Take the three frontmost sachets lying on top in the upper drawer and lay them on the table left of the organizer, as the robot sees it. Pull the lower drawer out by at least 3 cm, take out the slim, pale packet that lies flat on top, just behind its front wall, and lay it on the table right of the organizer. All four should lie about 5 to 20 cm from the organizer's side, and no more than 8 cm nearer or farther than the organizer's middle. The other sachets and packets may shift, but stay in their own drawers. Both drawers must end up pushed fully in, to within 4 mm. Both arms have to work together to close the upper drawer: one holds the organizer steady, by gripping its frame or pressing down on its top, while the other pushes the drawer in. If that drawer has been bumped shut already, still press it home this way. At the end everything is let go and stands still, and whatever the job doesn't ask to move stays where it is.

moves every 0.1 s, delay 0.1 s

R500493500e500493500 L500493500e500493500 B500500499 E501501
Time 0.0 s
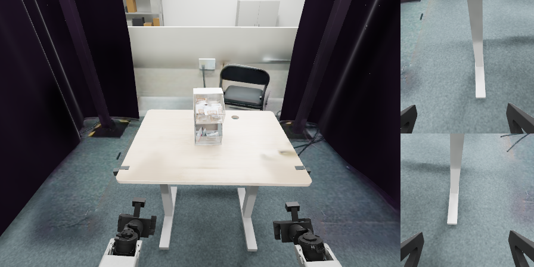C535 R590692363508563577599487500089e581659213 L443690367492561579599515499089e453659215 E500536

R498486500e499486500 L500487500e500486501
R498480500e499480500 L500481500e500480500
R498478500e500478499 L500479500e500478501
R499477500e500477499 L500478500e500477501
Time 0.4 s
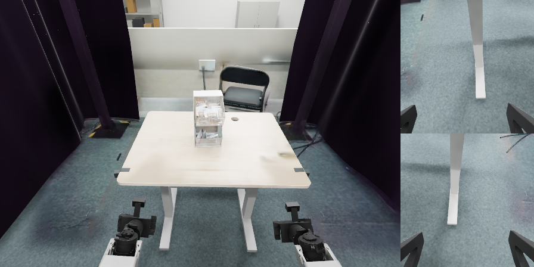C536 R590689360509563577599487499089e580657210 L443687365492561579599515498090e451657213 E500536

R500477499e500477499 L500478500e500477501
R500477499e500477499 L500477500e500477501
R500477500e500477500 L500477500e500477501
R499477500e500477500 L500477501e500477501
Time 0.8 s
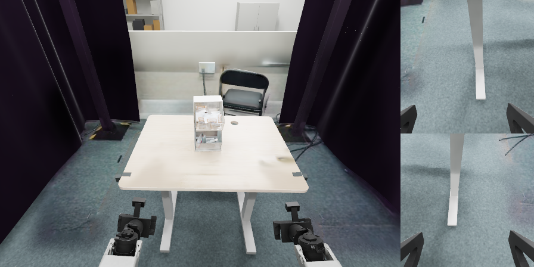C535 R587688362508563577599487500089e578656211 L440686365492561579599515499090e449656214 E500536

R499478500e499477500 L500477501e500477501
R500478500e499477500 L500477500e500477500
R500477500e500477500 L500477500e500477500
R499477500e500477500 L500477500e500477500
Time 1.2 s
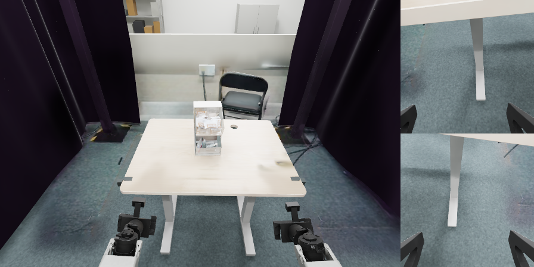C535 R589685363510563577599487498089e577653213 L441683369493561579599515498090e449653217 E500536

R499478500e500478500 L500476501e500478501
R500478500e500478500 L500476501e500478501
R500478500e500477500 L500477501e500477500
R499478500e500477500 L500477500e500477500
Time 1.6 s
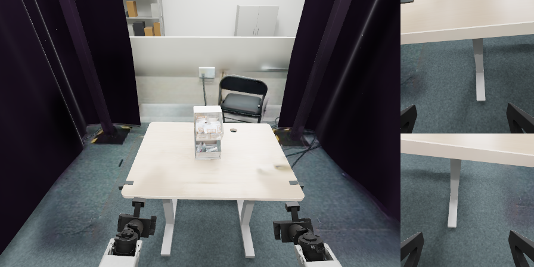C535 R584685359508563577599487500089e575653209 L437684363492561579599515499090e446653211 E500536

R499477500e500477500 L500477500e500477500
R500477499e500477500 L500477500e500477500
R500478499e500477499 L500477500e500477500
R500478500e500477500 L500476501e500477500
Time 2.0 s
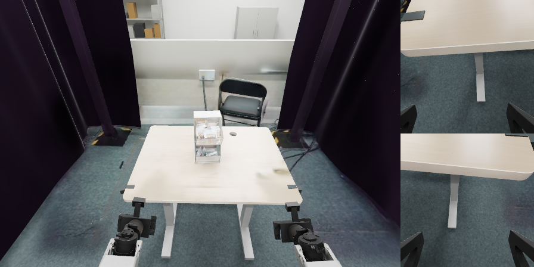C535 R588686363509563577599487500089e579654212 L441684367492561579599515499090e450654215 E500536

R500478500e500477500 L500477501e500477501
R500477500e500477500 L500477500e500477500
R499477500e499478500 L500477500e500477500
R499477500e499478500 L500477500e500478500
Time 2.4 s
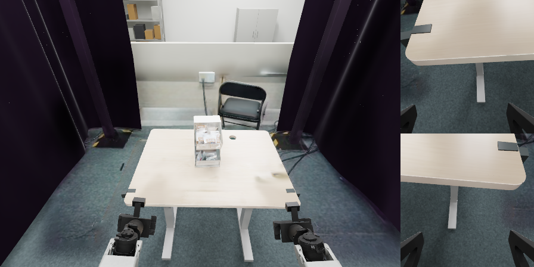C535 R590689362509563577599487499089e580656212 L442687367492561579599515499090e451656215 E500536

R500478500e500478500 L500477500e500478500
R500478500e500477500 L499477500e500477500
R500477500e500477500 L500477500e500477501
R499477500e500477500 L500477500e500477500
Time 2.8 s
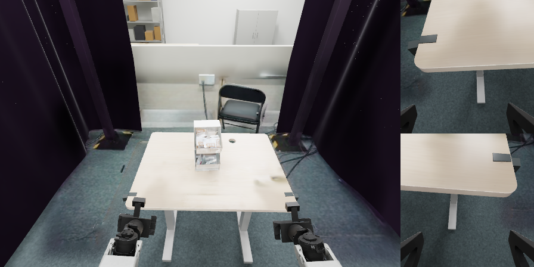C535 R587684360509563577599487500089e578651209 L440682364492561579599515499090e449651212 E500536

R499478500e500477500 L500477500e500477500
R500478500e500477500 L500477500e500477500
R500477500e500477500 L500477500e500477500
R500477500e500477500 L500477500e500477500
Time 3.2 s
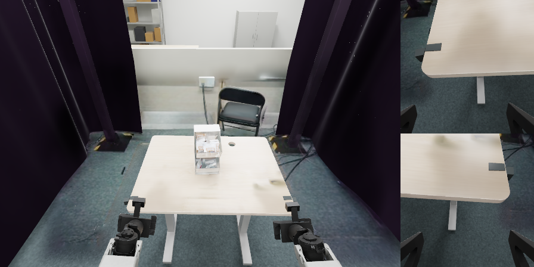C535 R587688361509563577599487498089e576656211 L439686367493561579599515498090e447656215 E500536

R500477500e500477500 L500478500e500477500
R500477499e500477500 L500477501e500477500
R500478499e500478500 L500477500e500477500
R500478500e500478500 L500477500e500478500
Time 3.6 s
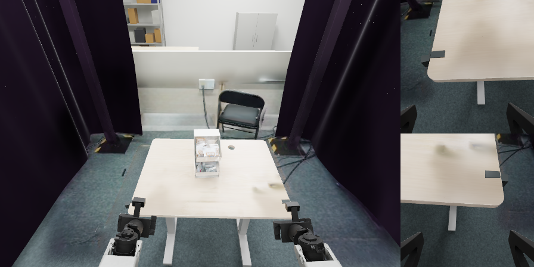C536 R590688360509563577599487499089e578656209 L442686365493561579599515498090e450656213 E500536

R500477500e500478500 L501478500e500477500
R500477500e500477500 L500477500e500477500
R500477500e500477500 L500477500e500477500
R500477500e500477500 L500477500e500477500
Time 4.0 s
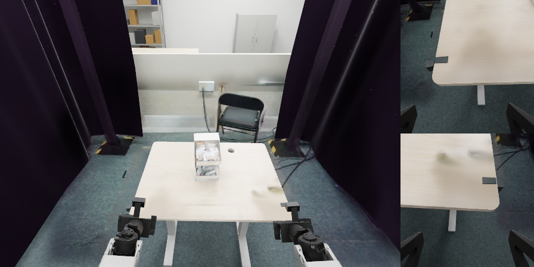C535 R589685361508563577599487500089e580653211 L441683364491561579599515499090e451653213 E500536

R500477500e500477500 L500477500e500477500
R500477500e500477500 L500477500e500477500
R500477500e500477500 L500477500e500477500
R500477500e500477500 L500477501e500477501
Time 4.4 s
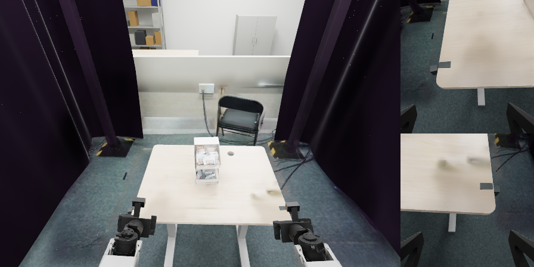C535 R589690361509563577599487500089e580658211 L441688365492561579599515499090e451658213 E500536

R500478500e500477500 L500477500e500477500
R500479500e500479500 L500478500e500479500
R500485500e500486500 L500485500e500486500
R500492500e500492500 L500492500e500492500
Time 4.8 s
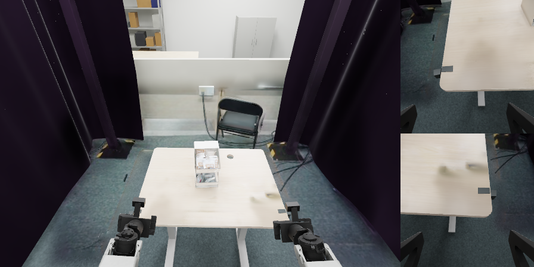C536 R591688362509563577599487500089e582656212 L444686366492561579599515499090e453656214 E500536

R500497500e500496500 L500497500e500496500
R500498500e500498500 Le500498500
Re499498500 Le500498500
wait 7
R500498501
hold
hold
hold
hold
hold
B505500500
B510500500
B515500500
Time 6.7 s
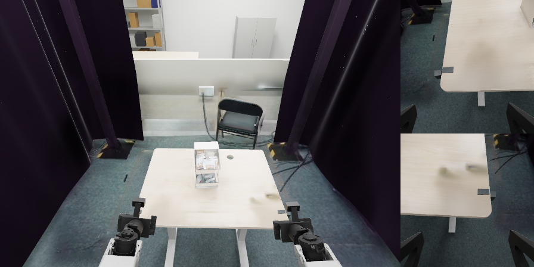C536 R591688362509563577599487500089e582656212 L444686366492561579599515499090e453656215 E500536

B518500500
B520500500
B520500500
B520500501
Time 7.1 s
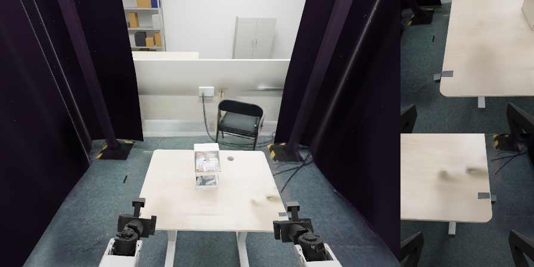C536 R590687363508563577599487500089e582655213 L442686366491561579599515500090e453655214 E500536

B520500501
B520500500
B520500500
B520500500
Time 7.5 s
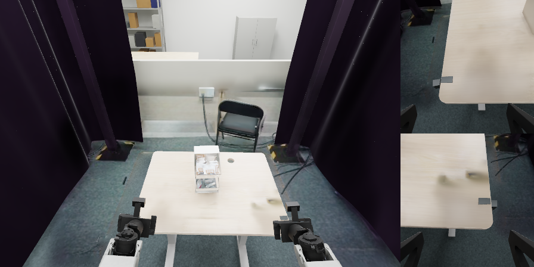C536 R589689357509563577599487499089e579657207 L442688361492561579599515499090e451657209 E500536

B520500500
B520500501
B520500501
B521500501
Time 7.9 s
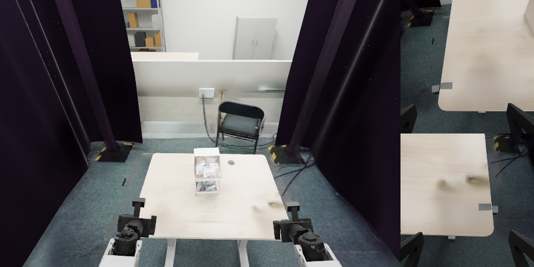C535 R588688363508563577599487500089e579656213 L440687367491561579599515499090e450656215 E500536

B521500500
B521500500
B521500501
B520500501
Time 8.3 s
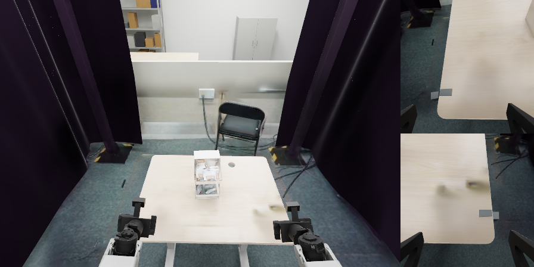C535 R590688363508563577599487500089e581656213 L442686366491561579599515500090e452656214 E500536

B520500501
B520500500
B520500500
B520500501
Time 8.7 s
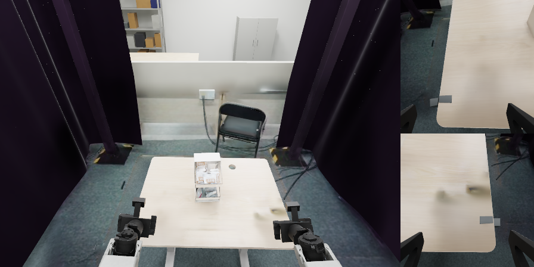C535 R588691361509563577599487499089e579658211 L441689365492561579599515499090e450658213 E500536

B520500501
B520500501
B520500501
B520500501
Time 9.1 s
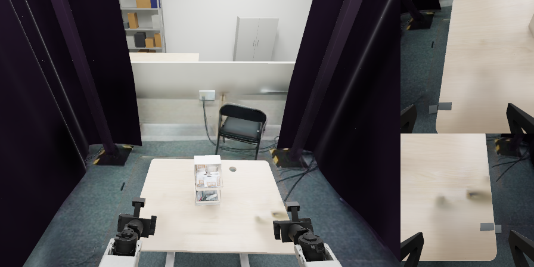C536 R590689360509563577599487500089e581657209 L443687364492561579599515499090e452657212 E500536

B520500500
B521500500
B521500501
B521500501
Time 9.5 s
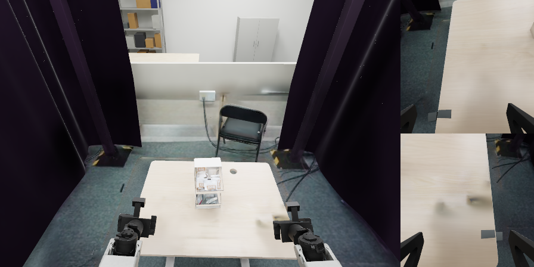C535 R587688365508563577599487500089e578656214 L440686369492561579599515499090e449656217 E500536

B520500501
B520500501
B520500500
B520500500
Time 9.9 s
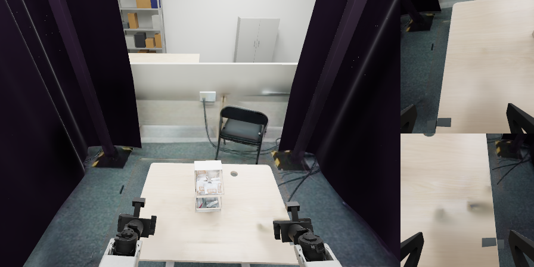C535 R589688360509563577599487499089e579656210 L442686365492561579599515499090e451656213 E500536

B520500501
B520500501
B520500501
B520500501
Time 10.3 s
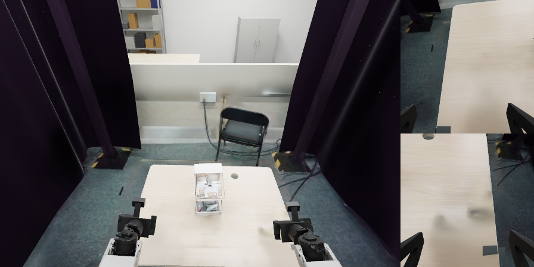C535 R588687363509563577599487499089e578655213 L440685368492561579599515499090e450655216 E500536

B521501500
B521501500
B521501501
B520501501
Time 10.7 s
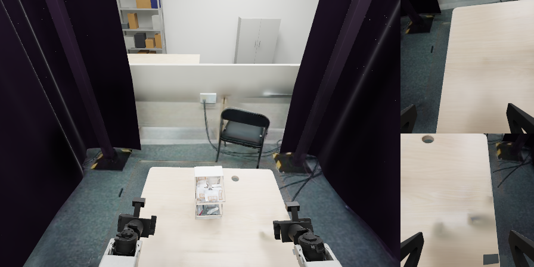C535 R590688364509563577599487499089e580656214 L442686369492561579599515499090e451656217 E500536

B520500501
B520500501
B520500500
B520501500
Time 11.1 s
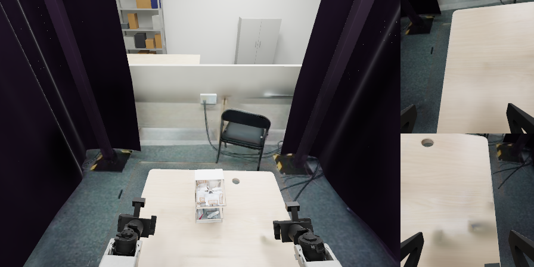C536 R588690362508563577599487500089e580658212 L441688365491561579599515500090e451657213 E500536

B520501501
B520501501
B521501501
B521500501
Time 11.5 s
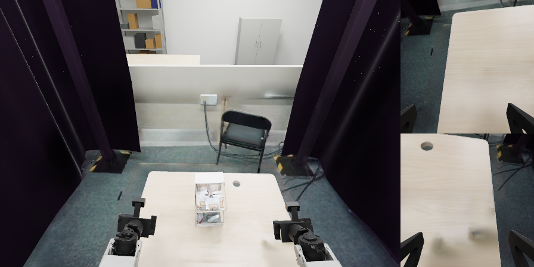C535 R587686363510563577599487498089e576654212 L440685369493561579599515498090e447654217 E500536

B521500500
B520500500
B520501501
B520501501
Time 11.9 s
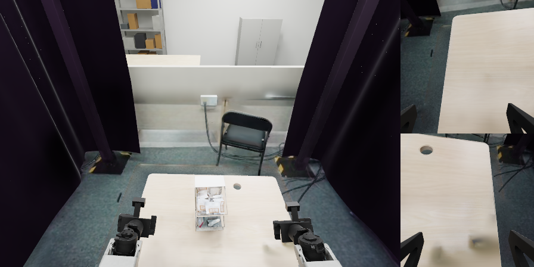C535 R594686363509563577599487499089e583654213 L446684368492561579599515498090e455654216 E500536

B520501501
B520501501
B520500500
B520500500
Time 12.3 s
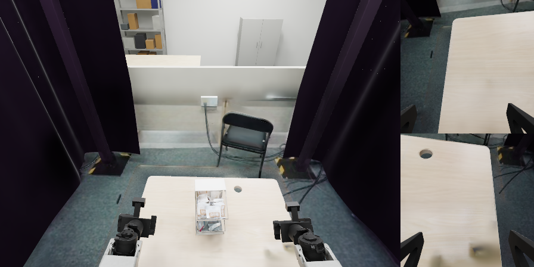C536 R591690362509563577599487499089e580658211 L443688366492561579599515498090e452657215 E500536

B521501501
B521501501
B521501501
B521501501
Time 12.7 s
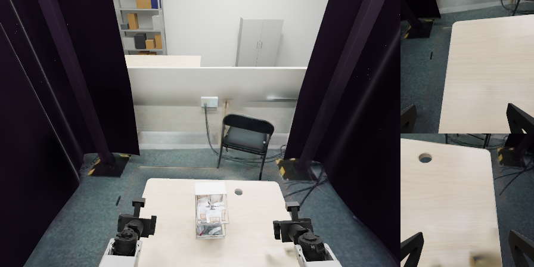C535 R585684362508563577599487500089e577652211 L438682365491561579599515500090e448652213 E500536

B520500501
B520500500
B520500500
B520501501
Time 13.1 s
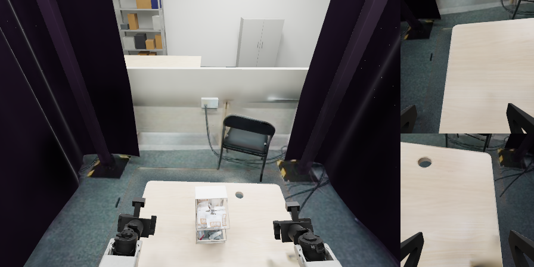C535 R588689363510563577599487498089e577656213 L441687369493561579599515498090e448656217 E500536

B520501501
B520501501
B520501500
B520500500
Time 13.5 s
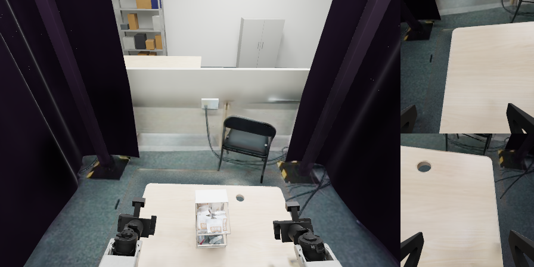C535 R588687364509563577599487499089e578655214 L440685368492561579599515499090e449655216 E500536

B521500501
B521501501
B521501501
B520501501
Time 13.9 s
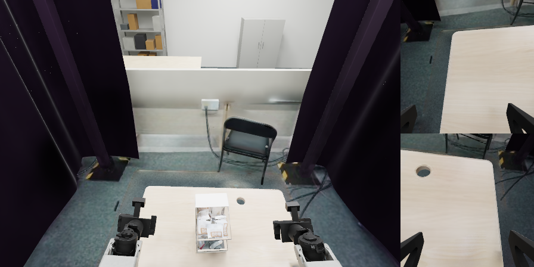C535 R589687364509563577599487499089e579655213 L442686368492561579599515499090e451655216 E500536

B520501501
B520501501
B520500500
B520500501
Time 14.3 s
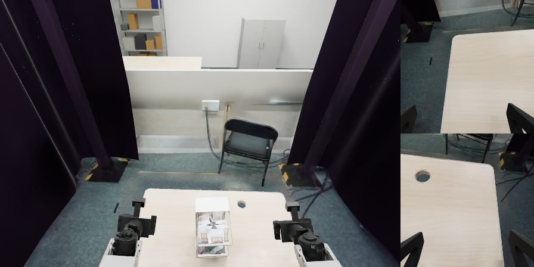C535 R589688364509563577599487499089e578656214 L441686369492561579599515498090e450656217 E500536

B520500501
B520501500
B521501500
B521501501
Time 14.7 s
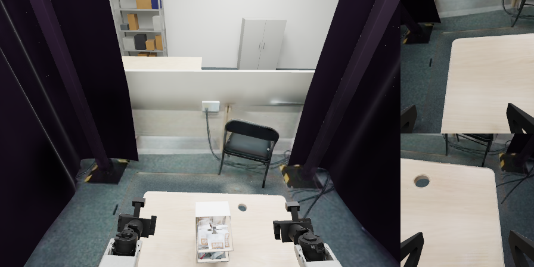C536 R589690360509563577599487499089e578658210 L441688365492561579599515498090e450657213 E500536

B521501501
B515501501
B510501501
B505500500
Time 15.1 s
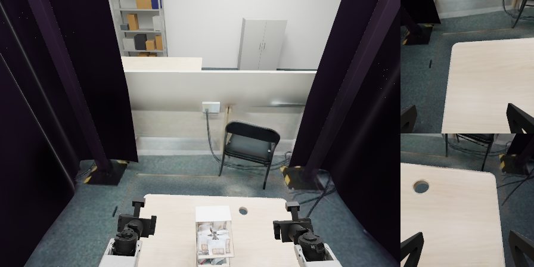C535 R586687363510563577599487498089e575655213 L439685369493561579599515497090e446655217 E500536

hold
hold
hold
E501609
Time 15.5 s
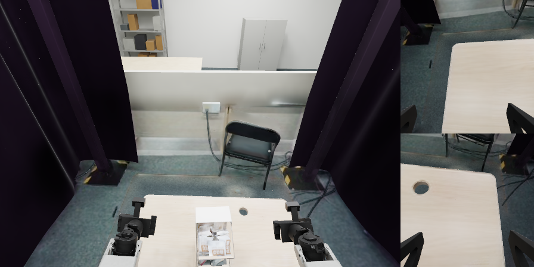C535 R585691362509563577599487499089e575659211 L437689366492561579599515499090e447658214 E500538

E501609
E501564
E500512
hold
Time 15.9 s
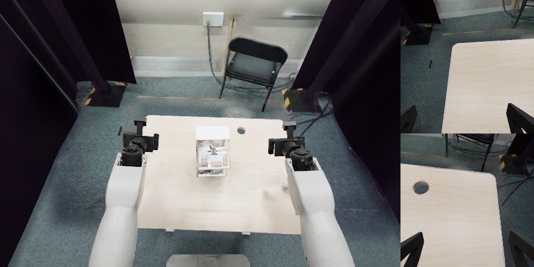C557 R588683360509563577599487499089e578651210 L440681365492561579599515499090e449651213 E500558

hold
L505496495498503502500
L510493491496505503500
L519485483492510507500
L526482476488513509500
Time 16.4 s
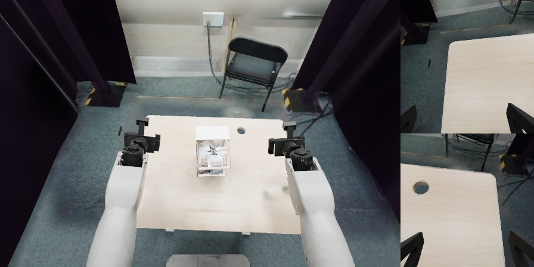C557 R588683360509563577599487499089e578651210 L444680361495566575598519491090e445650212 E500558

L529478470486517511495
L514482483492510508495
R500497499e500501500 L516480481491510508493e587509497
R499497500e500506500 L533478474487514509500e595514500
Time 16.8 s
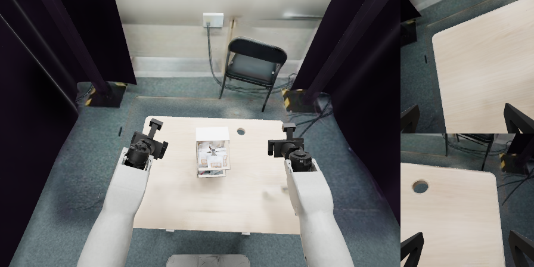C557 R588688360509563577599487499089e577654210 L451678355498574567592528471083e440653211 E500558

R499502500 L555477460480521511500e583510501
R501506499 L561471454478525516492e561505503
L563469450476528520495e533503508
L569471450476532522495e516502512
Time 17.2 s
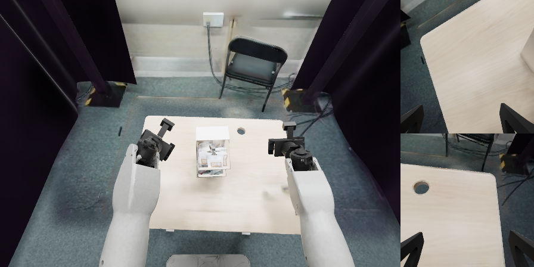C557 R588686360509563577599487499089e577654210 L462674349503580560583531454074e455654211 E500558

L577473450477535523500e509501516
L581475457481537523495e511501519
L582480463485538523492e515501520
L579486471489537520492e521500519
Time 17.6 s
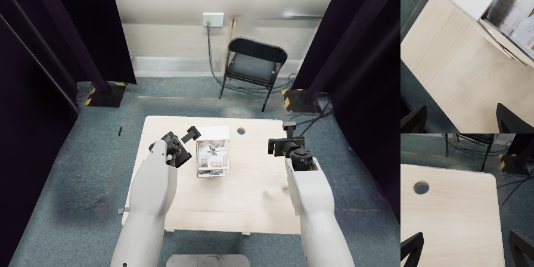C557 R588686360509563577599487499089e577654210 L482669338503590543556534424067e459654214 E500558

L570491481492532515500
L551495492496522508500
L533499498498516507500e512500514
L521507501498512506500e510500509
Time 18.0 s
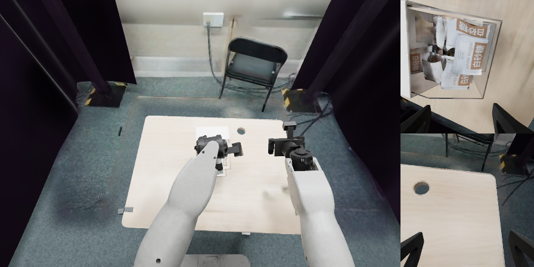C557 R588686360509563577599487499089e577654210 L509665329501595532513532406061e465654221 E500558

L521514501498509504500
L514517503499505502495
L504516506500502500495
L499512505500500500494
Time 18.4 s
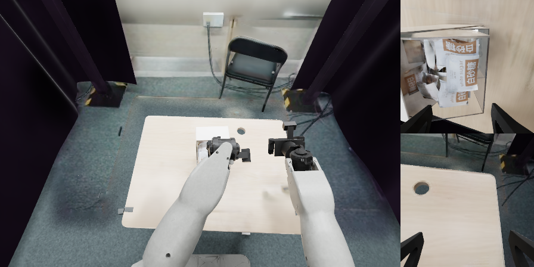C557 R588686360509563577599487499089e577654210 L515670330499595531501531405057e467653223 E500558

L499510503
L501506501
L501503501
hold
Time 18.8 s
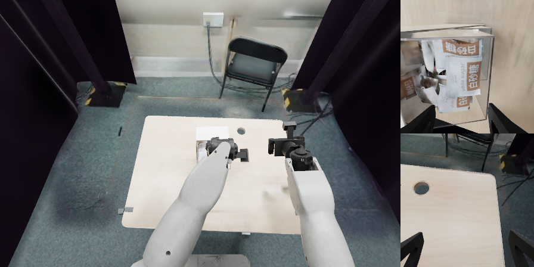C557 R588686360509563577599487499089e577654210 L514673331499595531501531405052e467653223 E500558

hold
L501502500
L501502500
hold
R499502500
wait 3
R500502500
hold
L502511503
R500502500 L504520506500499500500
R500502500 L503525506
L502524505
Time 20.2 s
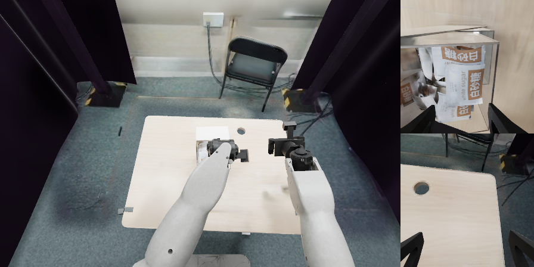C557 R588686360509563577599487499089e577654210 L515677333498595531501531405052e467653223 E500558

L500519505e494501505
L499516503e492502506
L498510504
L497507504
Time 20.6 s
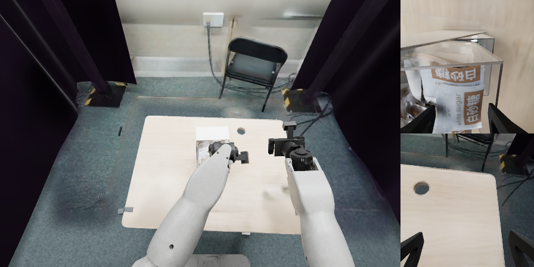C557 R588686360509563577599487499089e577654210 L517684334499595531502531405052e467653224 E500558

L498505502
L499502501
L499501501500499500495
L499501501500499500495
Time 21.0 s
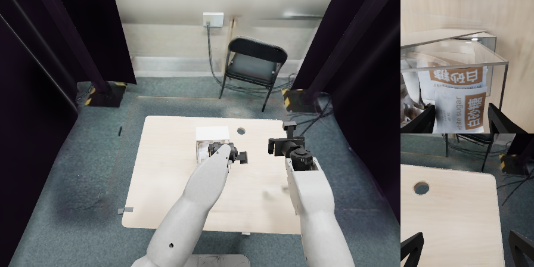C557 R588686360509563577599487499089e577654210 L517685335499595531502531405051e467653224 E500558

L498501501500499500492
L498501501500500500492
L499501501500500500492
L500501501500500500492
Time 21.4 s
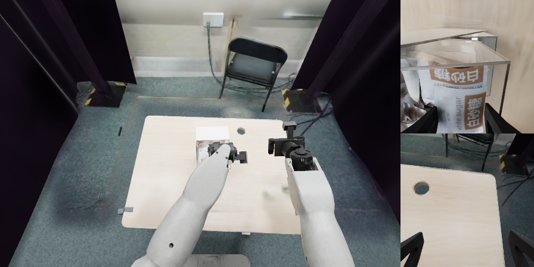C557 R588686361509563577599487499089e577654210 L516685335499595531502531405045e467653224 E500558

L500501500500500500495
L499502500500500500506
L500502500
hold
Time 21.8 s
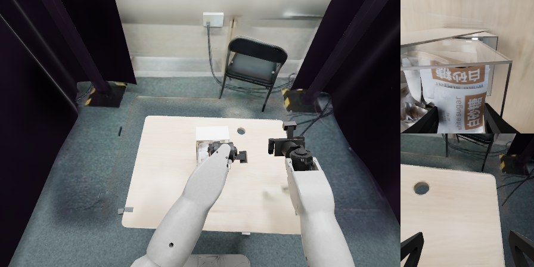C557 R588686360509563577599487499089e577654210 L516685335499595531503531405044e467653224 E500558

L500502499
L500502499
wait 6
L500490497
L500479493
L496467491
L494463489
L476474495500500500500
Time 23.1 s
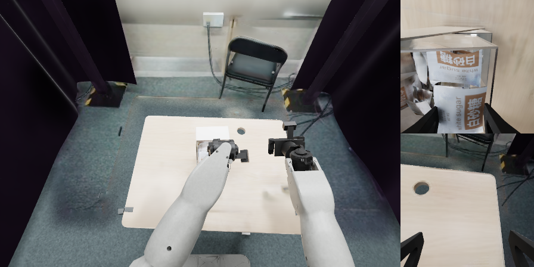C557 R588686360509563577599487499089e577654210 L515676332499596529503529404044e465653224 E500558

L460487501499500500500
L441497504497499501500
L432501505497499501500
L430501504497500500500
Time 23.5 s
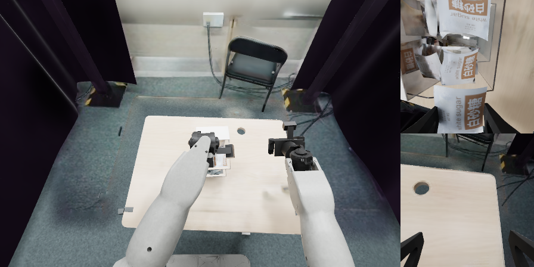C557 R588686360509563577599487499089e577654210 L499670332499596527503527404044e456653225 E500558

L430502503496500501500
L433510504496500501500
L436518507496500501500
L449538510495500501500e466495502
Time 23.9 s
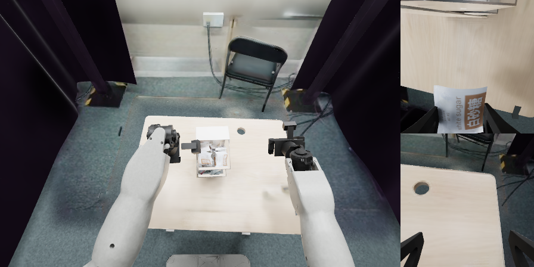C557 R588686360509563577599487499089e577654210 L472671335500597523504523403044e442652225 E500558

L461555512494500501500e473495505
L475565513494500501500
L485567515494500501500
L494566516495500499500
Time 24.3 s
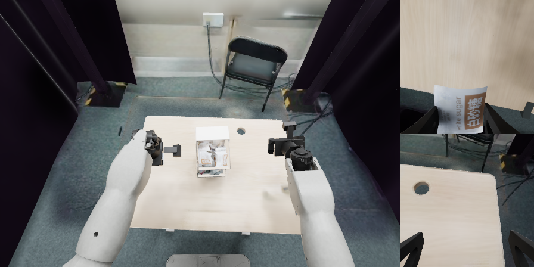C557 R588686360509563577599487499089e577654210 L456692340498599516504516401044e434650226 E500558

L496565517495500499500e506499523
L495559514496500500500e505498523
L493551514496500500500
L493541510
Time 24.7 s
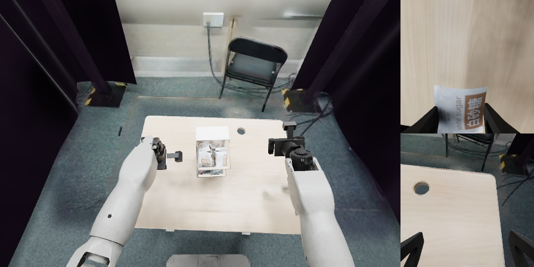C557 R588686361509563577599487499089e577654210 L455718345499600509503509400044e438650233 E500558

L498533507
L503525502
L504520500
L503514500
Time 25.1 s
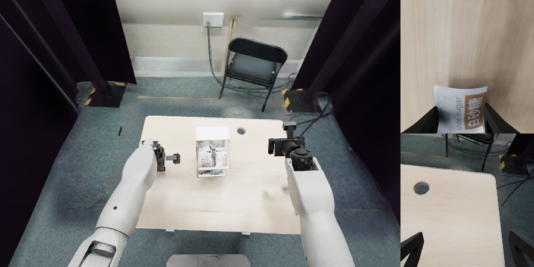C557 R588686361509563577599487499089e577654210 L452729347499600508504508400044e440649238 E500558

L502508502
L502503502500501500517
L502501502500500500517
L502501501500500500511
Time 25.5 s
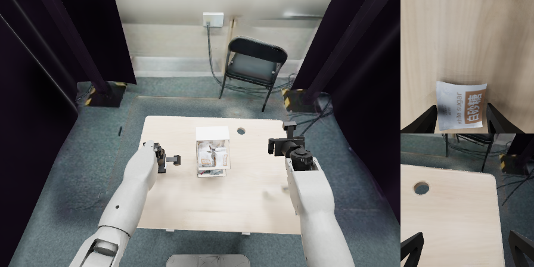C557 R588686361509563577599487499089e577654210 L452732347499600508504508400054e441649239 E500558

L502502501
L501502501
hold
hold
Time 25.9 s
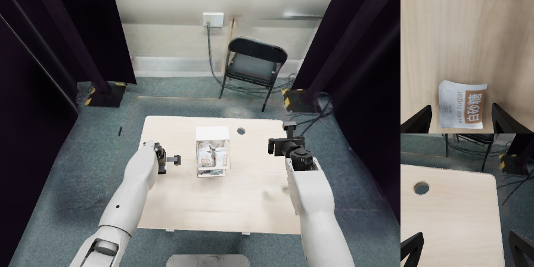C557 R588686361509563577599487499089e577654210 L453732347499600508504508400060e441649239 E500558

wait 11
L501489500
L500478500
L502459499502500500500
L501447497503500500500
L502439493505500501500
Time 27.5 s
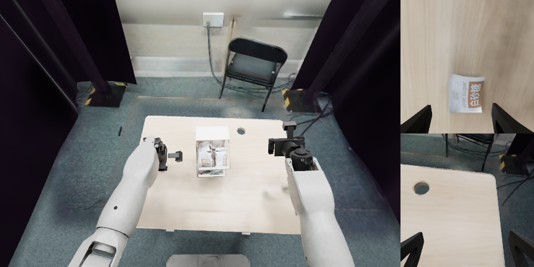C557 R588686361509563577599487499089e577654210 L456720348500600509504509400060e439649237 E500558

L503439489505500501500
L506438488506500500500e474498485
L507438489506500500500e472496490
L507437489506500501500
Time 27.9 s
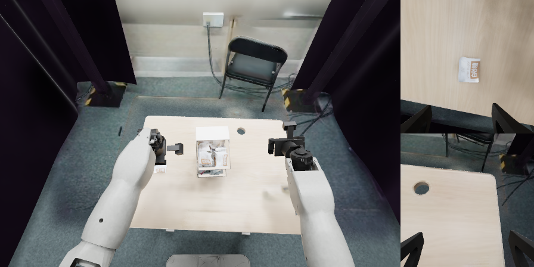C557 R588686361509563577599487499089e577654210 L459692344500599516504516401060e432649231 E500558

L511437490506500501500
L529447487506500501500
L543456486506501500500e490496509
L558472486504501499495e499498513
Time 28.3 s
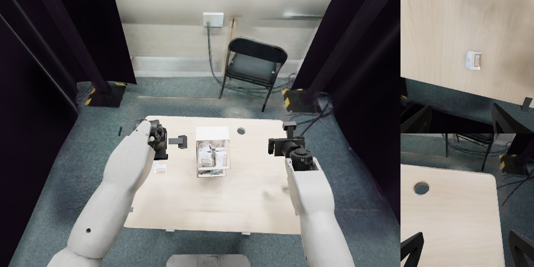C557 R588686360509563577599487499089e577654210 L466672340498597523504523403060e428647231 E500558

L558481490504501500495
L555488496505499501494
L564495490503500499500
L558497489
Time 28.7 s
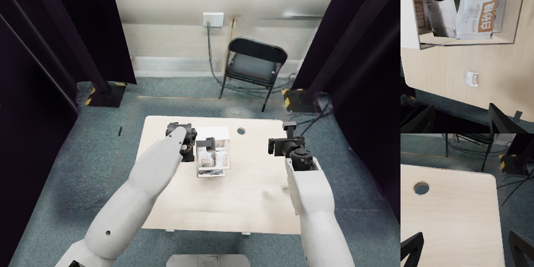C557 R588686360509563577599487499089e577654210 L490665335497596528503528404053e433648235 E500558

L547498493502500499500
L532504499e541510490
L520512503e542511483
L513519501e534509480
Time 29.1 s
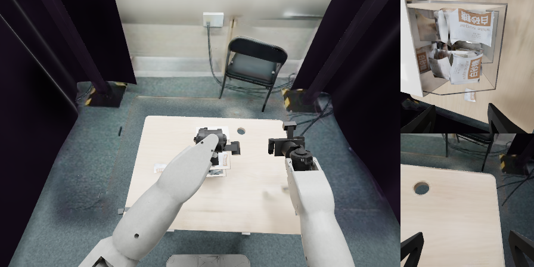C557 R588686360509563577599487499089e577654210 L506664334498595531504532405052e445650236 E500558

L511523496
L502516499
L496511502e512504489
L497505502e511504490
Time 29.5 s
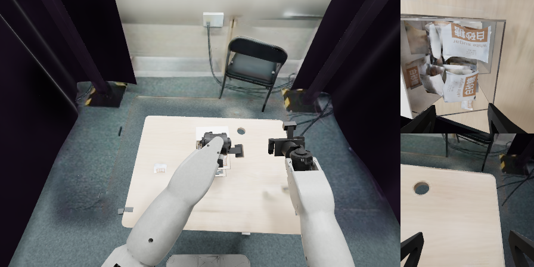C557 R588686360509563577599487499089e577654210 L509670334499595530503530405052e454652231 E500558

L502505498
L505505494
L499504497
L499503499
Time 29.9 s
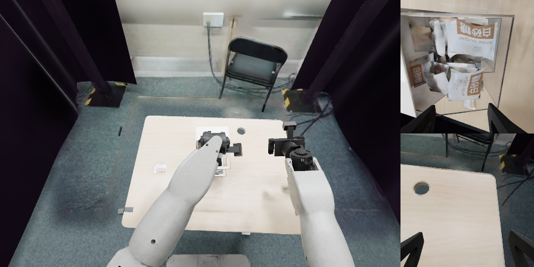C557 R588686360509563577599487499089e577654210 L509671334498595531503531405052e456653230 E500558

L499503499
L499503499
L499502499
L499502499
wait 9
L500512503
L499523505
L498531506
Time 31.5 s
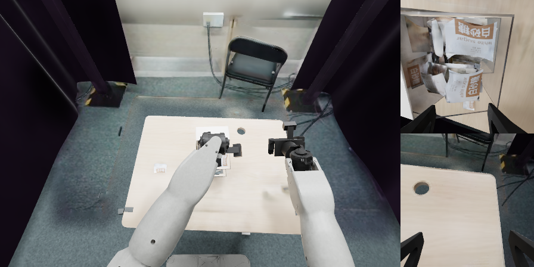C557 R588686360509563577599487499089e577654210 L509673335499595531504531405052e456653229 E500558

L499532505e511503491
L501524505e512503492
L503518503
L503512503
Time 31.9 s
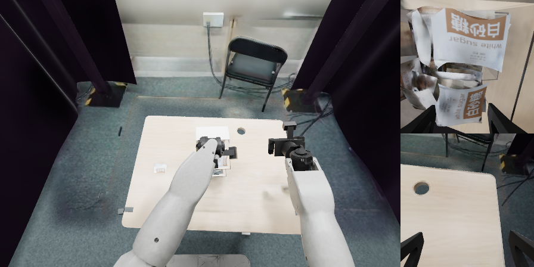C557 R588686360509563577599487499089e577654210 L507683337498595530504530405052e459653227 E500558

L502509502
L502505501
L501502501
L501502501501500500495
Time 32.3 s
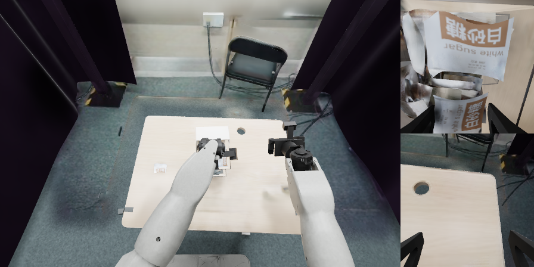C557 R588686360509563577599487499089e577654210 L508686338498595530504530405052e459653227 E500558

L501502501501500500495
L501502500500500500492
L501502499500500500492
L500501500501500500492
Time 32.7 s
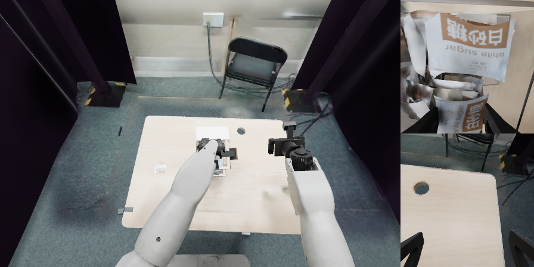C557 R588686360509563577599487499089e577654210 L508686338498595530504530405043e460653227 E500558

L500501500500500500492
L500501500500500500495
L500501501500500500495
L500500501500500500506
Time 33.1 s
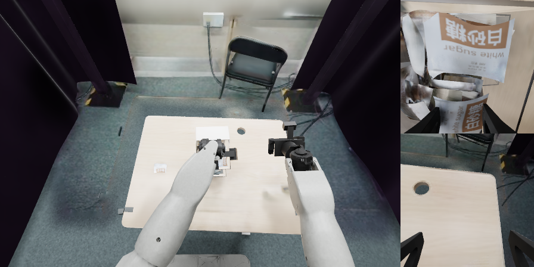C557 R588686360509563577599487499089e577654210 L508686338498595531504531405040e460653227 E500558

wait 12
L500492496
L500481493
L497469492
L496464491
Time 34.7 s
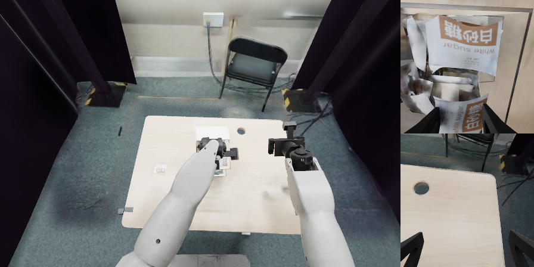C557 R588686360509563577599487499089e577654210 L508681335499596529504529404040e459653227 E500558

L479473498
L466484504500500500500e484501502
L447495509497500501500e476500503
L438500511496500501500
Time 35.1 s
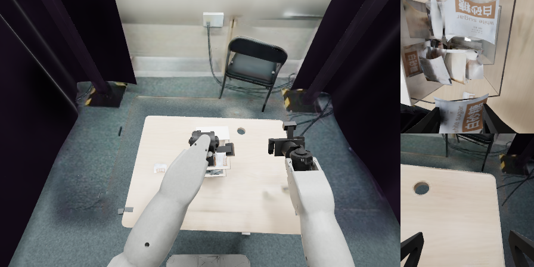C557 R588686360509563577599487499089e577654210 L500671335500596529504529404040e454653227 E500558

L435503512496500501500
L433504514496500501500
L444517518496500501500e463493512
L452530522495500501500e468493515
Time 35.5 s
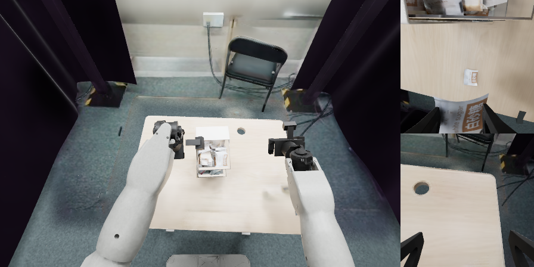C557 R588686360509563577599487499089e577654210 L475672340500597522504522403040e443651230 E500558

L469546524495500501500
L483555526496499501500
L499561525495500500500
L506562523495501499500e511497527
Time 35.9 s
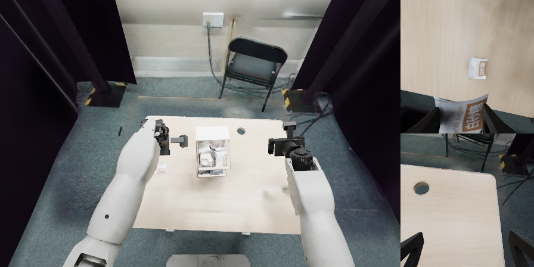C557 R588686360509563577599487499089e577654210 L463691349498599516505516401040e438649236 E500558

L505559525496500499500e511495530
L501556526496500500500
L497550524497499501500
L503544520497500500500
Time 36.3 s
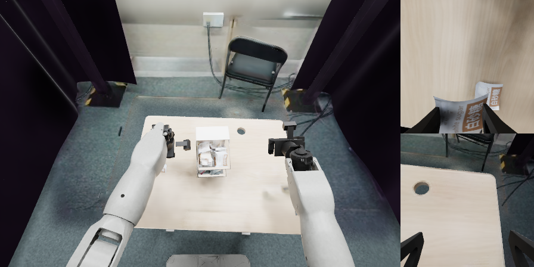C557 R588686360509563577599487499089e577654210 L464715358499599510504510401040e443647246 E500558

L505536511
L504529507
L502522503
L501519499
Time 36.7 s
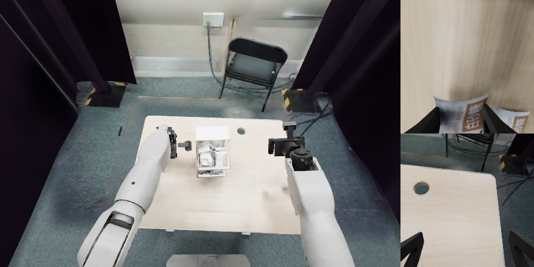C557 R588686361509563577599487499089e577654210 L465728363499600509504509400040e449645254 E500558

L501512500
L502508501
L501503503500500500517
L501501503500500500517
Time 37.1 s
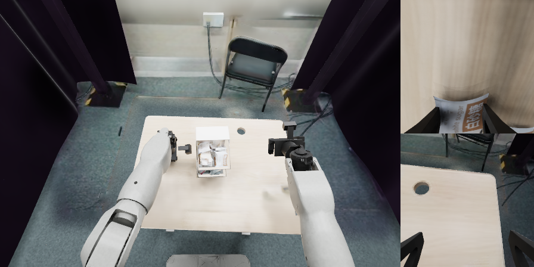C557 R588686361509563577599487499089e577654210 L465733362499600508504508400046e451645255 E500558

L500501502501500500512
hold
hold
hold
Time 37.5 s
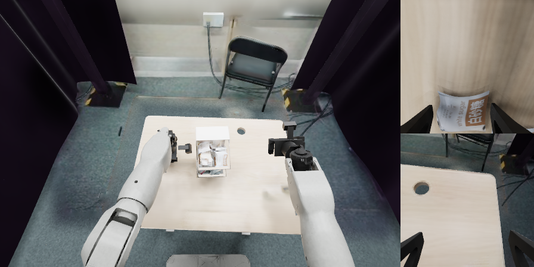C557 R588686361509563577599487499089e577654210 L465733363499600508504508400057e451644256 E500558

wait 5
L501490500
L500478500
L500459497
L496449493502500500500
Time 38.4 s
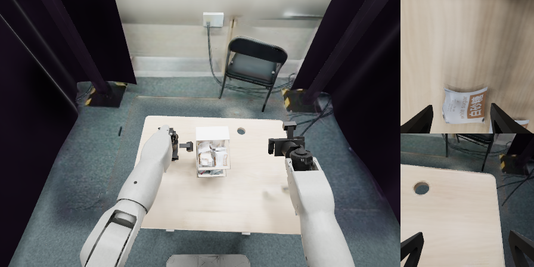C557 R588686361509563577599487499089e577654210 L467726363500600508504508400057e449645254 E500558

L495443486505500501500
L495442479505500501500
L496442475505500501500
L495441477505500501500e465501478
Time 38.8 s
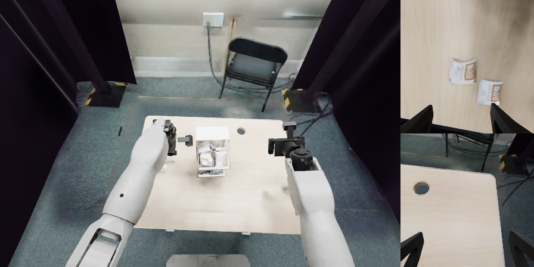C557 R588686360509563577599487499089e577654210 L467699356500599514503514401057e439647244 E500558

L498440479506500501500e464497484
L498439479506500501500
L512445479506500501500
L528453476506500500500
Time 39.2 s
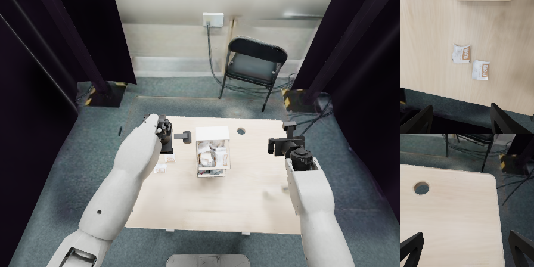C557 R588686361509563577599487499089e577654210 L467677349499598521504521402057e430646239 E500558

L549471476504500500500e497500502
L559484478503500500500e507502506
L561493483
L559493490504499499500
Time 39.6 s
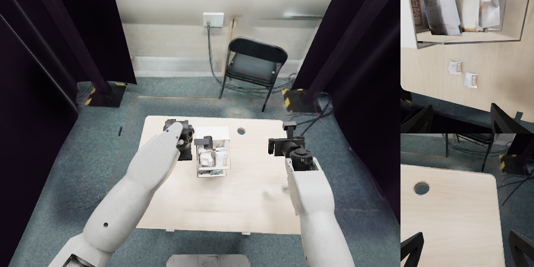C557 R588686360509563577599487499089e577654210 L486668338498597524503524403057e431647238 E500558

L565494488504500498500
L565497485
L553497489502500499500e586517470
L544497493e592515462
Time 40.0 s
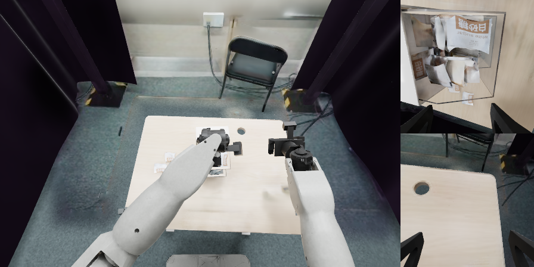C557 R588686360509563577599487499089e577654210 L512665332499596529503529404057e447650238 E500558

L535506496e585512460
L540520489e571508463
L532524491e554505471
L519523497e533503481
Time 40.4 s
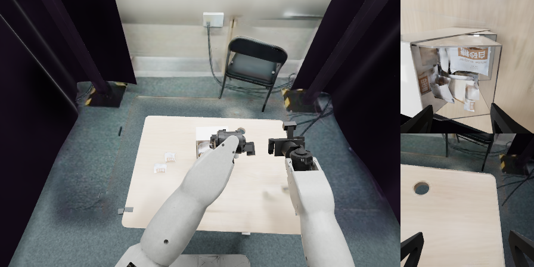C557 R588686360509563577599487499089e577654210 L521668332499595531504531405057e464652231 E500558

L506516500
L497511502
L496505503
L498504500
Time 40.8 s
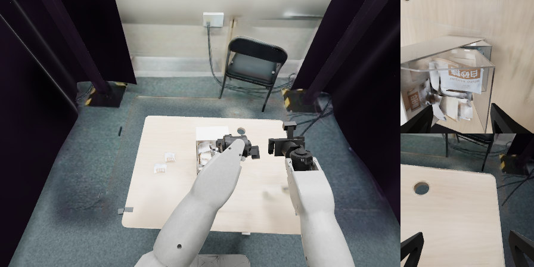C557 R588686360509563577599487499089e577654210 L523672332499595530504530405057e471652227 E500558

L498503500
L499502500
L499502501
L498502501
L499502500
L499502500
L499502500
L499502500
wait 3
L500512504
L499522508501499500500
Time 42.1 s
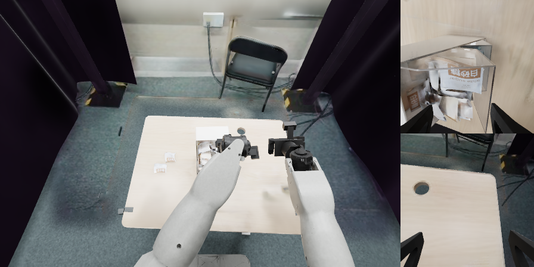C557 R588686360509563577599487499089e577654210 L523673333499595530504530405057e471653227 E500558

L499529509
L500529508
L501524505
L501518503
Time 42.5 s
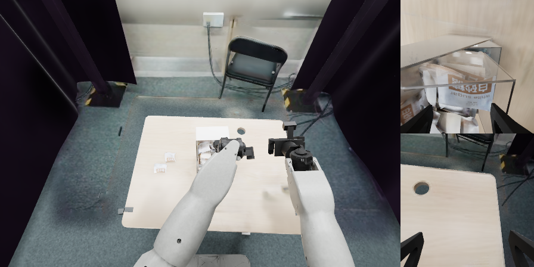C557 R588686360509563577599487499089e577654210 L521682337498595531505531405057e471652227 E500558

L502511502
L502508501
L502505500
L502503500e497501502
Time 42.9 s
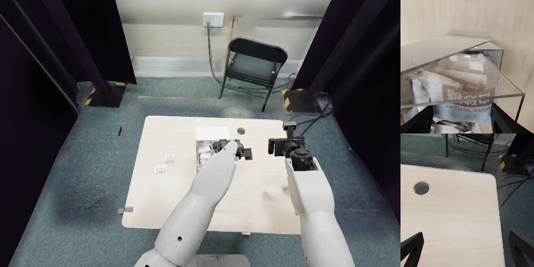C557 R588686360509563577599487499089e577654210 L521686338498595531505531405057e471652227 E500558

L502502500500499499495e497501502
L501501500500499500495
L500501501500500500492
L501501501500500500492
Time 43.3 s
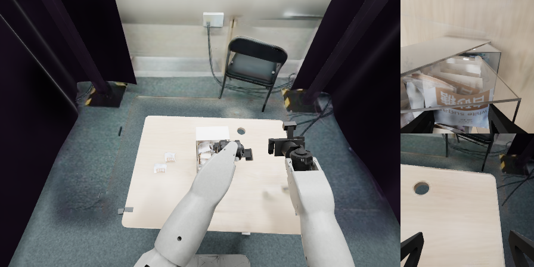C557 R588686360509563577599487499089e577654210 L522687337499595530506530405051e471652227 E500558

L500501501500500500492
L500501500500500500492
L500501500500500500492
L500501500500500500492
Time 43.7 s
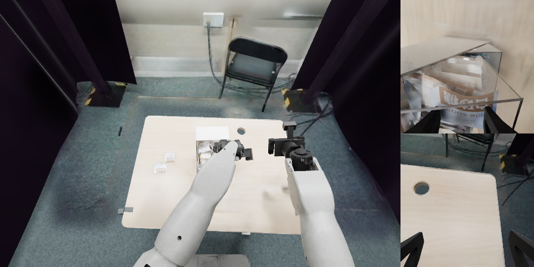C557 R588686360509563577599487499089e577654210 L522687338499595530506530405041e471652228 E500558

L500501500500500500492
L500501500500500500495
L500501500500500500506
hold
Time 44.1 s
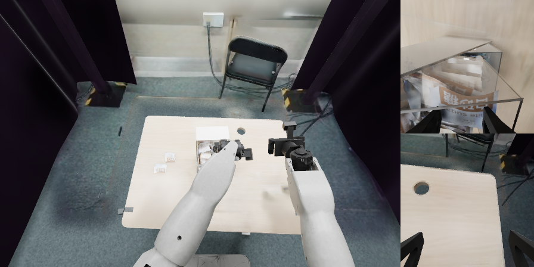C557 R588686360509563577599487499089e577654210 L522687338499595530505530405040e470652228 E500558

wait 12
L501490496
L501479492
L497467491
L493463490
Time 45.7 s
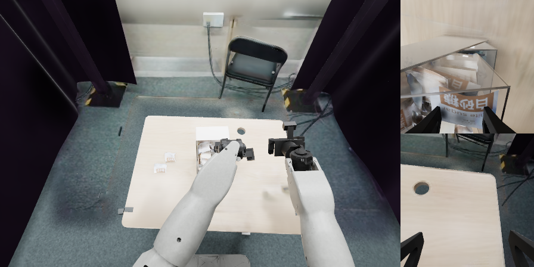C557 R588686360509563577599487499089e577654210 L522680334499596529505529404040e469653228 E500558

L474475494500500500500
L459487498499500500500
L440498499497500501500e471504491
L431502499497500501500e466503489
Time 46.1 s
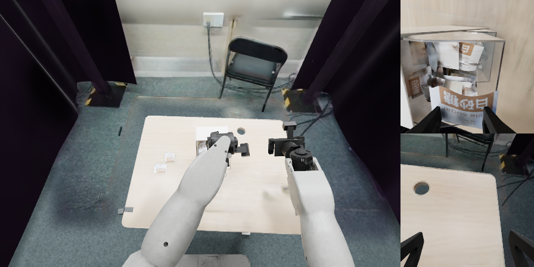C557 R588686360509563577599487499089e577654210 L511671334499596529506529404040e463653228 E500558

L431505495496501500500
L430503496496501501500
L431508498496501501500
L434513500496501501500
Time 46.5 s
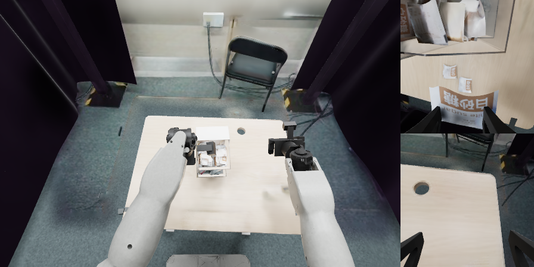C557 R588686360509563577599487499089e577654210 L484671334500597524505524403040e449653225 E500558

L451533500495501501500
L465548502495500501500e473497497
L485566501493500500500e485498500
L496571502493500501500
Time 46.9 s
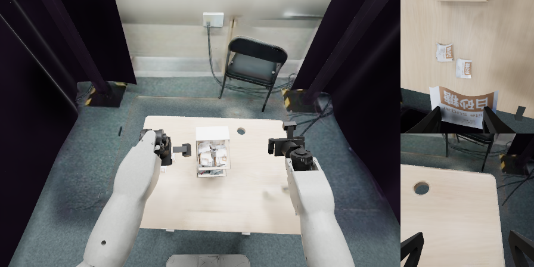C557 R588686360509563577599487499089e577654210 L466684336500598519504519402040e439652224 E500558

L499571506494500501500
L507568507494501499500
L509561507495500499500e512501516
L506555506496500499500e510501517
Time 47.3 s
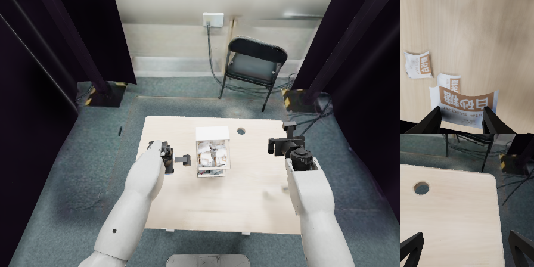C557 R588686361509563577599487499089e577654210 L465712338499599511504511401040e441652226 E500558

L503544504
L499535503
L502526500
L503520500
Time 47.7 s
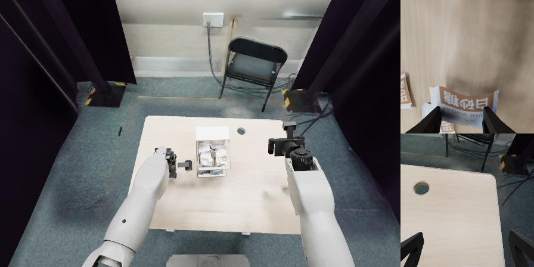C557 R588686361509563577599487499089e577654210 L466728339499600509504509400040e444651230 E500558

L502513501
L502509500
L502505501500500500521
L502503500500500500521
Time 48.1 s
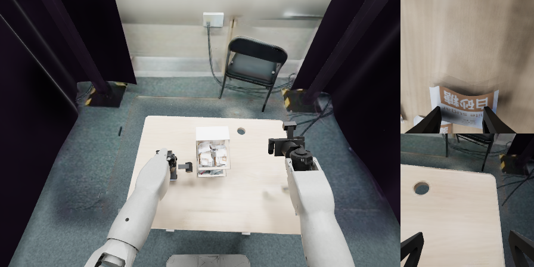C557 R588686361509563577599487499089e577654210 L466732339499600508504508400043e445652231 E500558

L502502500500500499514
L502502500
L502502500
L502502500
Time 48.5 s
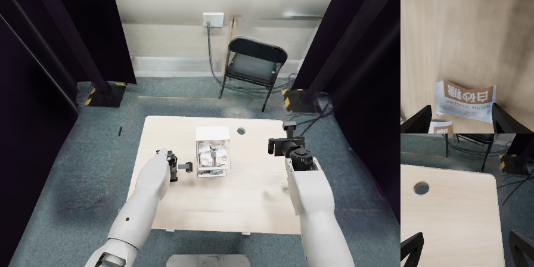C557 R588686361509563577599487499089e577654210 L466733339499600508504508400060e446651231 E500558

L501502500
hold
L500502499
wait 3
L500489500
L500478500
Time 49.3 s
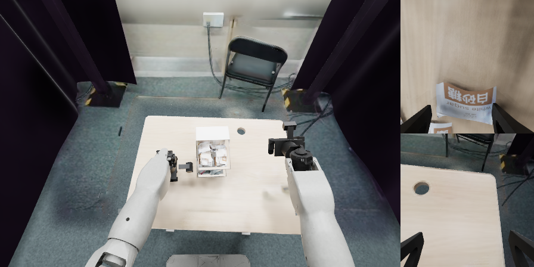C557 R588686361509563577599487499089e577654210 L467732339500600508504508400060e445651231 E500558

L499458504
L496446505502500501500
R496502493500497498500 L494437509504500502495
R491502486500494495500 L493435510505500501495
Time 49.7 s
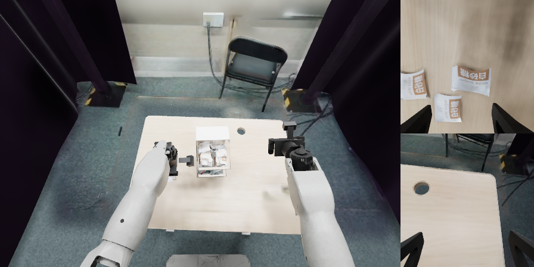C557 R588686360509563577599487499089e578654209 L468715340500600509504509400059e442651231 E500558

R483502472499489490495 L495434510505500501492e473494509
R479505460498486487495 L494433511505499501492e470492514
R475505451498482484492 L493431514505500501492
R475505447498480482492 L494430516506500501492
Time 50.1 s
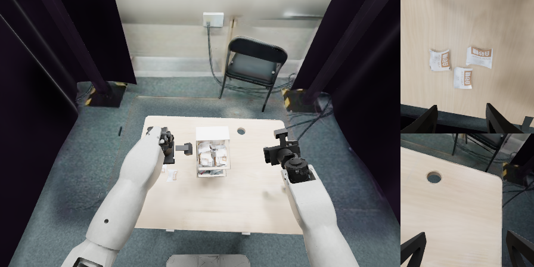C557 R578685348505562578594470518081e588651198 L466686343499599514504514401045e433648235 E500558

R473504448499480482492 L510437515505500501492
R472503451499481481492 L522443515505500501492e486487535
R466503458500481481492 L544460517504500500492e496487540
R462503463501481481492 L553471518503500500492
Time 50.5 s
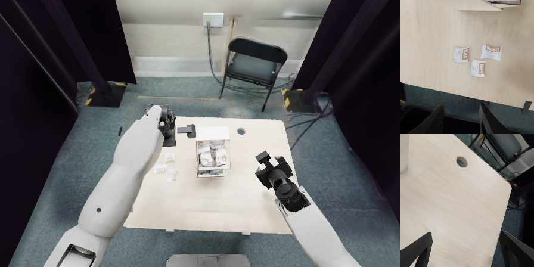C557 R563686329499563578574448543067e604645187 L476664348499598519503519402032e431644246 E500558

R459503470502483480492 L556485520503499500492
R457503476503484479492e511498507 L564493517502500500492
R452501485505484480492e501505515 L559496516502500500492e529492534
R448500491506485481492 L555498512501500500492e531494527
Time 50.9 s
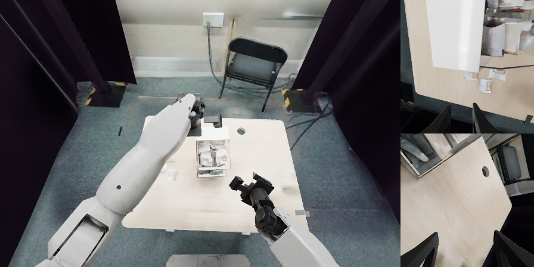C557 R547688317498562579547431555056e611642188 L496660354499598522504522403020e434640259 E500558

R448501494506486481492 L538504511500499500494
R451501496506486481492 L528511509
R462500500506488483492e485511521 L517521504500500500495
R468499503505490485492e479512511 L508529500500500500495
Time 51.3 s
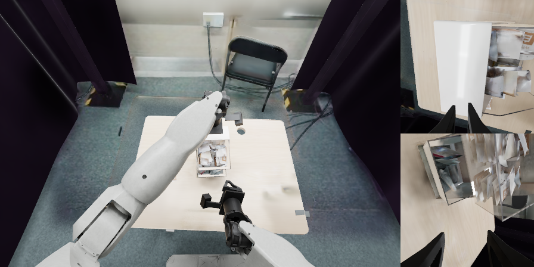C557 R525688312496556583514419556042e610645198 L511663357500597522504522403010e445639264 E500558

R473501507503494490492 L501528497499500500495e514512484
R471505506500494495492 L500525494e514512483
R489500519502498497492e480509503 L501519494
R500494527503500499492e477509494 L503515492
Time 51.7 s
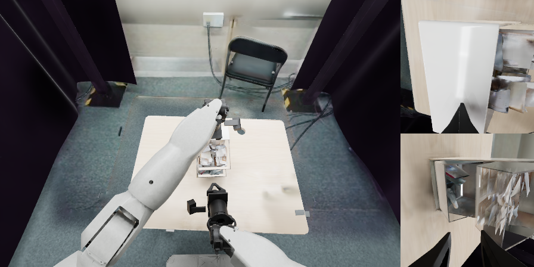C557 R516689315496554584496416554027e603648202 L511672357499597522504522403000e449642260 E500558

R498499513501501501492 L501512494
R491507497498499501492 L499512494
R496508496498499500492e488504488 L500511494e507507490
R500503500499500500493e490503489 L499511494e507507491
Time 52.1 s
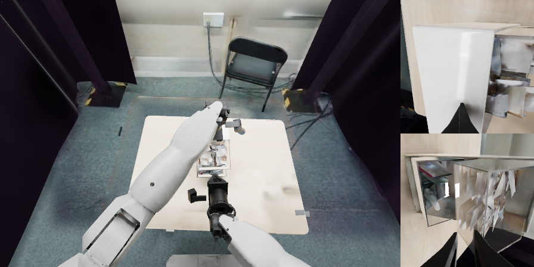C557 R515687320496552585497415552016e598649202 L512672357500597523504523403000e450643259 E500558

R499502498499501501494 L501512493
R496503496499500501495 L502511494
R498503498500500500495 L501511494
R498503498 L500511494
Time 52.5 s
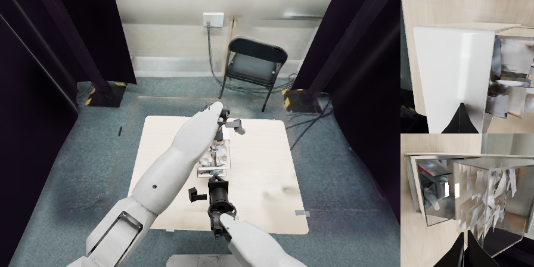C557 R516687321497552585497415552002e596650200 L512672357499597524504524403000e452643258 E500558

R498502498 L500510494
R499502499 L501510494
L501510494
L501510494
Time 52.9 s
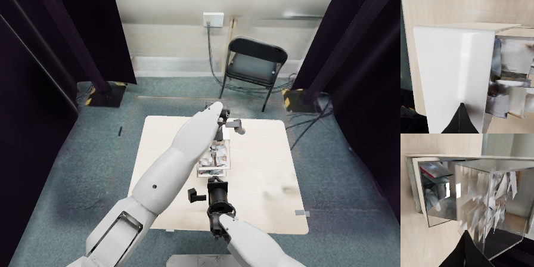C557 R515688320497552585497415552000e595650200 L512672357499597524504524403000e452643258 E500558

L500510494
L501510494
L501510494
L501510494
L500510494
L501510494
L501510494
R499502509 L501510494
R497502517 L501510494
R497501520e476507498 L501510494
R498497522e472507494 L500510494
R498497517 L500510494
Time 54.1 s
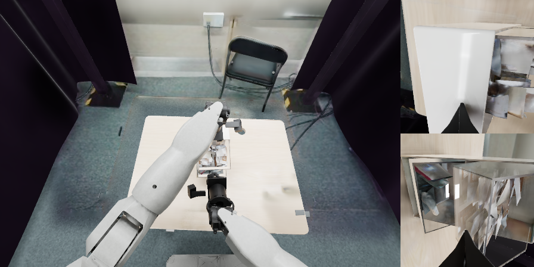C557 R516688328498553585497415553000e591651201 L512672358500597525504525403000e452643258 E500558

R494502509 L500510494
R498502511e482504496 L500509495
R500501510e480504493 L500509495
R499499506 L500509495
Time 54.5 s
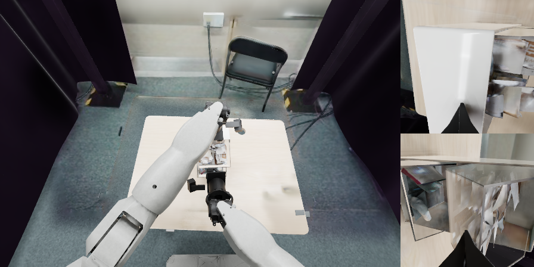C557 R515689332497554584497416554000e585652200 L512672358500597524504524403000e452644258 E500558

R498499501 L500509495
L500509495
L500509495
L500509495
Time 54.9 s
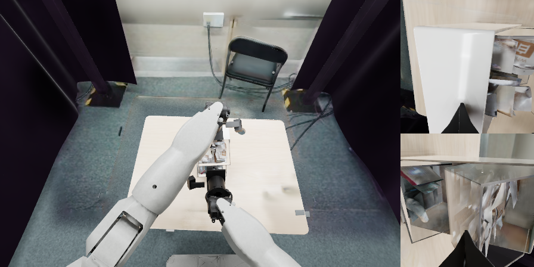C557 R514689331497554584498416554000e582652199 L512672358500597525504525403000e452644258 E500558

L500509495
L500509495
L500509495
L500509495
L500509495
L500509495
L500509495
L500509495
R501501489500500500510 L500509495
R501502477500500500510 L500509495
R513515473500500500527e502496467 L500509495
R523531474498500500519e503494465 L500509495
R528551478491502499522 L500509495
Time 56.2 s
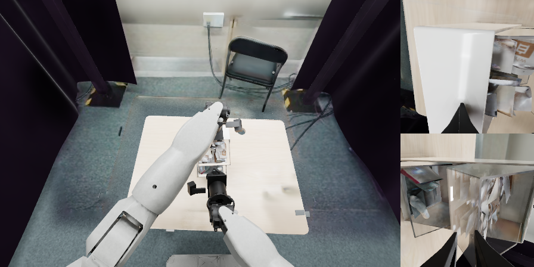C557 R516688326495550587497413550022e583651193 L512672358500597525504525403000e452644258 E500558

R523558484485502499513 L500509495
R513551500485501499507 L499509495
R508538514489501499500 L500509495
R502527524494501499500 L500509495
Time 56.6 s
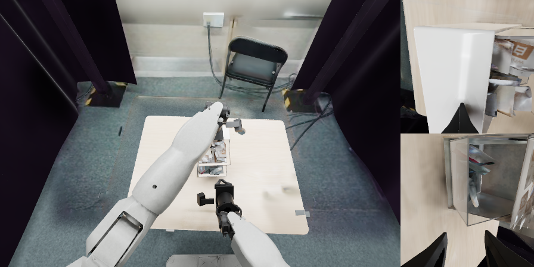C557 R524709320497564577497423564039e583651189 L512672358500597525504525403000e452644258 E500558

R498521525497501500500 L500509495
R497518519 L500509495
R499516513 L500509495
R501512509 L500509495
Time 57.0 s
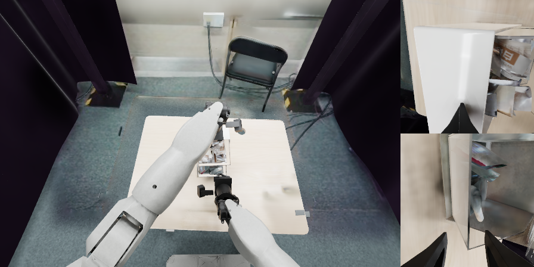C557 R524716330498566575496425566039e579653198 L512672358500597525504525403000e452644258 E500558

R501509506 L500509495
R500506503 L500509495
R500505500 L500509495
R500505499499501501495 L500509495
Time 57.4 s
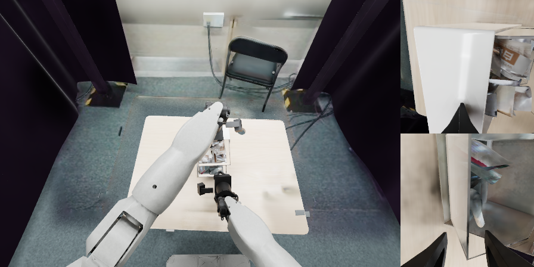C557 R524717331498566575496425566039e578653200 L512672358500597525504525403000e452644258 E500558

R501505499499501501495 L500509495
R501506498498501500492 L500509495
R501505498499500500492 L500509495
R500503499499500500492 L500509495
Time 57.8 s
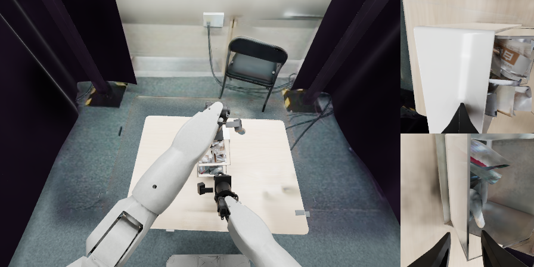C557 R524717331498567575497425567029e578653200 L512672358500597525504525403000e452644258 E500558

R500502499499500500492 L500509495
R500502500500500500492 L500510494
R500501501500500500492 L500509495
R500502500500500500493 L500509495
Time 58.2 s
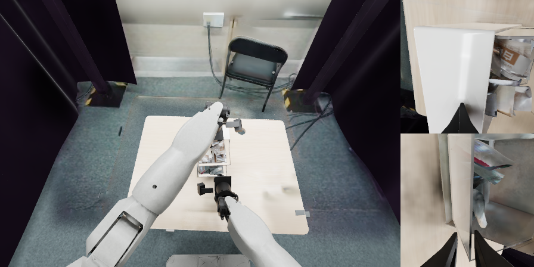C557 R524717331498567574497426567016e578653200 L512672358500597525504525403000e452644258 E500558

R500501500500500500494 L500509495
R500501500500500500495 L500509495
R500502500500500500495 L500509495
R500503499500500500495 L500509495
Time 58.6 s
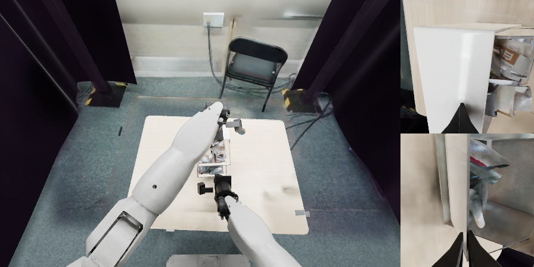C557 R524717331498567575497425567005e578653200 L512672358500597525504525403000e452644258 E500558

R500502499 L500509495
R500502500 L500509495
R500502500500500500506 L500509495
R500502500 L500510494
R500502500 L500509495
R500502500 L500509495
R500502500 L500509494
R500502499 L500509495
R500502500 L500509495
R500502500 L500509494
L500509495
R500502499 L500509495
R500502500 L500509494
L500509495
L500509495
R501502490 L500509495
R501502479 L500509495
R502501471 L500509495
R502502464 L500509495
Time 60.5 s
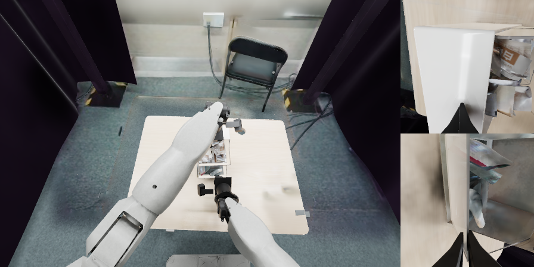C557 R524717327498567574498426567005e579652196 L512672358500597525504525403000e452644258 E500558

R502502468 L500509495
R502501472 L500509495
R501500479 L500509495
R501501483 L500509495
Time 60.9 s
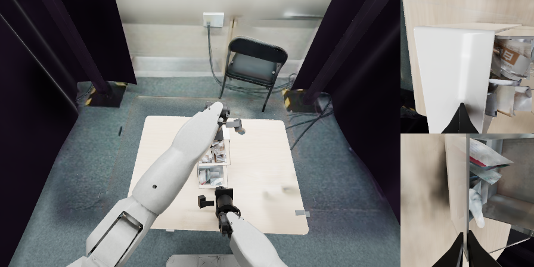C557 R524717318498567574498426567005e581651189 L512672358500597525504525403000e452644258 E500558

R500501491e508499496 L500509495e500503497
R500500494 L500509495
R501500495 L499509495
R501500497500500500525 L499509495
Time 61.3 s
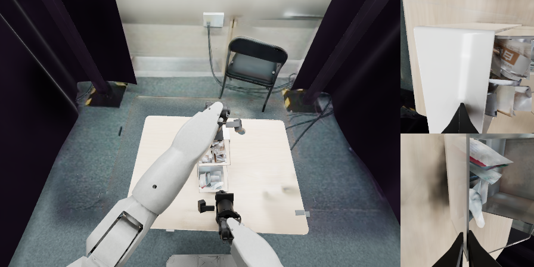C557 R524717314498566575498425566005e583650187 L512672358500597525504525403000e452644258 E500558

R501500499500500500525 L499510495
R501500499500500500516 L500509495
L499509495
L499509495
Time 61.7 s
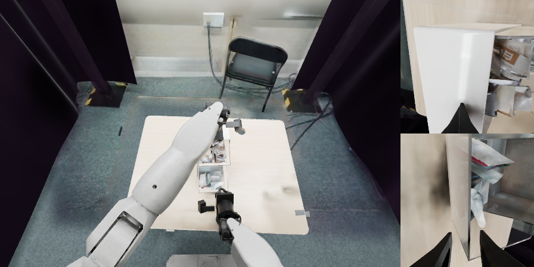C557 R525717314498567575498425566029e583650186 L512672358500597525504525403000e452644258 E500558

L499510495
L499509494
L499509495
L500509495
L500509494
L499509495
L499510495
L500509495
L500509495
L499509495
L499509495
L499509495
L499509495
L499509495
L500510494
Re506502505 L500509495e500503497
R500494492 L499509495
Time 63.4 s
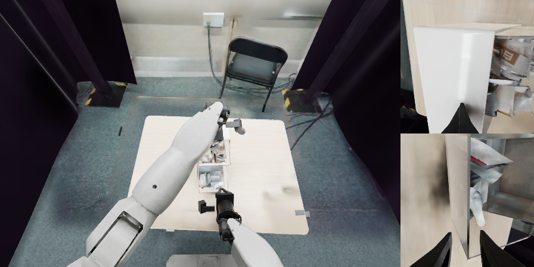C557 R524717313498567574498426567029e584650186 L512672358500597525504525403000e452644258 E500558

R501493494e514499501 L499510495e499503497
R502488491500499499500 L499510495
R502488492492494497500 L499509495
R501484496486490496500e522500515 L500509495
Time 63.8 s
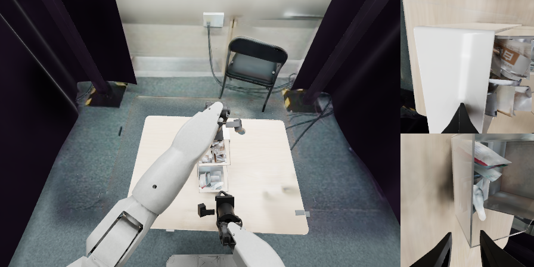C557 R524714308497570571496429570029e589649187 L512672358500597525504525403000e452644258 E500558

R503482507485486495500e522502529 L500509495
R503479517485486495500 L500509495
R502481518484486495500 L499509495
R502483518484486495500 L500509495
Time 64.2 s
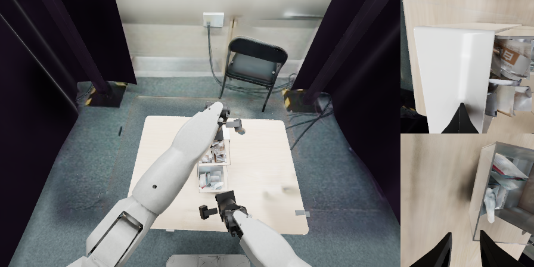C557 R524710306491587549477451584029e597649196 L512672358500597525504525403000e452644258 E500558

R500487515485487496500 L500509495
R499489515487488496500 L500509494
R499495515490491497500 L500509495
R499501514492493497500 L500509495
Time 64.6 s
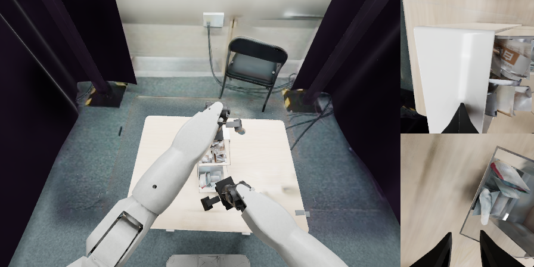C557 R524705310489596526459472587029e600649212 L512672358500597525504525403000e452644258 E500558

R498507512496497499500 L500509495
R496511510 L500509495
R495509507 L500509495
R496508504 L500509495
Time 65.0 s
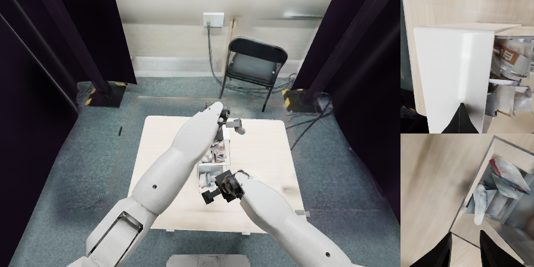C557 R525707314491597520455478587029e599649219 L512672358500597525504525403000e452644258 E500558

R496504503 L499509495
R496502502 L500509495
R496501501 L500509494
R497501501 L500509495
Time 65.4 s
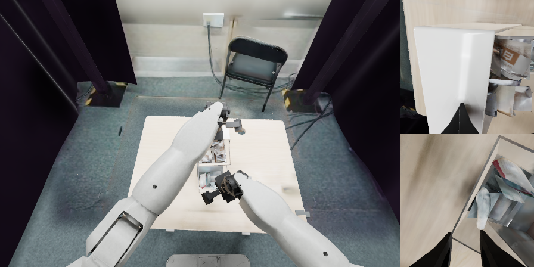C557 R525709314491598520455478587029e598649219 L512672358500597525504525403000e452644258 E500558

R498501501 L500509495
L500509495
L499509494
L499509495
L500509495
L500509495
L500509495
L500509495
L500509495
R498508507500499500500 L499509495
R497516514 L499509495
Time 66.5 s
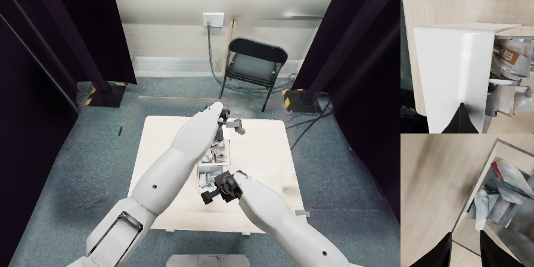C557 R524710315490598520455478587029e597650220 L512672358500597525504525403000e452644258 E500558

R497520517 L500509495
R497520516 L500509494
R497517511 L500509494
R498514507 L500509495
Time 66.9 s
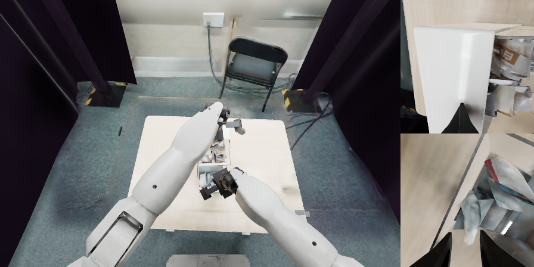C557 R523717320490598520455478586029e594650224 L512672358500597525504525403000e452644258 E500558

R498510504 L500509495
R499507503 L500509495
R499504502 L500509495
R500503500 L500509495
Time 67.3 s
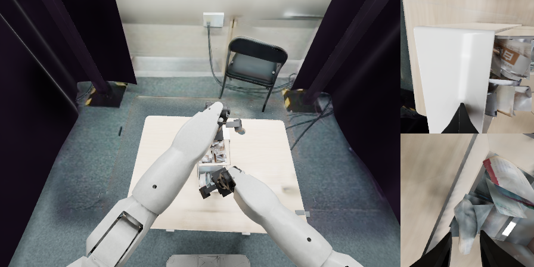C557 R523720322490598520455478586029e592650225 L512672358500597525504525403000e452644258 E500558

R500503499500499500495 L500509495
R500503499500499500495 L499509495
R500503499500500499492 L500509495
R501502500500500499492 L500509495
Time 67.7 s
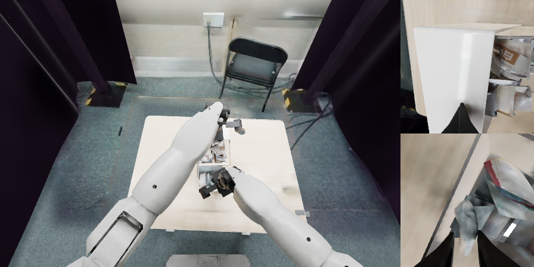C557 R522720322490598519454478586023e592650225 L512672358500597525504525403000e452644258 E500558

R500502500500500500492 L500509495
R501501500500500500493 L500509495
R501502500500500500494 L499509495
R501502500500500500495 L499509495
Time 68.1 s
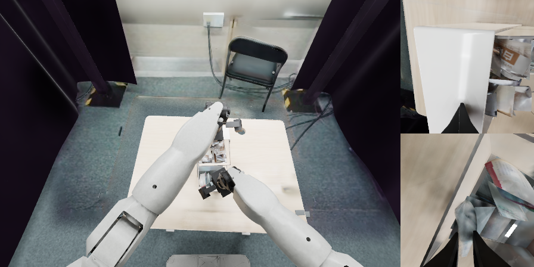C557 R522720322490598519454478586014e592650225 L512672358500597525504525403000e452644258 E500558

R501501501500500500495 L500509494
R501502500500500500506 L500509494
L500509495
L500509495
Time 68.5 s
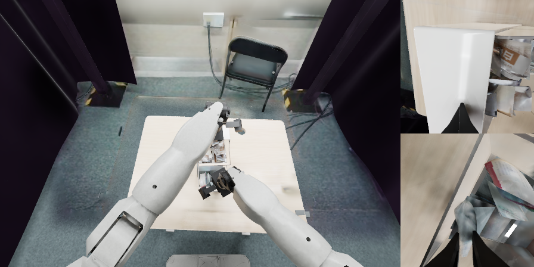C557 R522720322490598519454478586013e592650225 L512672358500597525504525403000e452644258 E500558

L500509495
L500509495
L499509495
L500509495
L500509495
L500509495
L499509495
L500509495
L500509495
L500509495
R501490494 L500509495
R502479489 L500509495
R505466483 L500509495
R510463477 L500509495
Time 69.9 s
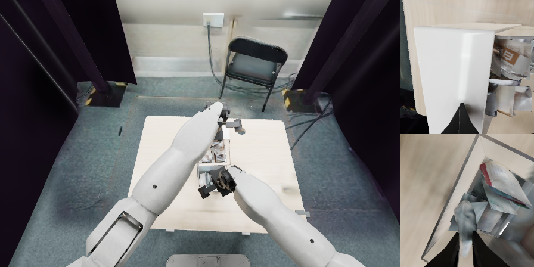C557 R521713321489597520453477585013e594650224 L512672358500597525504525403000e452644258 E500558

R527473483 L499509494
R540485491 L499509495
R561496499 L500509495
R571501502 L500509495
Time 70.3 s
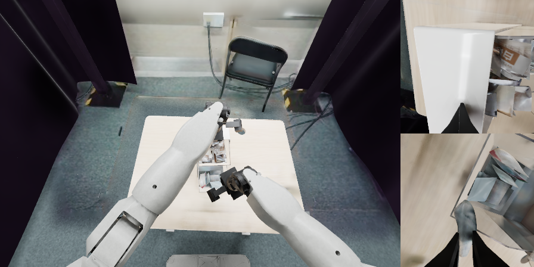C557 R532703316489597520454477586013e605647219 L512672358500597525504525403000e452644258 E500558

R571507510 L500509494
R566511517499501498500 L500509495
R544520534498502498500 L500509495
R526527548498503498500 L500509495
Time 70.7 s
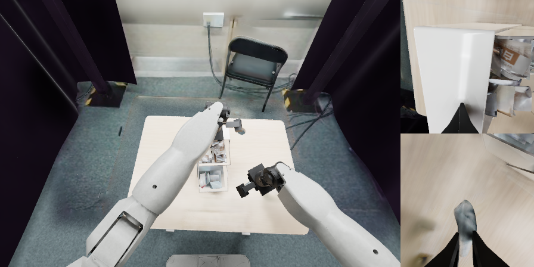C557 R559706321491598519454479586013e617641219 L512672358500597525504525403000e452644258 E500558

R505527561499503499500 L500509495
R492524565500503500500e467507556 L500509494
R488522555499502500500e468504551 L500509495
R492520547 L500509495
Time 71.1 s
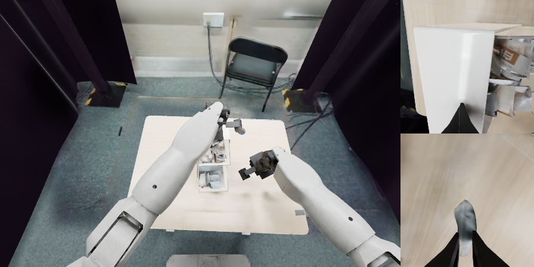C557 R563720343494599516457483589013e609643235 L512672358500597525504525403000e452644258 E500558

R495522532500502500500 L500509494
R496524518 L500509494
R496523506 L500509495
R496523498 L500509495
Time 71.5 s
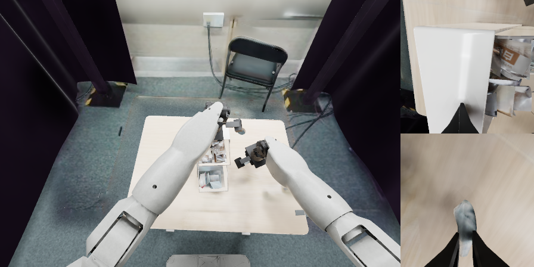C557 R562726353493598517460482590013e601643245 L512672358500597525504525403000e452644258 E500558

R497514499 L500509495
R497509500 L500509495
R498504500500500500519 L500509495
R497502500500499500519 L500509495
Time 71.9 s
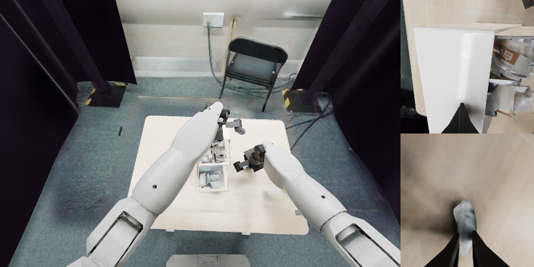C557 R562732352494599516460483590016e599644246 L512672358500597525504525403000e452644258 E500558

R498501500500499500512 L500509495
R498501500 L500509495
R498500501 L500509495
R498500501 L500509494
L500509495
L500509495
L500509494
L500509495
L500509495
L500509495
L500509494
L500509495
L500509495
L500509495
L500509494
L500509495
L500509495
R500490500 L500509495
R500479500 L500509495
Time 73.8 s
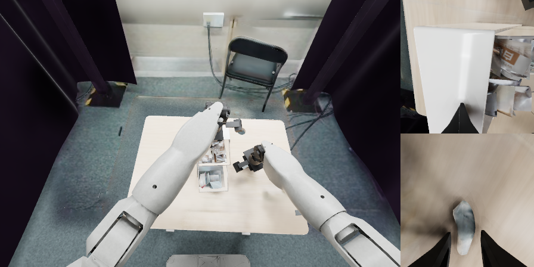C557 R561732352493599515459483590031e599644245 L512672358500597525504525403000e452644258 E500558

R500473492503502501500 L500509495
R506475482504504501500 L500509494
R508490465506505502500 L500509494
R506504461505504502500 L499509495
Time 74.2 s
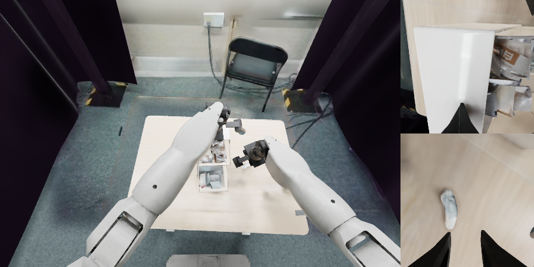C557 R559718352492597523462475589031e604643240 L512672358500597525504525403000e452644258 E500558

R504509455505504502500 L499509495
R503505463505504502500 L499509495
R503501464507505502495 L500509494
R505501465506505501495 L499509494
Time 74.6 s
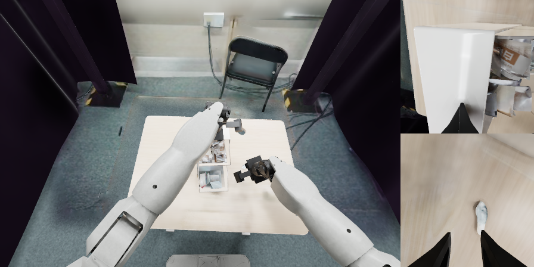C557 R559719337490594531468467589030e610644223 L512672358500597525504525403000e452644258 E500558

R504500461507505502492 L499509495
R503503461507505502495 L499509495
R500504456507506502500 L500509494
R498503460506505502500 L499509495
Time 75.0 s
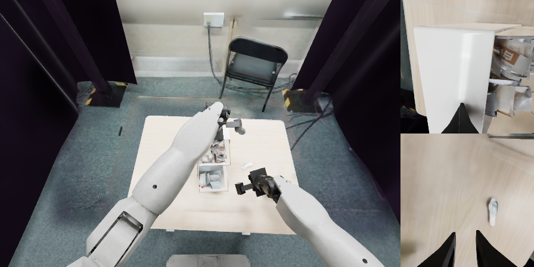C557 R559717325490589544475455586021e614643208 L512672358500597525504525403000e452644258 E500558

R495502459507505503500 L499509495
R497502464507505502500 L500509495
R481503461510506502495 L499509495
R462505459512508503495e478502458 L499509494
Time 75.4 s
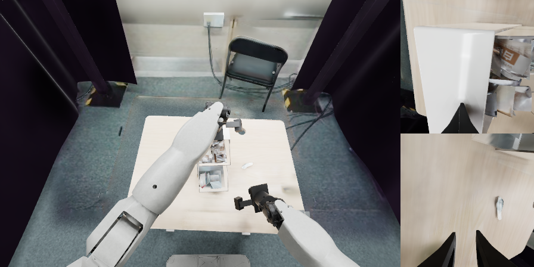C557 R557715312492581559484441579018e611642190 L512672358500597525504525403000e452644258 E500558

R440508465510508504492e461510468 L500509495
R429510473508506504495 L500509495
R437507489508506503500 L500509494
R467503498505504502500e474510500 L499509495e499503497
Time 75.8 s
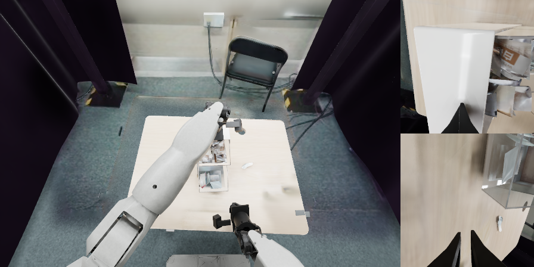C557 R531718300494571570493430571010e601644181 L512672358500597525504525403000e452644258 E500558

R491502500e501504508 L500509495e500503497
R509502504e517501514 L499509494e499503497
R511502505e519500516 L499509495e499503497
R507502504e517500515 L500509495e500503497
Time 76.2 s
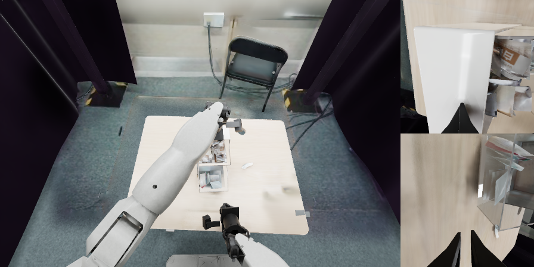C557 R528718301494570571495429570010e597646183 L512672358500597525504525403000e452644258 E500558

R503503500e515500514 L500509495e499503497
R503503499e516500516 L499509495e499503497
R504502501e517500518 L499509495e499503497
R504501503e517500519 L500509495e499503497
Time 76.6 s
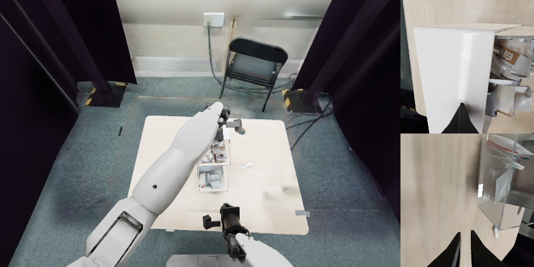C557 R528718301494570571495429570010e602645187 L512672358500597525504525403000e452644258 E500558

R502501502e516499519 L500509495e499503497
R479504497503502500500 L499509495
R479504496503502500500e491507510 L499509495e499503497
R481503494e499504514 L499509495e499503497
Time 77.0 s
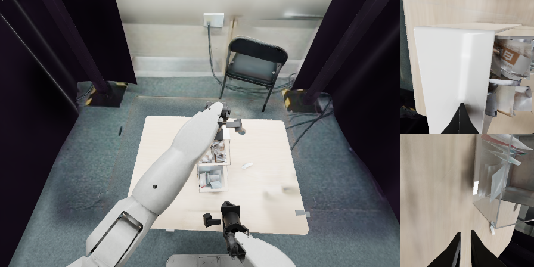C557 R528718302497567574495426567010e605645192 L512672358500597525504525403000e452644258 E500558

R492500497e511501518 L499509495e499503497
R506500505e515499520 L499509495e499503497
R507500505e516499520 L500509494e499503497
R502501500e514499519 L500509495e499503497
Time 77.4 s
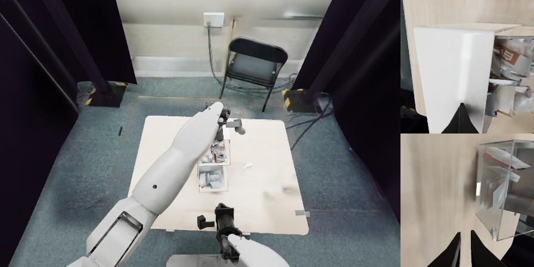C557 R523718301496567574496426567010e605646196 L512672358500597525504525403000e452644258 E500558

R487504498501501500500 L499509495
R488503500e495505513 L499509495e499503497
R491502501e501503516 L500509495e499503497
R495500500e508500518 L499509495e499503497
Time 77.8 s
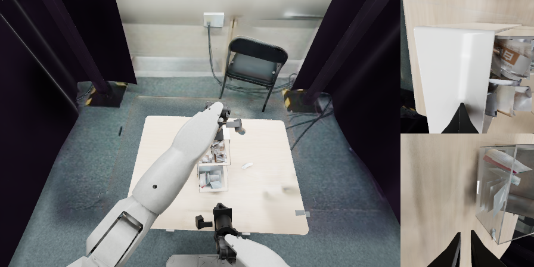C557 R521719300496567574496426567010e605647200 L512672358500597525504525403000e452644258 E500558

R502500503e511499519 L499509495e499503497
R504501502e512498519 L500509494e500503497
R504501502e511498519 L499509495e499503497
R502502500e508499515 L499509495e499503497
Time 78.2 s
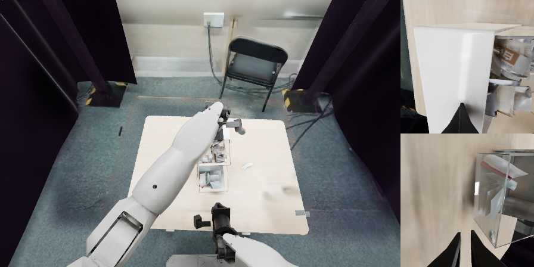C557 R520719301496566575497425566010e608646205 L512672358500597525504525403000e452644258 E500558

R501502499 L499509494
R500502499 L499509494
R499502498 L500509495
R500502498 L499509495
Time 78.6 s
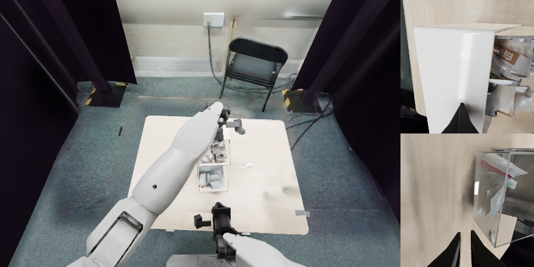C557 R520719301496567574496425567010e609646207 L512672358500597525504525403000e452644258 E500558

L499509495
L500509494
R500502500 L500509495
R499502500 L499509495
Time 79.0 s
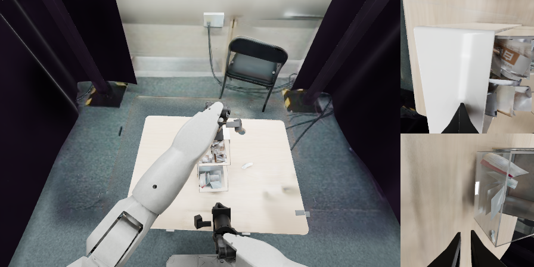C557 R520719301496567575496425566010e609646208 L512672358500597525504525403000e452644258 E500558

L499509495
L500509495
L500509495
L499509494
L499509495
R491502509501501500500 L499509495
R483502518502502500500 L499509494
R481501527503502501495e468513500 L499509495
R483498529502501501495e469512498 L500509495
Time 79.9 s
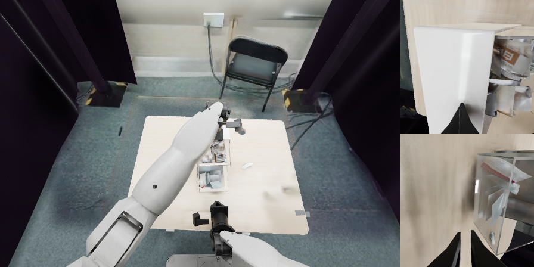C557 R518720305498566576497424565008e606647209 L512672358500597525504525403000e452644258 E500558

R491501526500501501495 L500509494
R495504521 L500509495
R498504526 L499509495
R499501534e479507505 L499509495
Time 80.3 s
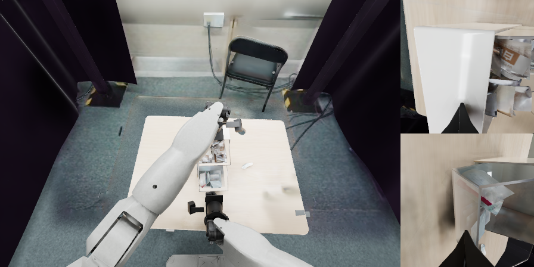C557 R515720315498565576498424565000e597650211 L512672358500597525504525403000e452644258 E500558

R498497535501500500506e475508501 L499509495
R495496526 L499509495
R492501513 L499509494
R496502514 L499509494
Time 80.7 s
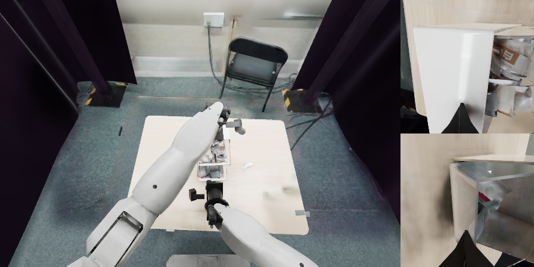C557 R515719326499565576498424565000e591652213 L512672358500597525504525403000e452644258 E500558

R499500513e484505495 L499509494
R498499511e482505491 L499509494
R498499505 L499509494
R496500499 L499509494
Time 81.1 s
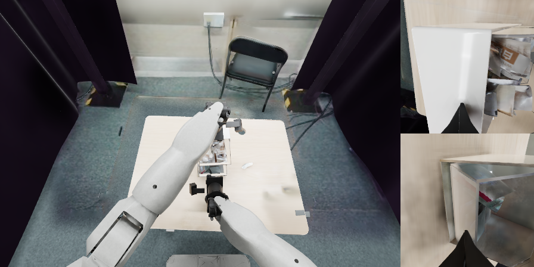C557 R515719332499565576498424565000e587652214 L512672358500597525504525403000e452644258 E500558

R498501499 L499509494
R499501499 L499509494
L499509494
R498501500 L500509494
L499509494
L499509494
L500509494
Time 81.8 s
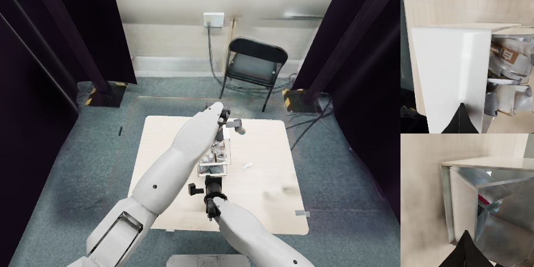C557 R515719332499565576498424565000e586653213 L512672358500597525504525403000e452644258 E500558

L500509494
L499509494
L499509494
L499509494
R501501487 L499509494
R501501474 L499509494
R506490463500500500527 L499509494
R513483458499500499527e515496457 L499509494
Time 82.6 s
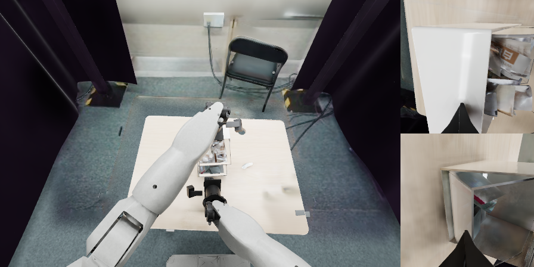C557 R513716327497563577499423563005e587652209 L512672358500597525504525403000e452644258 E500558

R517479468499500499538e511495458 L500498498e508503498
R515480473498501500523 L500487502e510500504
R506484479498500500511 L498474500
R507491486e499498477 L496458502
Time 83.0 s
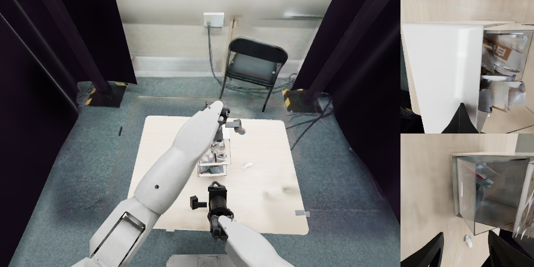C557 R517707315497564577498423564046e591651196 L512672356499598520504520402000e453643258 E500558

R508495495500500499513e494499481 L481461496504500500522
R505499493499501501513 L462469495506499501522
R496504489498500501508 L446483488504498502535e429486498
R500503495 L442490480503499501522e436492483
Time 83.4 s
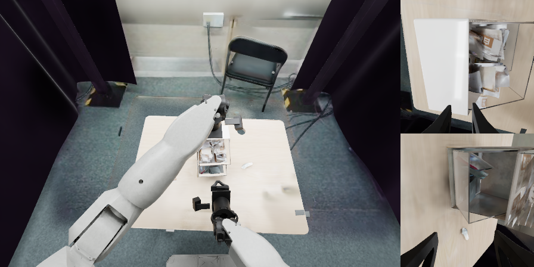C557 R519704313498563577497423563059e591650191 L506662351500598520504520402031e437639261 E500558

R501503498 L451493479502499501522e451498478
R501503499 L463495483502500501512e467501478
R501503499 L477494492503500501507e483502485
R501503499 L489494496
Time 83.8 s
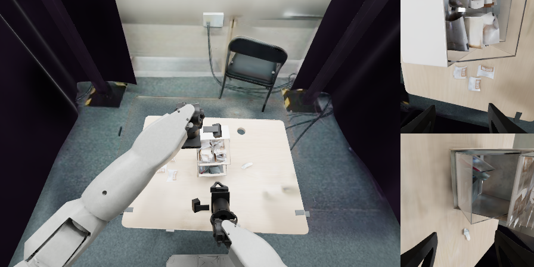C557 R519704313498563577497423563060e591650191 L491662344498598520504520402052e422637256 E500558

R501503499 L495493498503500500508
R501502500 L495494501502500500507
R501502499 L497493504
R501502500 L498492505
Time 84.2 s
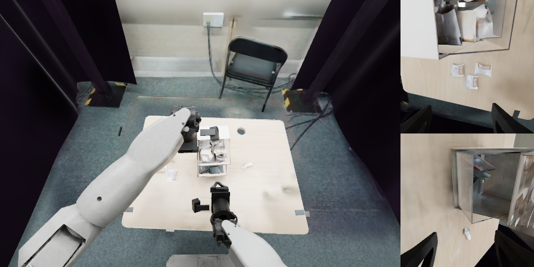C557 R519704313498564577498423564060e591650191 L489662342498598520504520402059e420638253 E500558

L500492506
L499492506503500500500e503502500
L500492505e503503500
L501495504
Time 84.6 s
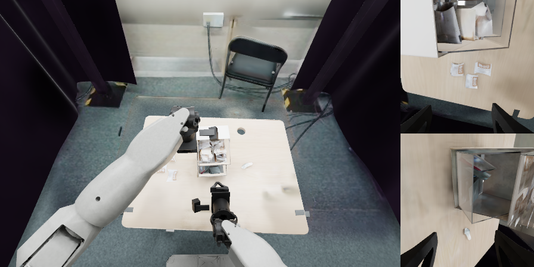C557 R519704313498564577498423564060e591650191 L489662341499598520504520402059e420637253 E500558

L500497503e503503499
L500498503
hold
hold
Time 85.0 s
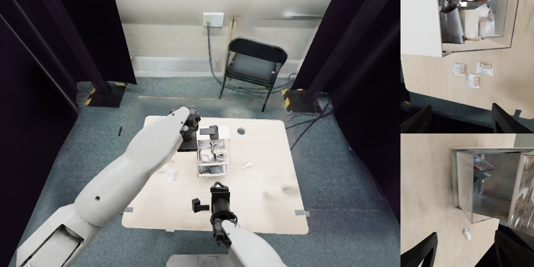C557 R519704313498564577498423564060e591650191 L489661342499598521504521402059e420637254 E500558

hold
hold
hold
hold
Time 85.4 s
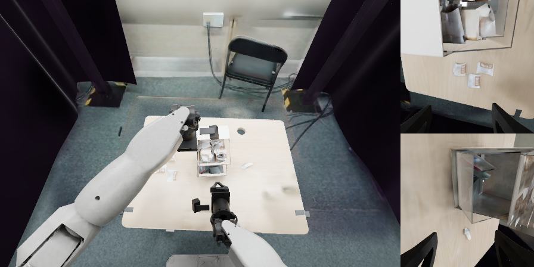C557 R519704313498564577498423564060e591650191 L489660342499598521504521402059e420637254 E500558

hold
hold
hold
hold
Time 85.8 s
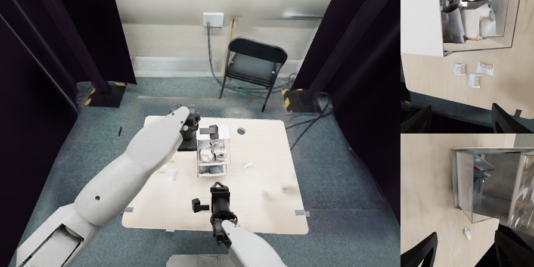C557 R519704313498564577498423564060e591650191 L489660342499598521504521402059e420637254 E500558

hold
hold
hold
hold
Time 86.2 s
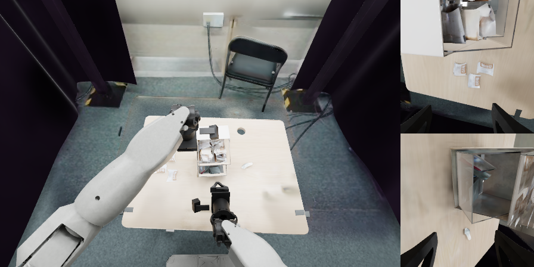C557 R519704313498564577498423564060e591650191 L489660342499598521504521402059e420637254 E500558

L500502500
done
